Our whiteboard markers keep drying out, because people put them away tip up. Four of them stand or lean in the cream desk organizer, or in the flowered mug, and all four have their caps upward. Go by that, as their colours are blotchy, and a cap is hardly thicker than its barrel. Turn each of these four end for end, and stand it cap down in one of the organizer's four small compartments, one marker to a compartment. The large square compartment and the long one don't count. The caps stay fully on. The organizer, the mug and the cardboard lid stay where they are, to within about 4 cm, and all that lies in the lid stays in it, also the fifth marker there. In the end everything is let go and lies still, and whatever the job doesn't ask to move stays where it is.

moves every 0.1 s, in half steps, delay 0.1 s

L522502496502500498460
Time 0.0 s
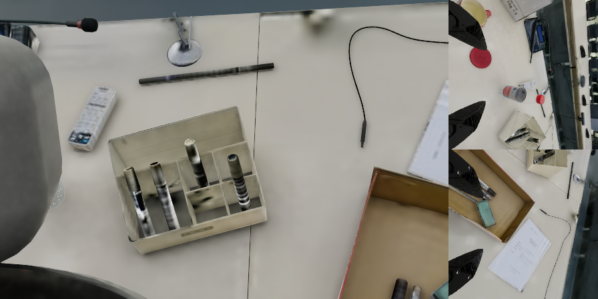C557 R566657311484583553597502526093e540633216 L345658332538559572589498455093e369636219

L544506493504500496460
L587512484507502489460
L618516479509504487469e547448416
L638520477510504485485e509398382
L645530464504506485493
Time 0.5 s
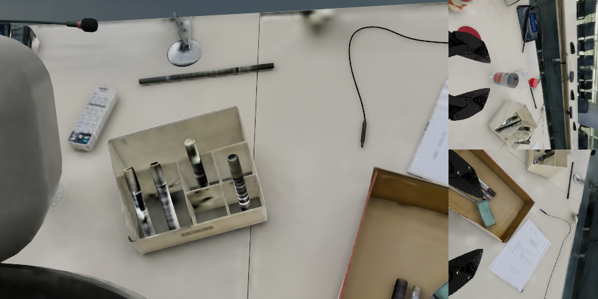C557 R566657311484583553597502526093e540633216 L360658332541551575589496454048e378633212

L650530476498508486500
L652524495495506489500e497464474
L651516522491508493500e465502510
L652518532484510498500
L652508546484512500500
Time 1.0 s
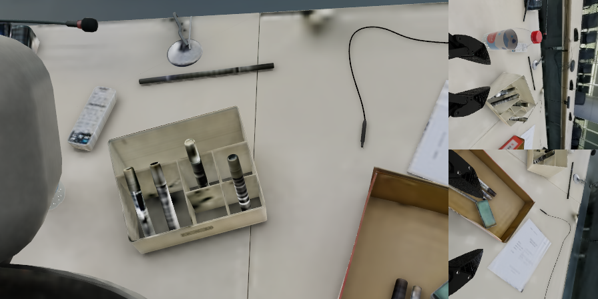C557 R566657311484583553597502526093e540633216 L395666329548549573587487452042e376619199

L655500553486512500500e470606630
L653500558488510499500e499610657
L653500554488512499500
L651504554486512500500
L653502558486510500500
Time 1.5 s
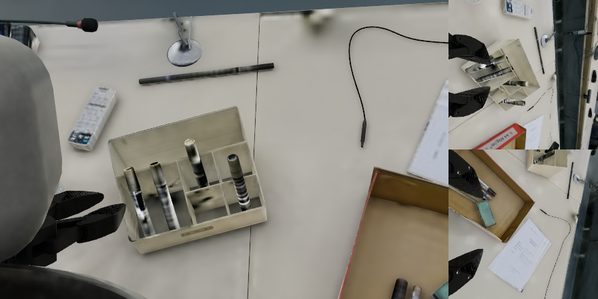C557 R566657311484583553597502526093e540633216 L434672342551563559584480449042e376645234

L647502554486510500500
L640502549484510500500
L589508541484504504500e520496625
L567508539486502504500e527492600
L539502528492500501500e522494556
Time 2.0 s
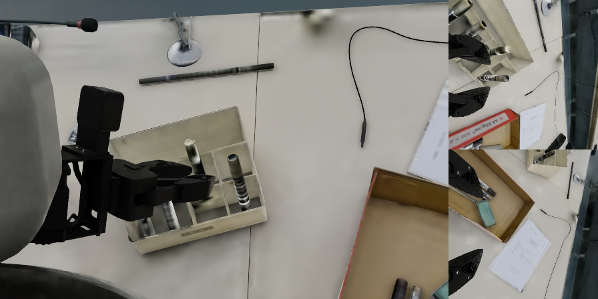C557 R566657311484583553597502526093e540633216 L463674350554569548580474446042e391651263

L515498510
hold
hold
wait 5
L506508503502502500500
L511516507
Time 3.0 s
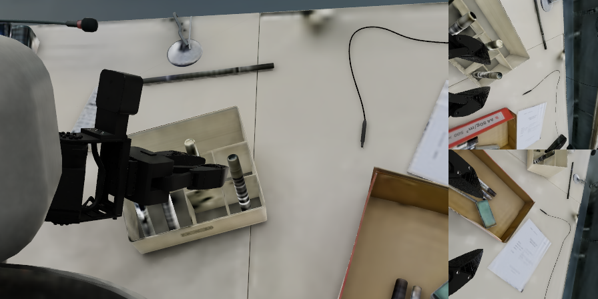C557 R566657311484583553597502526093e540633216 L468674354554570546580473447042e393650271

L513532511
L520540514500502504500e459492529
L522542514e458490535
L518544516
L513530511
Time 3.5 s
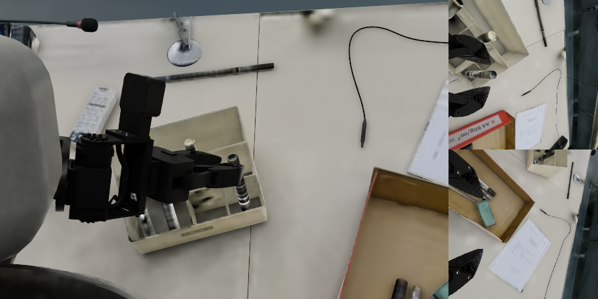C557 R566657311484583553597502526093e540633216 L473681358554570546580473446042e386649276

L509518505
L502510504e478494519
L500506502e477494515
L492506501
L496502500
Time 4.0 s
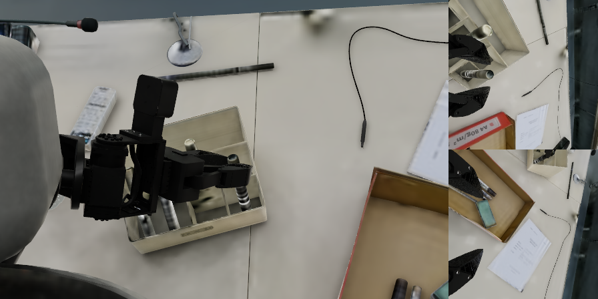C557 R566657311484583553597502526093e540633216 L475684360554570546580474446042e383648279

L496502500
L496502500
hold
hold
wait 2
R500500500500500500460 L500500500500500500460
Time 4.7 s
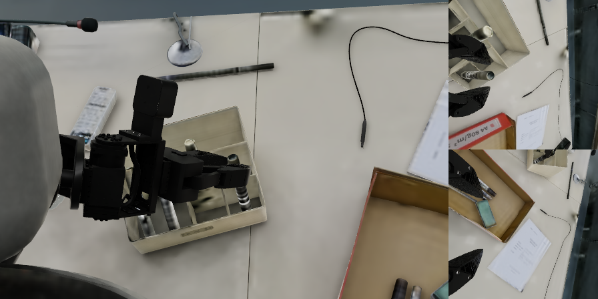C557 R566657311484583553597502526093e540633216 L475685360554571546580474446042e383648279

R500500500500500500460 L500500500500500500460
R500500500500500500460 L500498500500500500468
R498500502500500500472e516480484 L500498500500500500483e478492517
R498500502500500500487e520476482 L500498500500500500483e474490519
R502498496498500498494 L496504502500500502483
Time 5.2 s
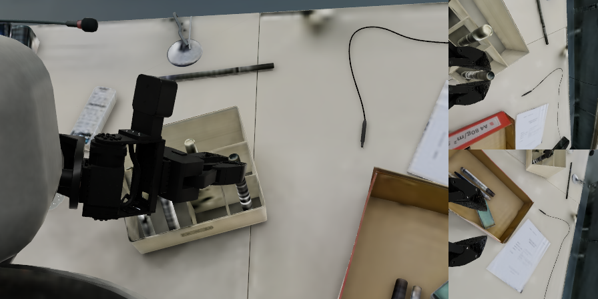C557 R566657311484583553597502526045e541632215 L475684360554571546580474446018e381647281

R489500511507504507500 L502484500
R475498525514506515500 L500466502
R451494548527514529500e446542522 L501428508e498488532
R431492568537518540500e411558536 L500402514502500496490e503484546
R422488577541522548500 L490402519502494484490
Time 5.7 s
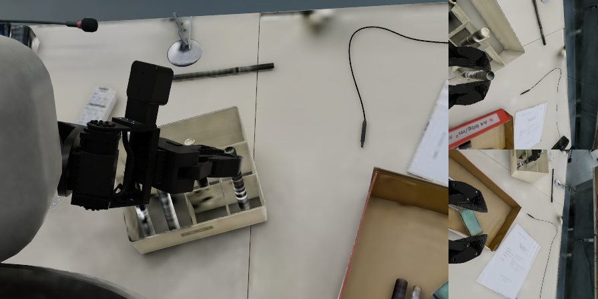C557 R559657318476572565597514521042e533637218 L474676360554571545580474446018e381646283

R419486583544524550500 L481414514499488470490
R414488582544522552500 L467444508495480454490e431506443
R414488578542522552500 L456464505492476443490e415508407
R394490562529520565500e501448381 L445486498490476443490
R363490557523520582500e497452398 L447484498489474439490
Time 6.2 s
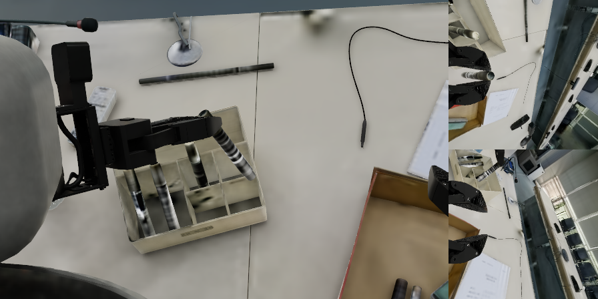C557 R542654335467539586591537518042e510646223 L470658363569551551572448455018e373647275

R338488548508512594500e496462426 L447484498489474437490
R325494533495502599500e495476454 L449484497487474437490
R323500521488492590500e493488477 L450482501487474437490
R339506514486486572500 L452480503487474435490
R355500514489486566500 L454484505487474437490e508488441
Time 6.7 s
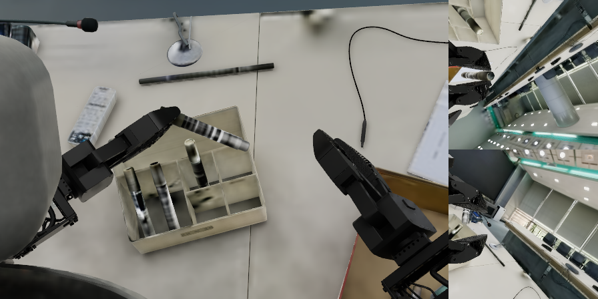C557 R506650348456505590551584520042e508641212 L458651363575512565538412472018e372647246

R357496518491486565500e497504508 L456484505488476441490e503488455
R378500523490488551500e504510518 L474496499489484459490
R396502527488488538500 L482498502493488471490
R431498536492492521500 L492498505494494483490e473496507
R454496541493496509500e518516536 L499504506495498492490e454494517
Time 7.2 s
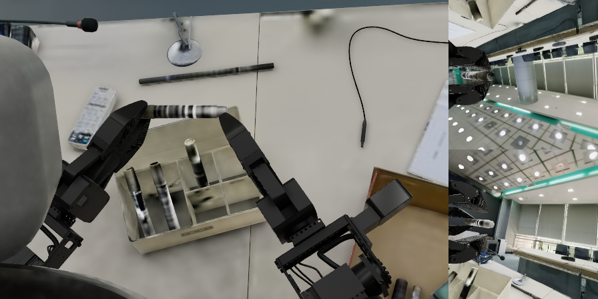C557 R473647356450485585504598520042e504644218 L448646364561485578500402481018e377646234

R475500531492498505500e533510525 L506506501
R477504515494496503500 L502504502
R490512503492496503500 L498502504
R498512496492496503500e518498498 L499502506e479498512
R501514494490498503500 L500502504e481498510
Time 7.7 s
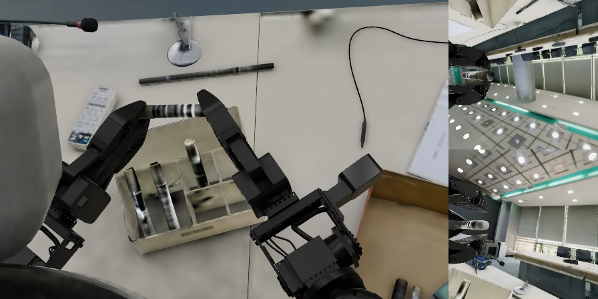C557 R467645363450483585503598521042e506646224 L448646364561485578498402482018e372645236

R501514492490498503500
R501512492492498503500
R501512492492498503500
R501510494494498501500
R502506496
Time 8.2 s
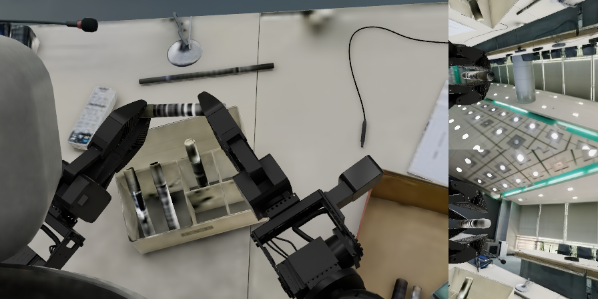C557 R467646363450485585502598518042e508646224 L448646364561485578498402483018e370645237

hold
hold
hold
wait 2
R500500500500500500460
R500500500500500500460
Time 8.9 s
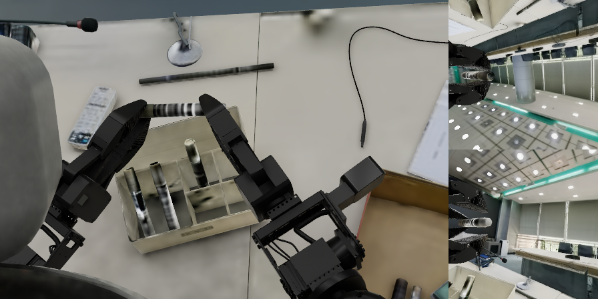C557 R467647363450486585501599517037e508646223 L448646364561485578498402483018e370645237

R500500500500500500469
R500500500500500500484
R500500500500500500484
R500500500500500500483
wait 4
L500500500500500500525
L500500500500500500525
Re536498500 L500500498500500502521
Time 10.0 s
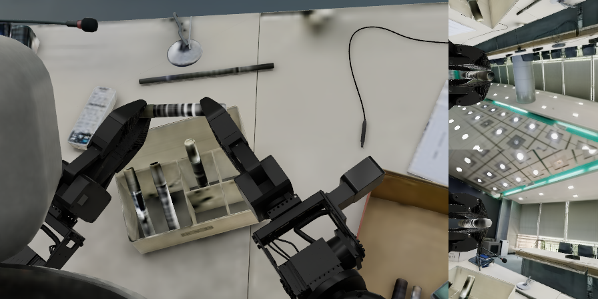C557 R467647363450486585501599517017e509646223 L448646364561485578498402483026e369645237

Re548496501 L500500498500500502509e479496508
R500502496 L491504489e472490499
R512498499 L490506479
R524500501503500492490e567490507 L472508461
R526504501504496481490e588486511 L456510448
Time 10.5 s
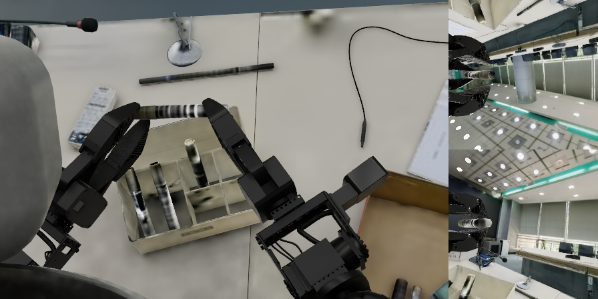C557 R469647362449487585503598517017e515645224 L446647361561485578498402482041e365643236

R512506503506488463490 L459514452
R507508505508486449490 L468512463
R505506510514486440490 L482506482
R499506510515484436490 L491504495
R497504510515482436490
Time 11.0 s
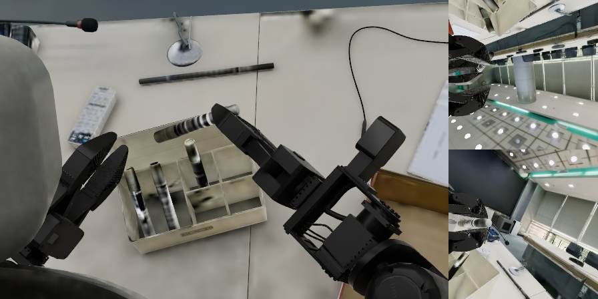C557 R471651363439503579535590524017e532642228 L439649352561486578499402483041e360637228

R495500511513482438490
R495500509513482436490
R493500509515480436490
R491500509515480438490e542476572
R491500509515480438490e531478579
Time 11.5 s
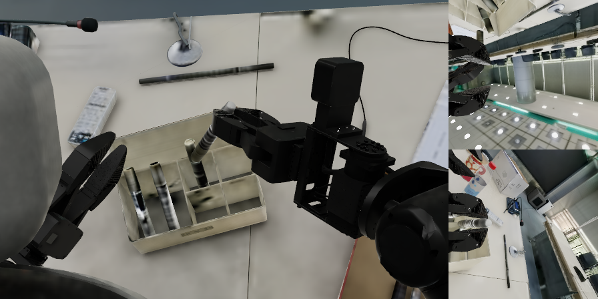C557 R471656365439537570577547542017e549636245 L439649353561486578499402483041e360637228

R489494509514480442490
R487494507514480444490
R487494505512484460490
R486494502507488475490
R494498499503494488490
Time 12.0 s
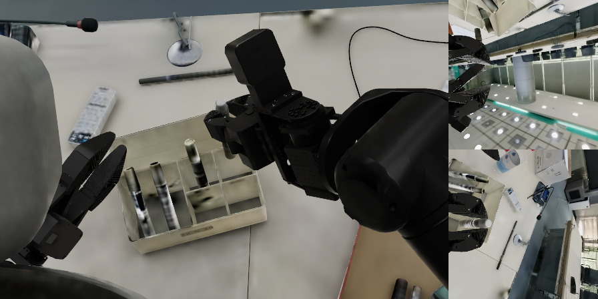C557 R471658367453558567583503556017e552632263 L439649353561486578499402483041e360637228

R492494499
R493500495
R491500493
R493500495
R493500495
R498500496
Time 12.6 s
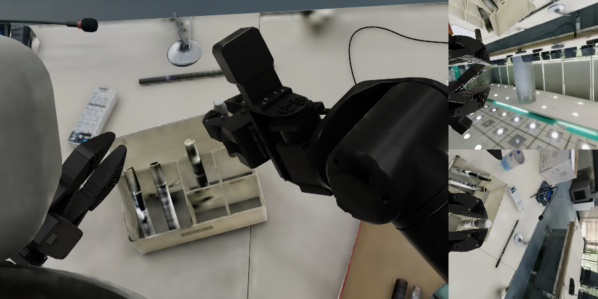C557 R470657367454559567582500557017e552632266 L439649353561486578499402483041e360637228

R498500496
hold
hold
hold
R498514500
R498528500
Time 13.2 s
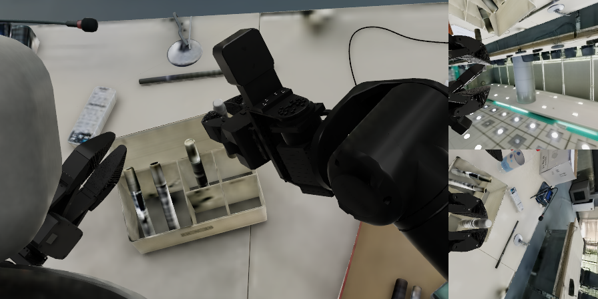C557 R470657367453559566582500557017e553631266 L439649353561486578499402483041e360637228

R502562496
R504582496
R503596490
R501594492
R501578492e483518476
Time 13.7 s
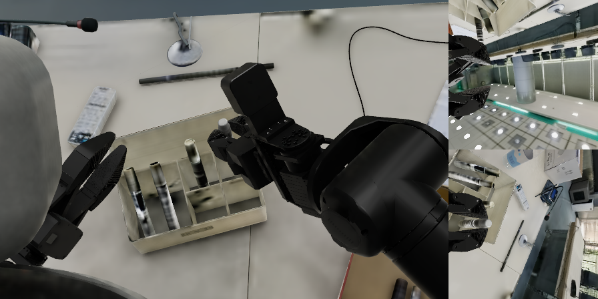C557 R470672368453557567582500558017e553632261 L439649353561486578499402483041e360637228

R501560492e483518478
R500536496
R502524498
R500512498
R500506498
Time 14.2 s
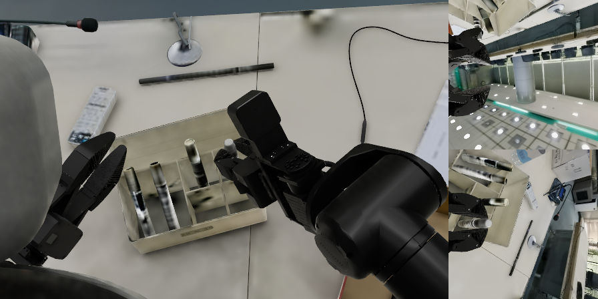C557 R470683367453558566582500558017e551635257 L439649353561486578499402483041e360637228

hold
hold
hold
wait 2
R500500500500500500516 L504506504501504510500
R500500500500500500516 L509512505500506520500
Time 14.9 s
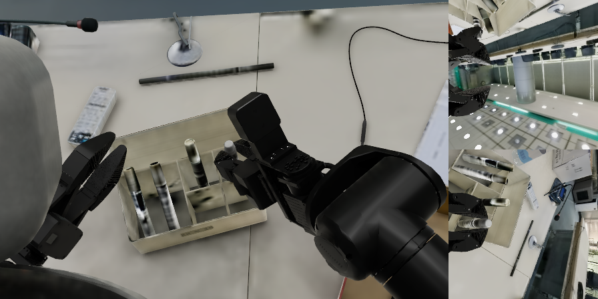C557 R470684367453558566582500558018e551635257 L439649352561486578500401483041e359637229

R500500500500500500514 L515520510503512542500
R500500500500500500506 L522528514504516558500
R503492494 L522526518507518566500
R509486489 L526528517507520568500
R516470480501502508500 L526528517507522568500
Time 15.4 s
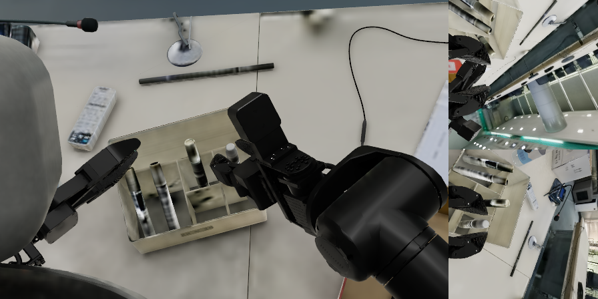C557 R470683366453558566582501558032e551634256 L443658355570517570542412480041e351636239

R521460472498504514500 L526528517507522568500e490510594
R517458470493510531500 L526526519509520567500e507516604
R511454475493514547500 L529522523509520567500
R511464473488516558500 L528522519507520566500
R511468475487518562500e467514415 L528520521507520562500
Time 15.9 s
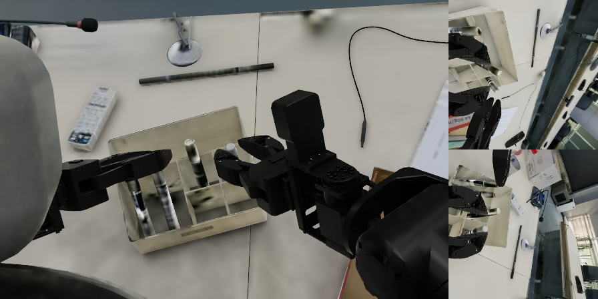C557 R472671360442545568581527551032e554632244 L448669358557557559582454465041e350638264

R512470477485520564500e453520417 L526514517505516544500
R512466477485520566500 L522506516505510528500
R512466477487520564500 L511504507502504514500e529506525
R510466477487520564500 L508498501
R508466477487518566500 L500498504
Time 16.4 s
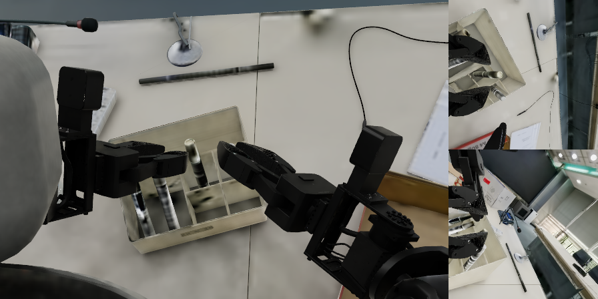C557 R473660354435515575556575534032e543635225 L452673360543571556588481456041e359640282

R508466477487518566500e428512446 L498500504
R506468479487518562500e426510448
R506468479486516560500
R504476485491512543500
R503486490495508529500
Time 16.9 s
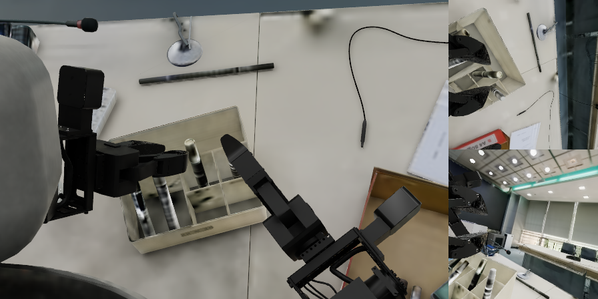C557 R475650349446489584510598519032e528637213 L452673361543571556588481456041e359640282

R499492494498504514500
hold
Re508498501
Re510498503
hold
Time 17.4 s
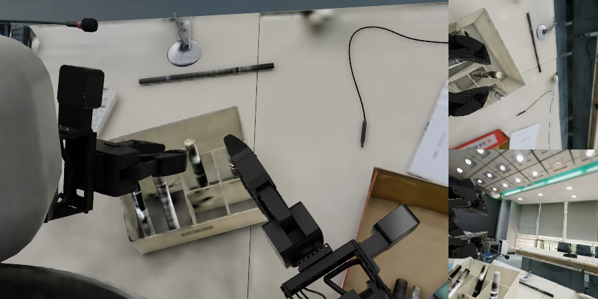C557 R475649348450486585501599517032e525637211 L452673361543571556588481456041e359640282

hold
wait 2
L504508504
L507516509
L515528512500502500500
L520538520
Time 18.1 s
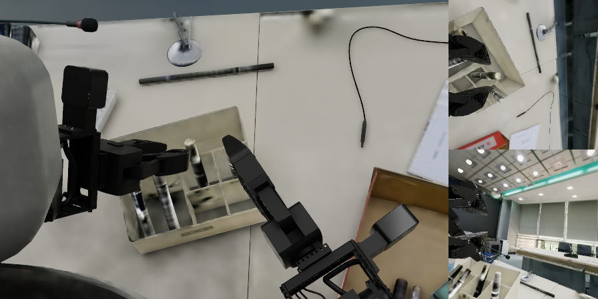C557 R475649348450486585501599517032e526637211 L453675363543571556588481456041e360640283

L522538520
L520534520
L516524514
L513516509
L508506503
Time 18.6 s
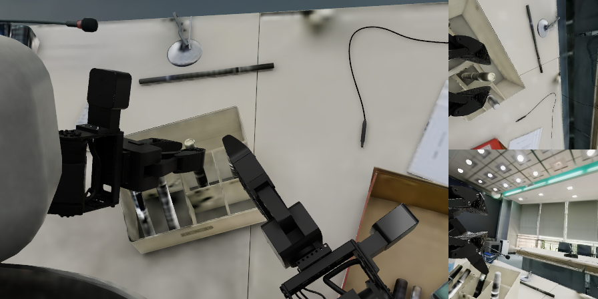C557 R475649348450486585501599517032e526637211 L457683368543571556588482456041e364641285

L504502500
hold
hold
hold
R500500500500500500509 L502500498500502500460
R500500500500500500509 L502500498500502500460
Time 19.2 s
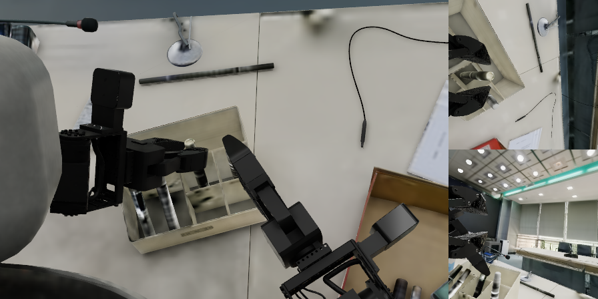C557 R475649348450486585501599517033e526637211 L458683368543571556588481456036e364641285

R500500500500500500507 L500500500500500502468
L498500500500500502483
Re517496504 L500500500500500500483
Re519496504 L500498500500500500483
L500484500
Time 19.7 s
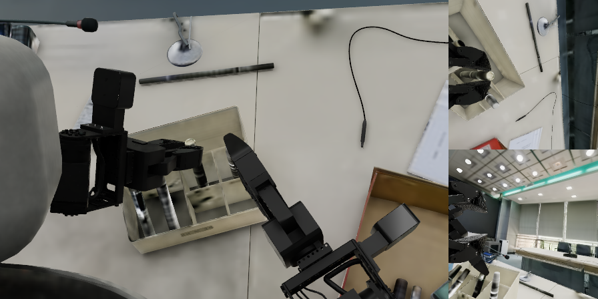C557 R475649348450486585501599517041e528636211 L458683368543571556588482455018e365641286

L500470502
L501432510
L501406512
L502392516503498492490
L500394514503498488490
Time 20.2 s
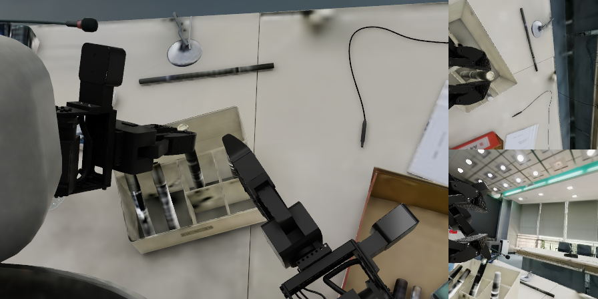C557 R475649348450486585501599517041e528636211 L457673368543572555588482456018e366640289

L493420509501492472490e498510478
L489442505501488458490e485522435
L481474494496482446490
Re510498503 L477484492495480440490
Re512498503 L472494487493480440490
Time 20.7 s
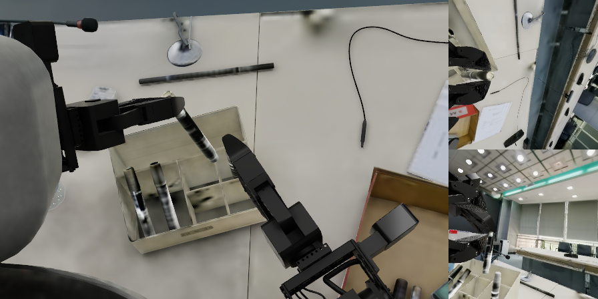C557 R475649348450486585501599517041e529636211 L457653369561552560579451463018e364643277

L472494487493480438490
L474494487493482436490
L474498487491480439490
L473500489491480439490
L477496488493480438490
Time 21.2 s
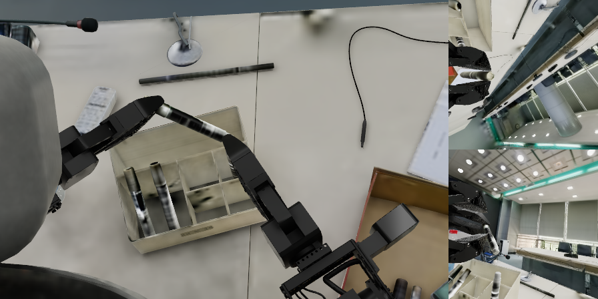C557 R475649348450486585501599517041e530636212 L451648366571515569542413475018e366646248

R493498513 L477498492492482443490
R486496524 L481496490492484445490e525494457
R478496541 L483500496496486460490e501494476
R471494551 L495506490495492474490
R469492552 L499504494497498488490
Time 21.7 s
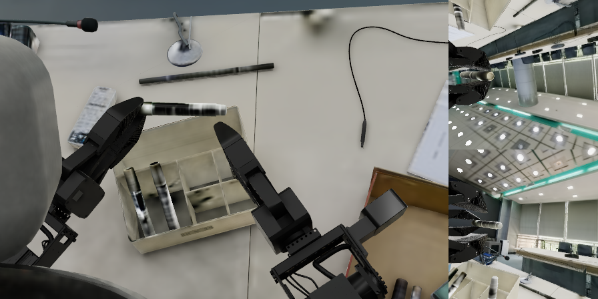C557 R471648353450486585501599517041e528639216 L447646365561487578502402482018e373645236

R473492547 Le477496507
R480496534 Le469496511
R486498524e507508527
R493502511e514502517
R496504502 L498496502
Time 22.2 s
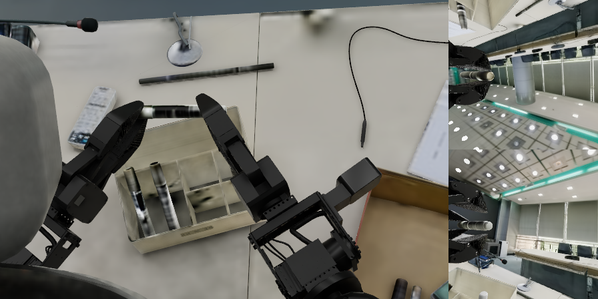C557 R467646362450485585501598517041e525644225 L447647364561486578499401483018e370644236

R500506500
R500504500
R500504500
R500504500
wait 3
R500502500500500500460
R500502500500500500460
R500500500500500500470
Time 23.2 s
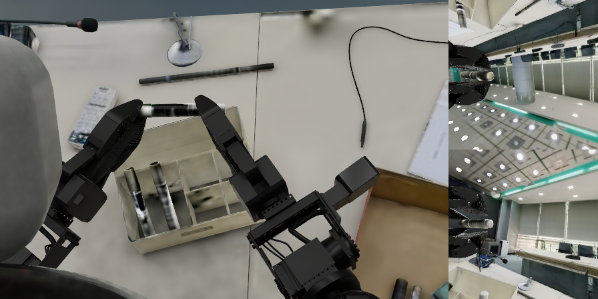C557 R466646363450486585501599517024e526644226 L446646364560486578499401483018e370644236

R500500500500500500484
R500500500500500500484
R500500500500500500484
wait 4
L500500498500500500525
L500500498500500500525
L500502498500500500521
L500502498500500500509e481496508
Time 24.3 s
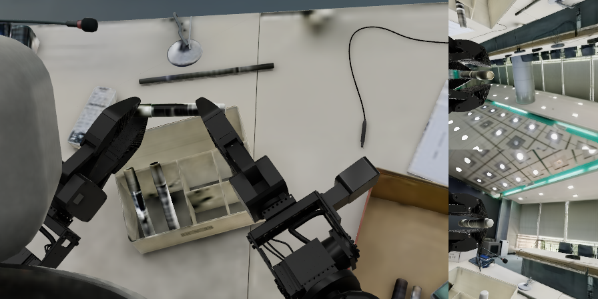C557 R466647363450486585501599517017e526644226 L446646364560486578499401483033e370644236

R508500499e519496504 L493504489e472490499
R514500498e523494504 L488504479
R514500498501498492490 L470508461
R516500500502498482490 L456512448
R506504501502496464490 L461514454
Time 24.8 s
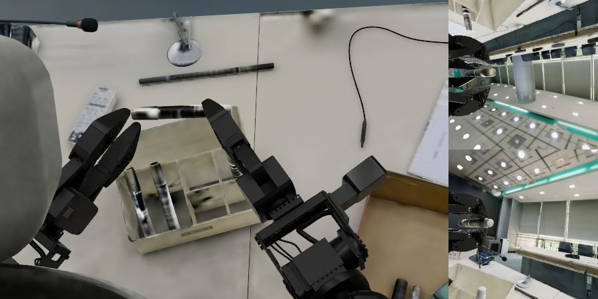C557 R468647362449487585503599517017e530643226 L444646360561485578498402482041e365642234

R492508501501496450490 L468510465
R482506502502494441490 L482504482
R476506501501492437490 L491502495
R474504503503492435490
R474502503503492435490e515504545
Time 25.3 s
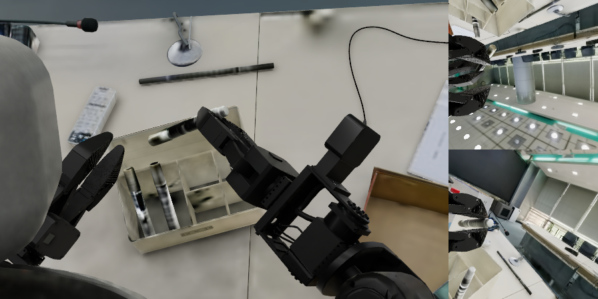C557 R466653363447517583553583517017e539640232 L438649352561486578499401483041e360637227

R472502503503492437490e506508556
R475498507503494437490
R472500505503492437490
R470498505505490437490
R473500507503492439490
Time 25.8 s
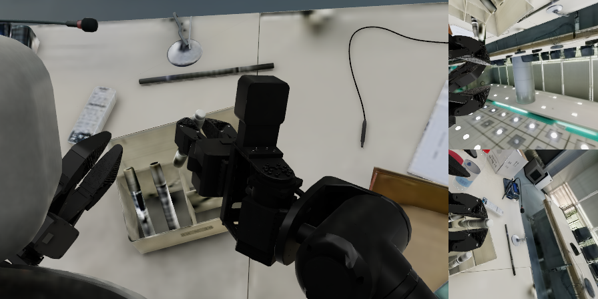C557 R461657363462547580590538521017e541641248 L437648353560486578499401483041e360637227

R471496507504492445490e444516593
R475494507504492461490e447512566
R483494506501496476490
R492496505501500488490
R492496503
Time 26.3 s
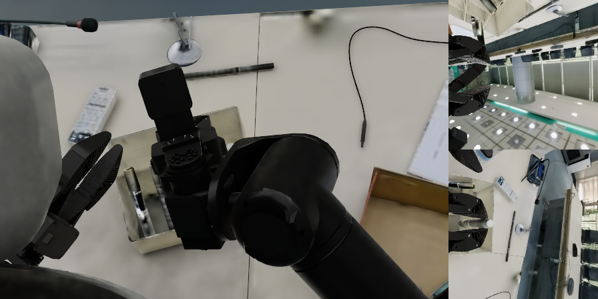C557 R457658364479558579597501526017e532644265 L437648353560486578499401483041e360636227

hold
hold
hold
R498512500
R498526500
R500560496
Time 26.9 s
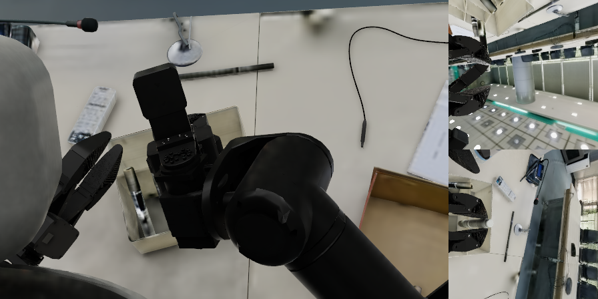C557 R457658364479557579597500525017e531644266 L437648353560486578499401483041e360636227

R501582494
R501594490
R499592490
R499576492e495506470
R501560492e491508475
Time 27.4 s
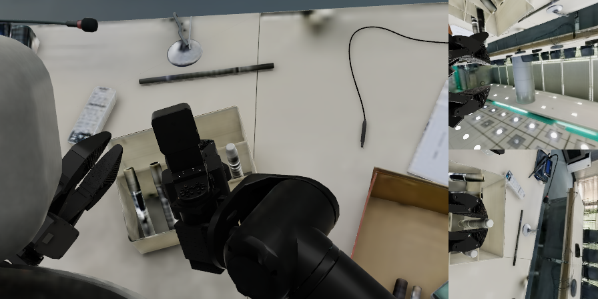C557 R457677365479557580597500525017e534644260 L437648353560486578499401483041e360636227

R499536494
R500524496
R498510498
R498504498
hold
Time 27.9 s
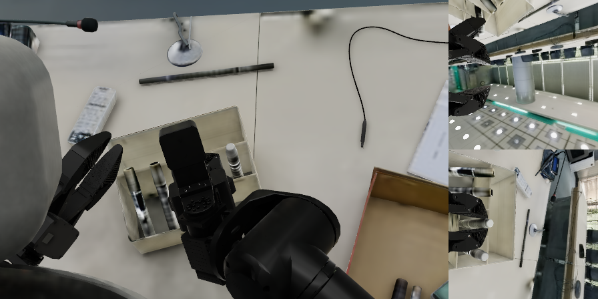C557 R457684364479557579597500525017e533645257 L437648353560486578499401483041e359636227

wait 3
R500502498500498500517 L484500502
R500502498500498500517 L470500501
R502500498500500500514 L448502504
R502498498500500500505 L434504505
R503492494 L440506507
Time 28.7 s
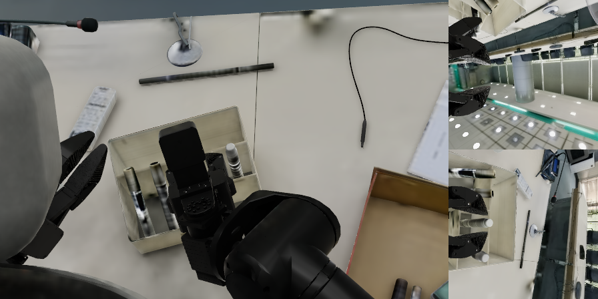C557 R456684364478558579597500526032e534645256 L430648353560485578497402483041e356634227

R505486487 L454506505
R506464479 L476504503
R507446471 L492504501
R491442477490498501500
R476452479478494500500
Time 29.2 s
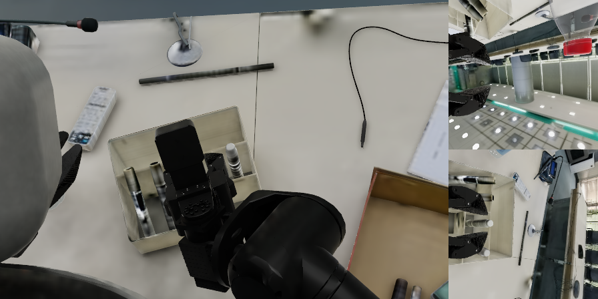C557 R457678358479560577596500527032e533644256 L422648354560485578499401483041e351631228

R453472493468492501500e406520563
R439502497458490503500e384514581
R448512502464494504500
R466512506476496501500
R484508502488498499500e494490535
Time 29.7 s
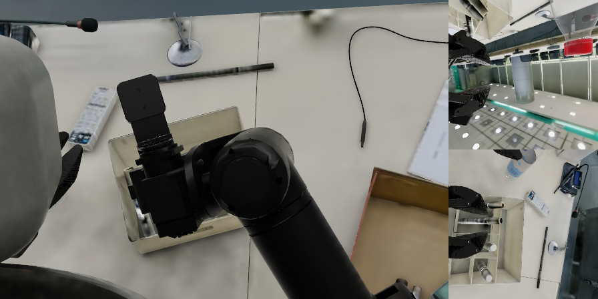C557 R446677353473580553594510532032e514647269 L423648354560486578499401483041e351631228

R494500505e514492519
R502500504
hold
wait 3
R498508504498502498500
R495518509495504494500
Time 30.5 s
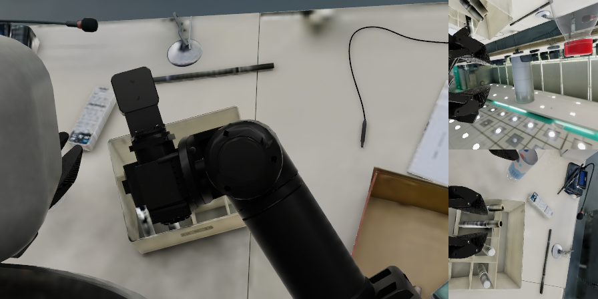C557 R444678354474582550594511532032e513646274 L422648354561486578499401483041e351631228

R490530515493504491500e502488534
R484540520491504491500e505482544
R490542521495502492500
R490540521498502496500
R491528513
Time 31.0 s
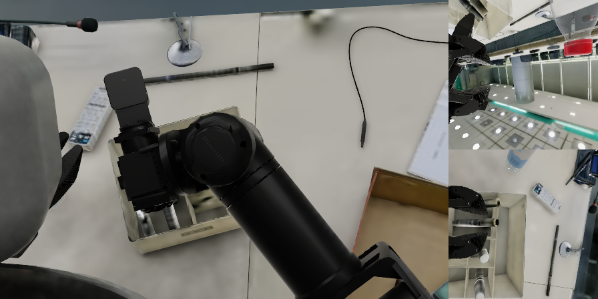C557 R442686358481586547596507528032e513643280 L422648354561486578499401483041e351631228

R493516509e523486524
R494506505e524486521
R502504502
hold
hold
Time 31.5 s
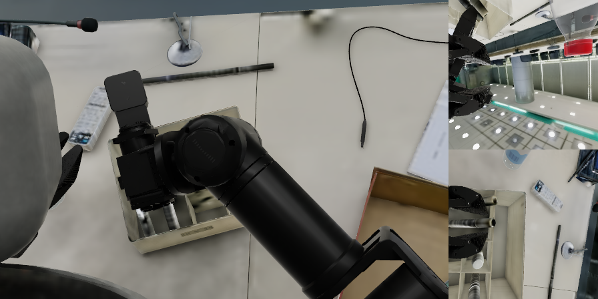C557 R441690360481587546596506528032e515641283 L422648354560486578499401483041e351631228

hold
R500498500500500500468
R500498502500500500468
R500498502500500500478
R500498500500500500483e520488516
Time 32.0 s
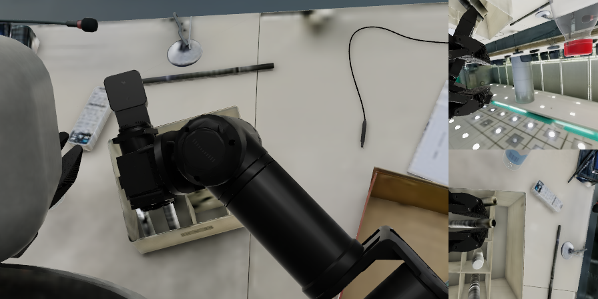C557 R441689360481587546596506528018e515641284 L422648354560486578499401483041e351631228

R500498500500500500483e524484519
R504500502502498498483
R498484502
R496470504
R496438515e510474539
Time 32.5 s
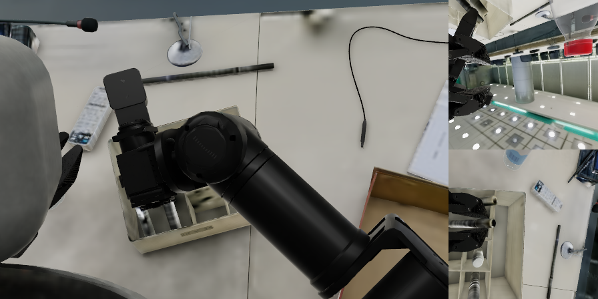C557 R441688360481587546596506528018e518639286 L422648354560486578499401483041e351631228

R496414519e514462553
R509410527505506510490
R517420526508510519490
R539444522512518535490
R546460517515522549490e594516419
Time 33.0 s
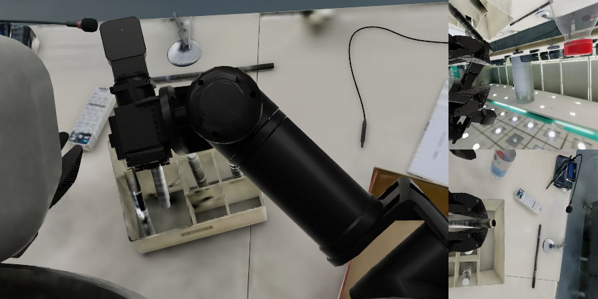C557 R442668366474582551596516524018e522636289 L422648354560486578499401483041e351631228

R562478513516526553490e595518391
R557478510516526555490
R559484508514526555490
R557482508514526557490
R557482510516526557490
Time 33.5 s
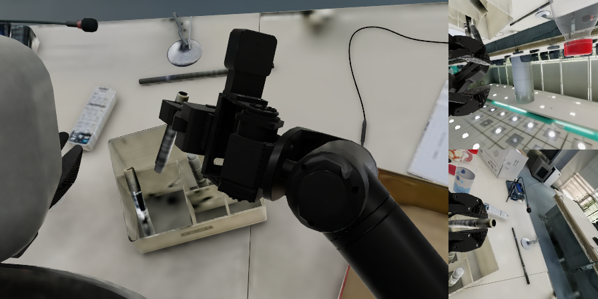C557 R456659372454552572580559510018e538641262 L422648354560486578499401483041e351632228

R555482510516526557490
R555484510514526557490 L517500510
R556484512514526557490e448516425 L536498520
R556480516516526559490e435518443 L575494542502502498500
R558478520517528561490 L603494559502504498500
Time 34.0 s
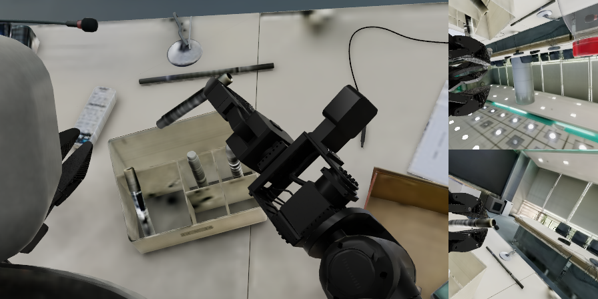C557 R471652376455513588543590508018e532644239 L428649357561487578500401484041e354635231

R554480518516526555490 L620488567502506498500
R548480519516522551490 L624486571502506498500
R536482516512516539490 L610484566
R523488512507512525490e503502512 L593484562
R509490507504506514490e528498513 L567486557
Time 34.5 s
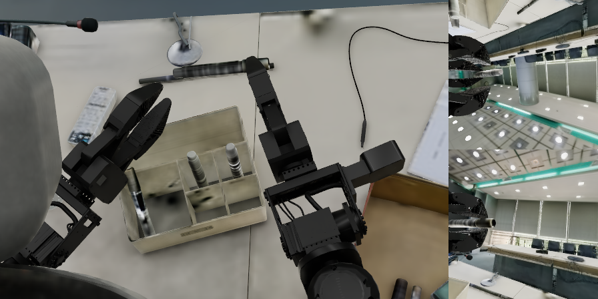C557 R484648380474486595505599516018e518647233 L455649373563486576499401484041e371647248

R492492505 L550484551
R494492505 L530488539e504502554
R496494504 L523490526e489498543
R496494504e526496513 L513498509
R498494504e526496513 L506498501
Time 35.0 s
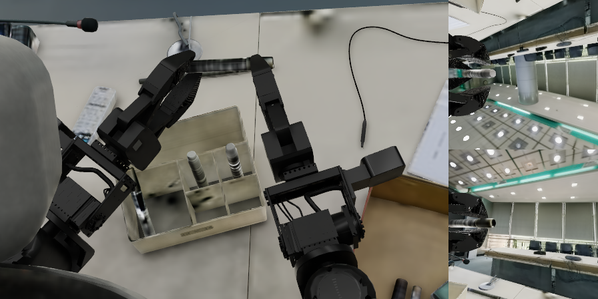C557 R485647380476484596501599517018e521647234 L465646382563485576498401483041e377650260

R494494501
hold
hold
hold
hold
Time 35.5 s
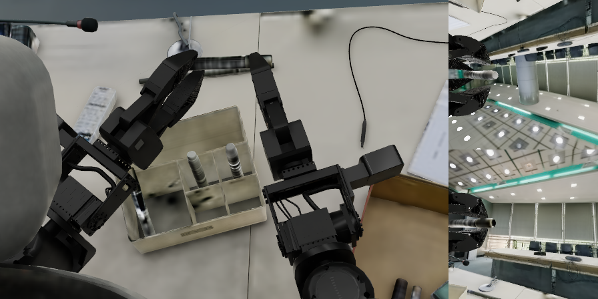C557 R485647380475484596501599517018e523647235 L466646382563486576498401483041e377650261

hold
hold
hold
L500500500500502502460
L500500500500502502460
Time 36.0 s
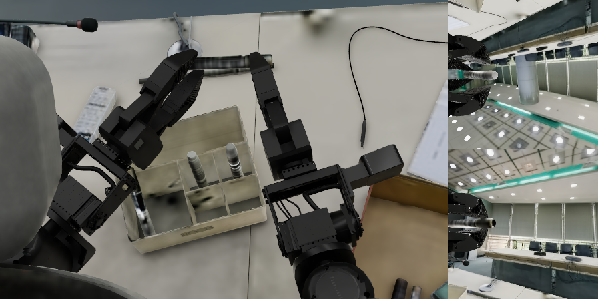C557 R485647380476484596501599517018e524647235 L465646383564486576498401483036e376650261

L500500500500500500469
L500500500500500500484
L500500500500500500483
L500500500500500500484
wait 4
R500500500500500500525
R500500500500500500525
R500502500500500500521
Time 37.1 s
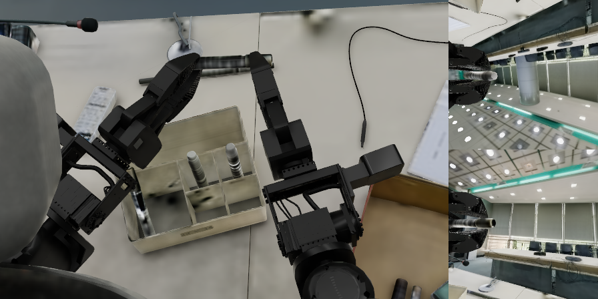C557 R485647380476484596501599517027e524647235 L465646383564486576499401483017e376649262

R500502500500500500508 Le483496512
R503504488e522492496 L494500501e475494513
R506506477e527490485 L488498499
R507510451 L481502496505504510490
R513514434 L481506490510506517490
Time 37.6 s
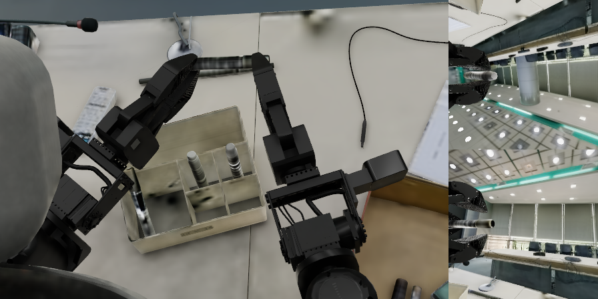C557 R486647377476483595501598518041e527645233 L464646382565487575500402483017e372648263

R516516440 L494512479518512534490
R513512454 L508516467523518548490
R507508475 L518518460526522555490
R503506492 L521520455527522559490
L523518455529522559490
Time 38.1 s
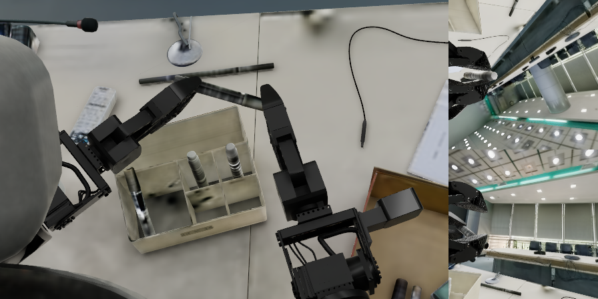C557 R488649367475483595501598517041e530641224 L465651376576499565529410466017e360644267

L525516455529524559490
L525516455529524559490
L525514455528524557490e485478544
L525514453528524557490e497482547
L525512455528524557490
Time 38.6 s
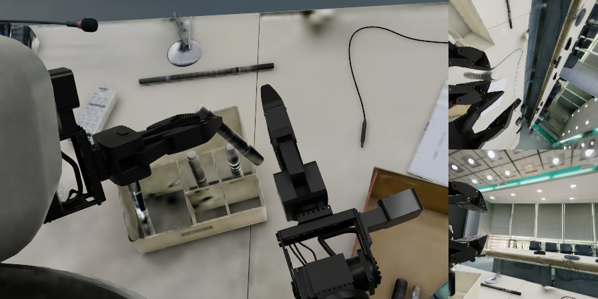C557 R488649366475483596501598517041e530641224 L471659363579533551561454435017e352637279

L525510457528524553490
L526510459526524552490
L525504467518518538490
L521496476515512523490e534502531
L513500487507506509490e517504510
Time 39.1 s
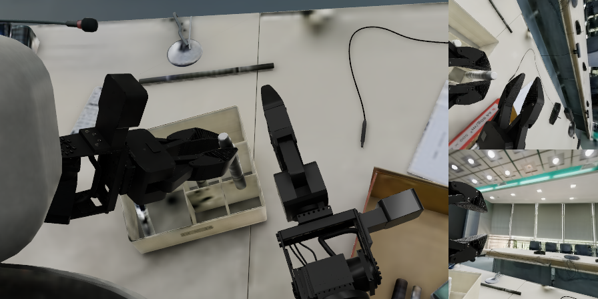C557 R488649366475483596501598517041e530641224 L475663354568556548559497420017e357634293

L509498491
L502498498
hold
hold
hold
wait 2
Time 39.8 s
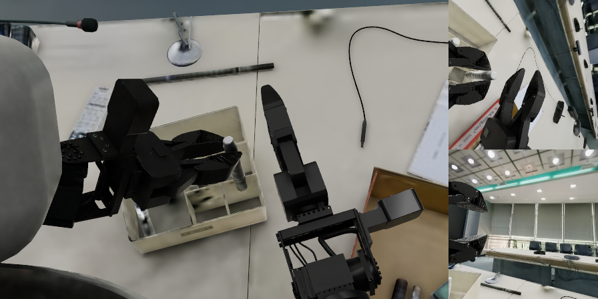C557 R488649366475483596501598517041e530641224 L476663353567557548558500419017e359634294

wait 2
L500512500
L500524500
L498550498
L498570496
L495580492
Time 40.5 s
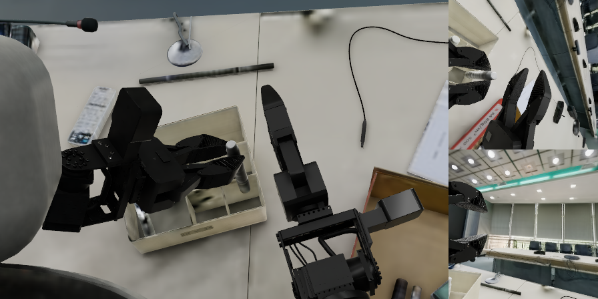C557 R488649366475483596501598517041e530641224 L477668354568555548558501418017e358635292

L495578492496500504490
L495564494
L498548496e506514481
L500530496e506512483
L502518496
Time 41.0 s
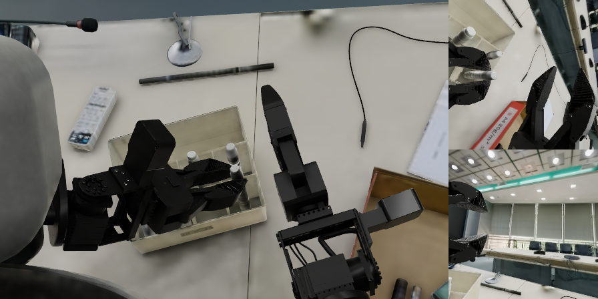C557 R488649366475483596501598517041e530641224 L476683353567557547557501418017e357636288

L502506502
L502504500
hold
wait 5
L500500498500500500516
L500500498500500500516
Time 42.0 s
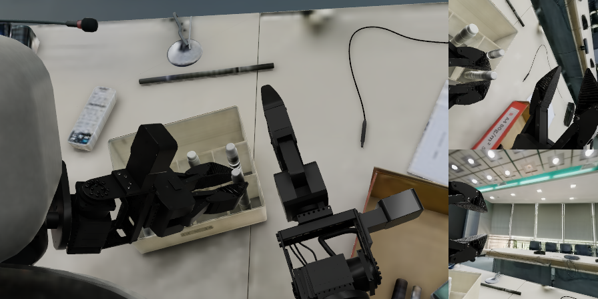C557 R488649366475483596501598517041e530641224 L476684353567557547558500418018e358637287

L500500500500500500514
L500498500500500500506
L494492497
L489486493
R491504489499496492500 L471476491497498494500
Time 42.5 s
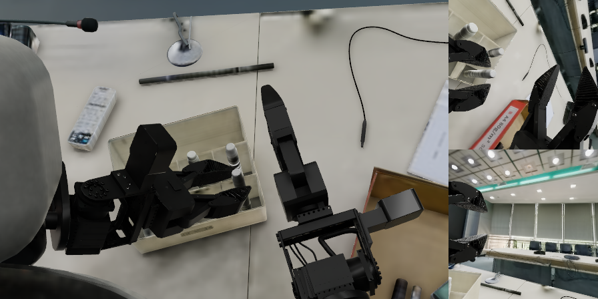C557 R488649366475483596501598517041e531641223 L476683352567557547557500418032e356637286

R480510480496490484500 L459466490495494490500
R455522459493480469500 L442460502491486477500
R437528442491472459500 L433454511488482463500
R429532435489466453500 L416464519483476454500
R426534434488464447500 L414464525480472448500e450480411
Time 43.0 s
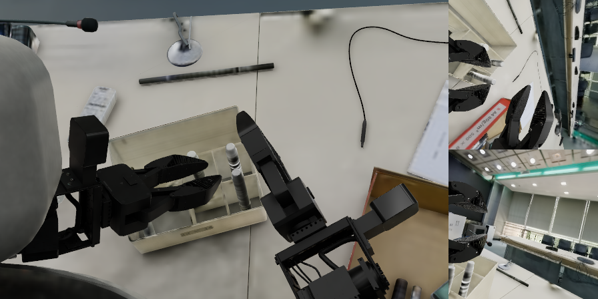C557 R478654357458497591524596514041e540636222 L465671352575544550562479425032e345632276

R426532450490464447500 L411472528478472448500e468486413
R428532466490462449500e541488544 L411468530478472446500
R433526491492464447500e526506574 L411468530480470448500
R439522513492466447500 L414470527480472448500
R434518521494464448500 L418468525478472446500
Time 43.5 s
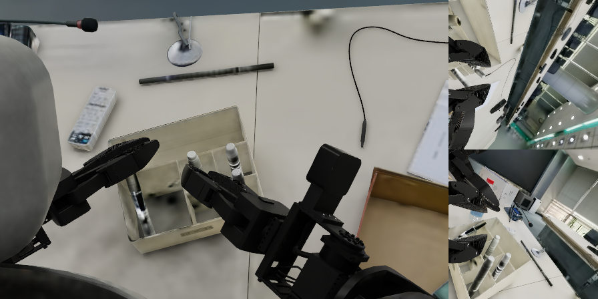C557 R462665347439530573559579517041e552631230 L447661358577517562557439445032e337628259

R434518525494464448500 L416464527478472446500
R434520525494464448500 L420462527480472444500e520510443
R432518526494462448500 L419462529482472446500e526514443
R436516525495466452500 L422462527482474448500
R441514527495468456500e407492643 L426462524483476452500
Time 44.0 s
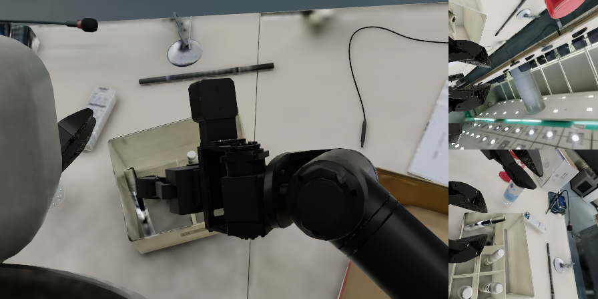C557 R444674350444569545583543537041e544636268 L425649366560492580523406473032e340630245

R456512521496476466500e423488601 L447470516488482465500
R468506518498486478500 L465480512493488477500
R489506507499494488500 L485490506497494488500
R496500502 L494496503
hold
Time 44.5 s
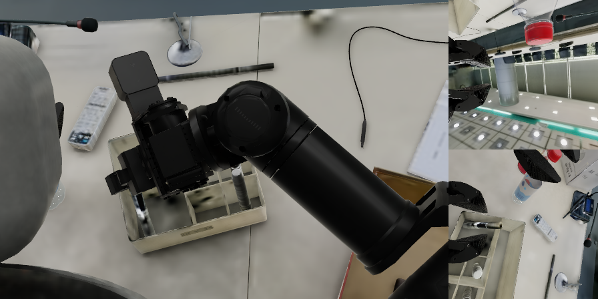C557 R435677353454582535584526548041e529634289 L415644369547486587502402483032e343631239

hold
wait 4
R496510504
R495518507
R487532509
R481542514
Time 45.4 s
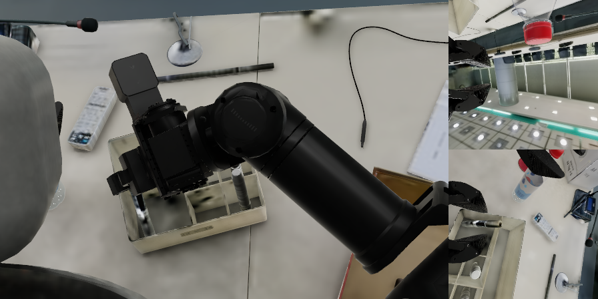C557 R435679354455582535584525549041e529634289 L415644369547486587502402483032e343631239

R479544512
R479540512
R485528510
R491518507
R494506505
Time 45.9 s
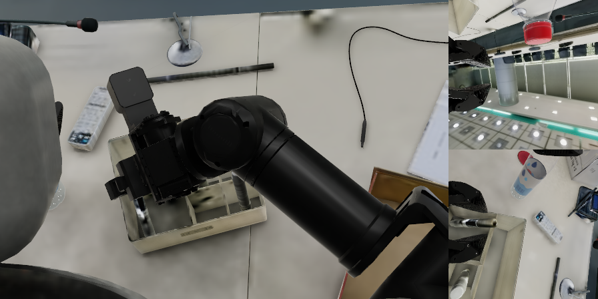C557 R431689357455582535584525548041e525635290 L415644369547486587502402483032e343631239

hold
hold
hold
hold
R498498500500500500460 L500500500500500500510
R500498500500498500460 L500500500500500500510
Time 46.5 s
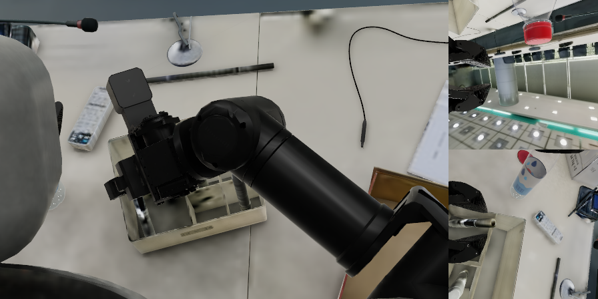C557 R430689358455582535584525548036e524635290 L415644369547486587502401483033e343631239

R500500500500498500469 L500500500500500500508
R502500500500500500483
R502500500500500500483
R502500500500500500483 L500500500
R500484502e509488511 L500500500
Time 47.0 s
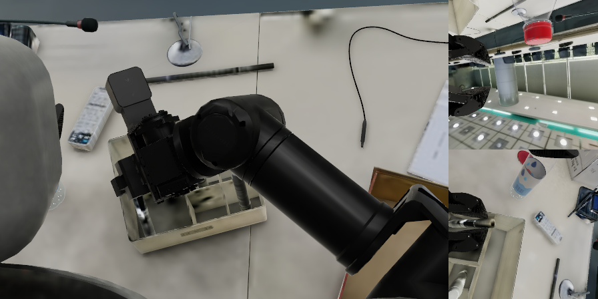C557 R430689358455582535584525549018e524635291 L415644369547486587502402483041e343631239

R499468506e508484517
R498434518
R496410521502500502490 L500500500
R501402530504508516490
R514414533505514526490
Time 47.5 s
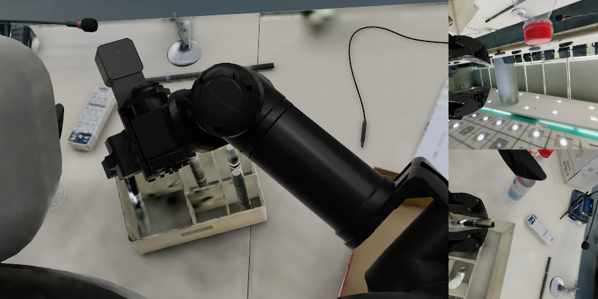C557 R430675360453581535583527548018e526632294 L415644369547486587502402483041e343631239

R534442533504522540490
R543458529506528552490
R557476528504532554490
R555478524502532558490
R557480524502532558490
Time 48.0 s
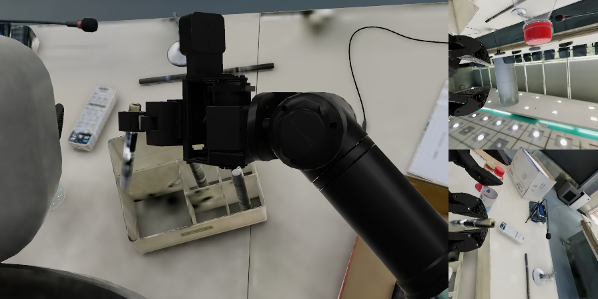C557 R437661369435558550576556534018e536636280 L415644369547486587502401483041e343631239

R557482524502532556490
R555482524502532556490e471534401
R553482526502534558490e450534411
R555484528503534560490 L522502502
R555484526502532558490 L543506503
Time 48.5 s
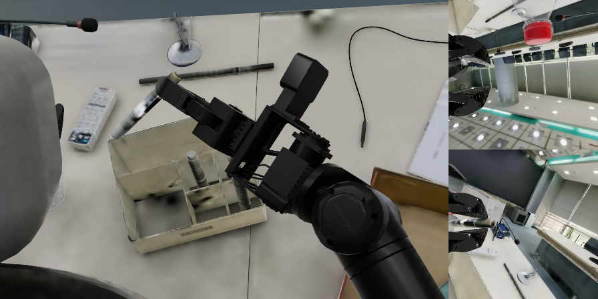C557 R452652378434513574539590519018e533645253 L415644369547486587503401483041e345632240

R553484526502532556490 L581512509
R549482527502530554490 L608518514
R534490518500520538490 L611510524
R523494512501514526490e490502499 L596504534e586550533
R513496507501508512490e515498504 L563496545e568536537
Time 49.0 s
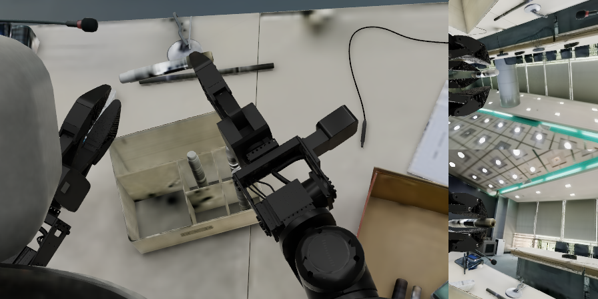C557 R464647384454485588500599517018e519649244 L437648373547487587503401483041e358642245

R494504499 L544492550
L523490542
L519490528
Re519496508 L510496515
Re519496508 L505498506
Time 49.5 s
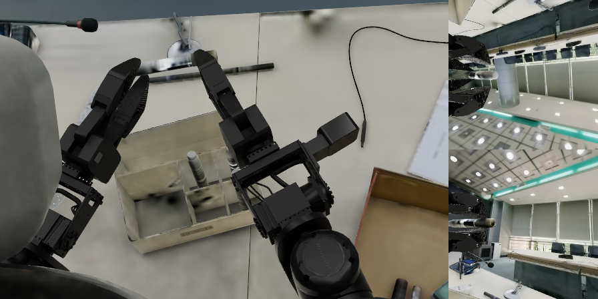C557 R465647384456484589498599517018e521649245 L445646382547486587502401483041e368647252

R496498498
hold
hold
hold
hold
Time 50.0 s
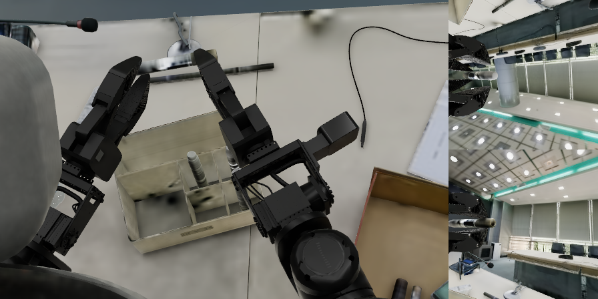C557 R465647384456484588498599517018e523648246 L445646383547486587502401483041e368647253

hold
hold
hold
hold
L500500500500500500460
L500500500500500500460
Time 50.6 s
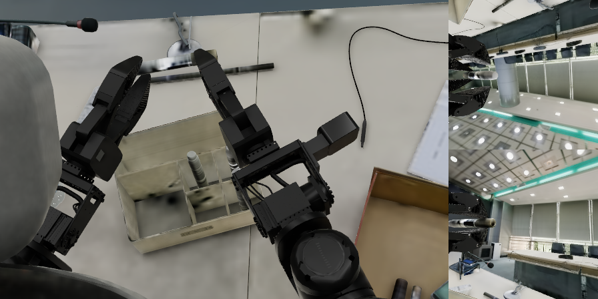C557 R465647384456484588498599517018e523648246 L445646383547486587502401483041e369647253

L500500500500500500468
L500500500500500500483
L500500500500500500483
L500500500500500500483
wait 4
R500500500500500500525
R500500500500500500525
R500502500500500500521
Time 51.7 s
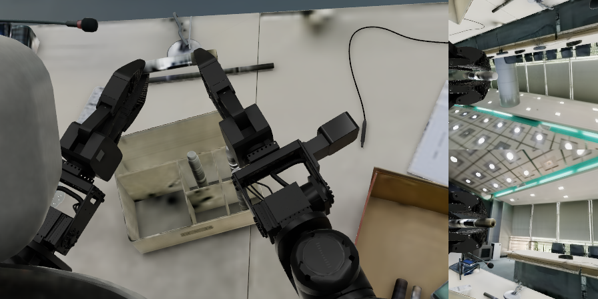C557 R465647384456484588498598517020e523648246 L445646383547486587502401483017e369647253

R502502500500500500508e517496506
R507502489e524494497 L494500499
R508504477 L486500498
R521510451 L481500490503502510490
R535518430 L482502484504506520490
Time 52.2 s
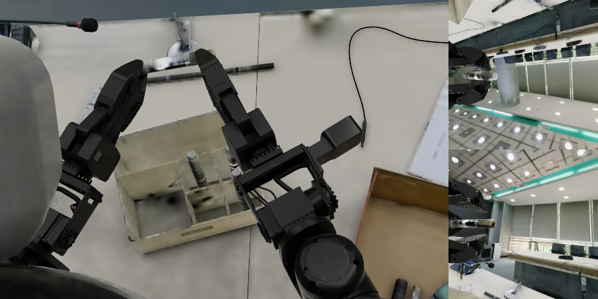C557 R466647381456483588498598518041e527647243 L444646382547486587503402482017e367647253

R545522415 L499506472510514537490
R548522408 L512508460514518553490
R538520427 L523508453515520561490
R527516449 L531506450517524563490
R513508474 L531506450517524563490
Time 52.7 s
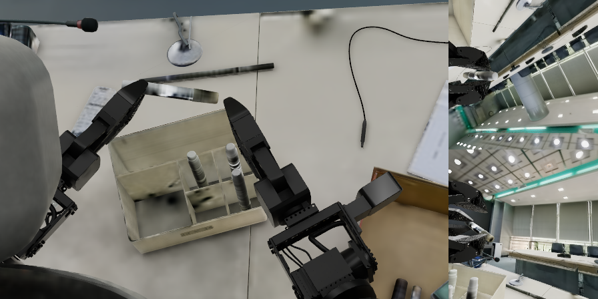C557 R475650363456483588498598518041e535641227 L446648375560498580535411472017e354641254

R507504491e497498488 L529506453519524562490
L533514450519524562490
L531522452519524562490e476478539
L533526450517524563490e491486543
L529526455517522561490
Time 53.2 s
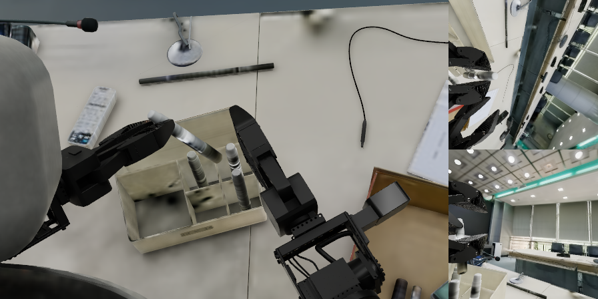C557 R477651360456483588498598518041e535640224 L455655360569530566571454447017e342632265

L531522456518524558490
L532522458518522556490
L527512469514516539490
L524502477509512523490
L509502491503506512490
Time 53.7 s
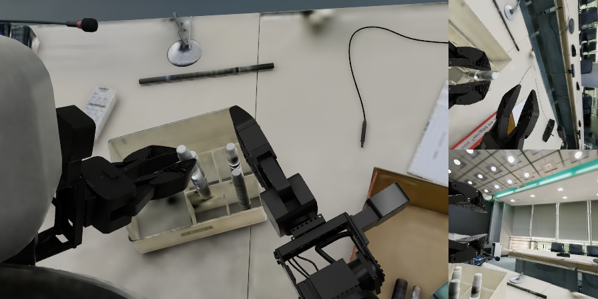C557 R477651360456484588498598517041e535639224 L460663351560553560572497431017e346633279

L508494497
Le505506493
Le505506493
hold
hold
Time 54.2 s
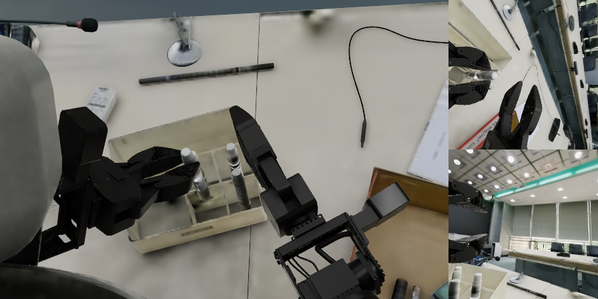C557 R477651360456484588498598517041e535639224 L461663350559554560571500430017e348634280

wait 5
L500512500
L500524500
L500550498
L498568498496500502490
L497580494494500505490
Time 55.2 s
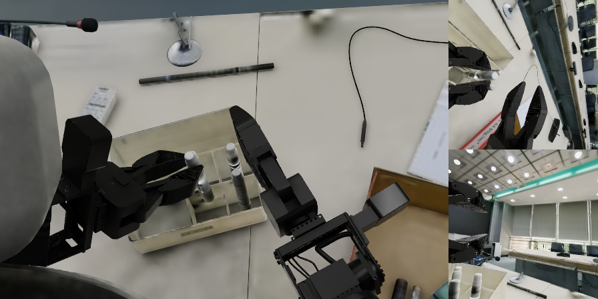C557 R477651360456484588498598517041e535639224 L462666351560552560571500430017e348634279

L498574496
L499560494
L501548494e510512481
L502530498e510510485
L502518498
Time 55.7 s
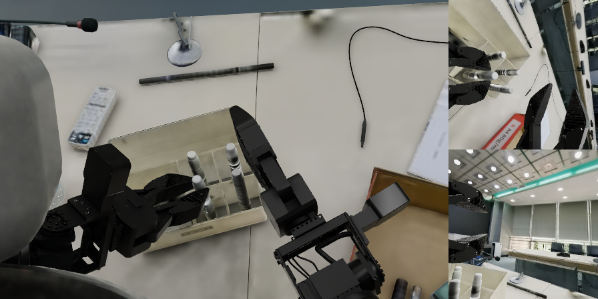C557 R477651360456484588498598517041e535639224 L461683350559555559571500429017e348636275

L500506502
hold
hold
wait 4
L500500500500500500516
L500500500500500500516
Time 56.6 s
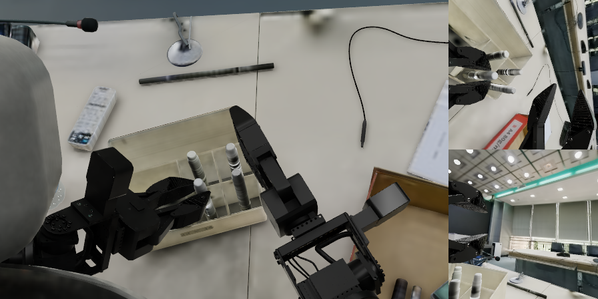C557 R477651360456484588498598517041e535639224 L461684350559555559571500430018e349636274

L500498500500500500513
L500498498500500500506
L495494494
L491488491
L474474483
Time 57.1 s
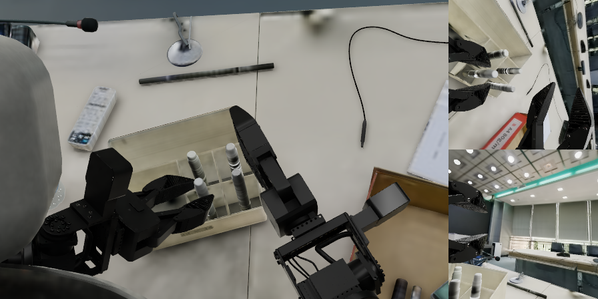C557 R477651360456484588498598517041e535639224 L462683349559555559571499430031e349636273

L461462474
L442446464
L427436458
L421432458
L419434459e416392471
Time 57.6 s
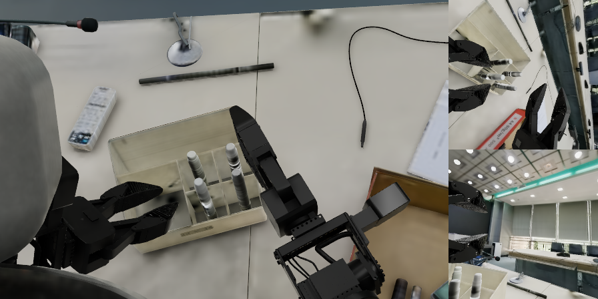C557 R477651360456484588498598517041e535639224 L449671340559555559571499430031e335624269

L438452467e438404481
L457468477
L477486488
L492496497
hold
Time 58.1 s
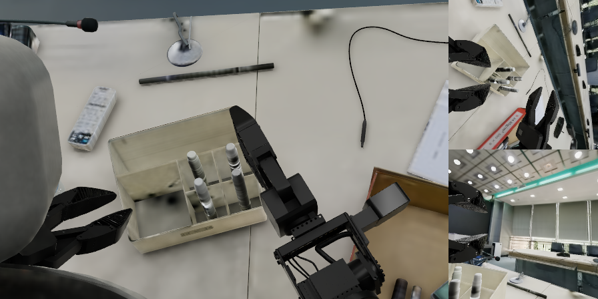C557 R477651360456484588498598517041e535639224 L438662334559555559571499430031e322606266

hold
hold
hold
hold
hold
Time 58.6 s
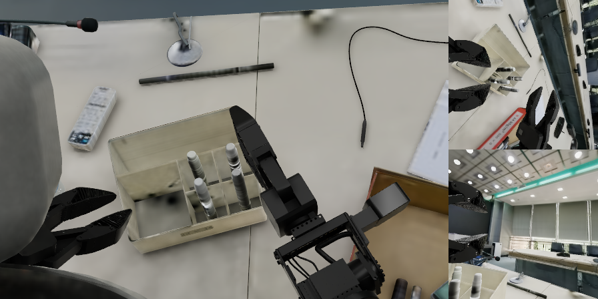C557 R477651360456484588498598517041e535639224 L438661334559555559571499430031e322606266

hold
hold
hold
hold
hold
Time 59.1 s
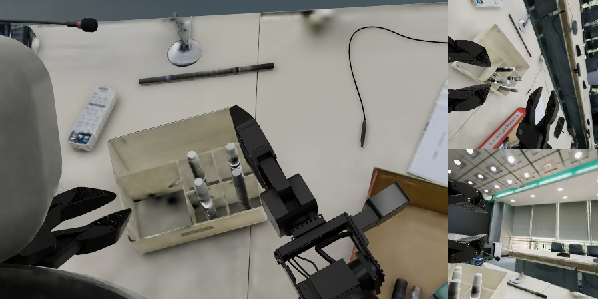C557 R477651360456484588498598517041e535639224 L438661334559555559571500430031e322606266

hold
hold
hold
hold
hold
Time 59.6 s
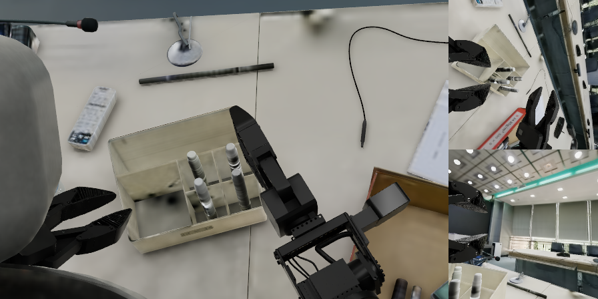C557 R477651360456484588498598517041e535639224 L438661334559555559571500430031e322606266

done
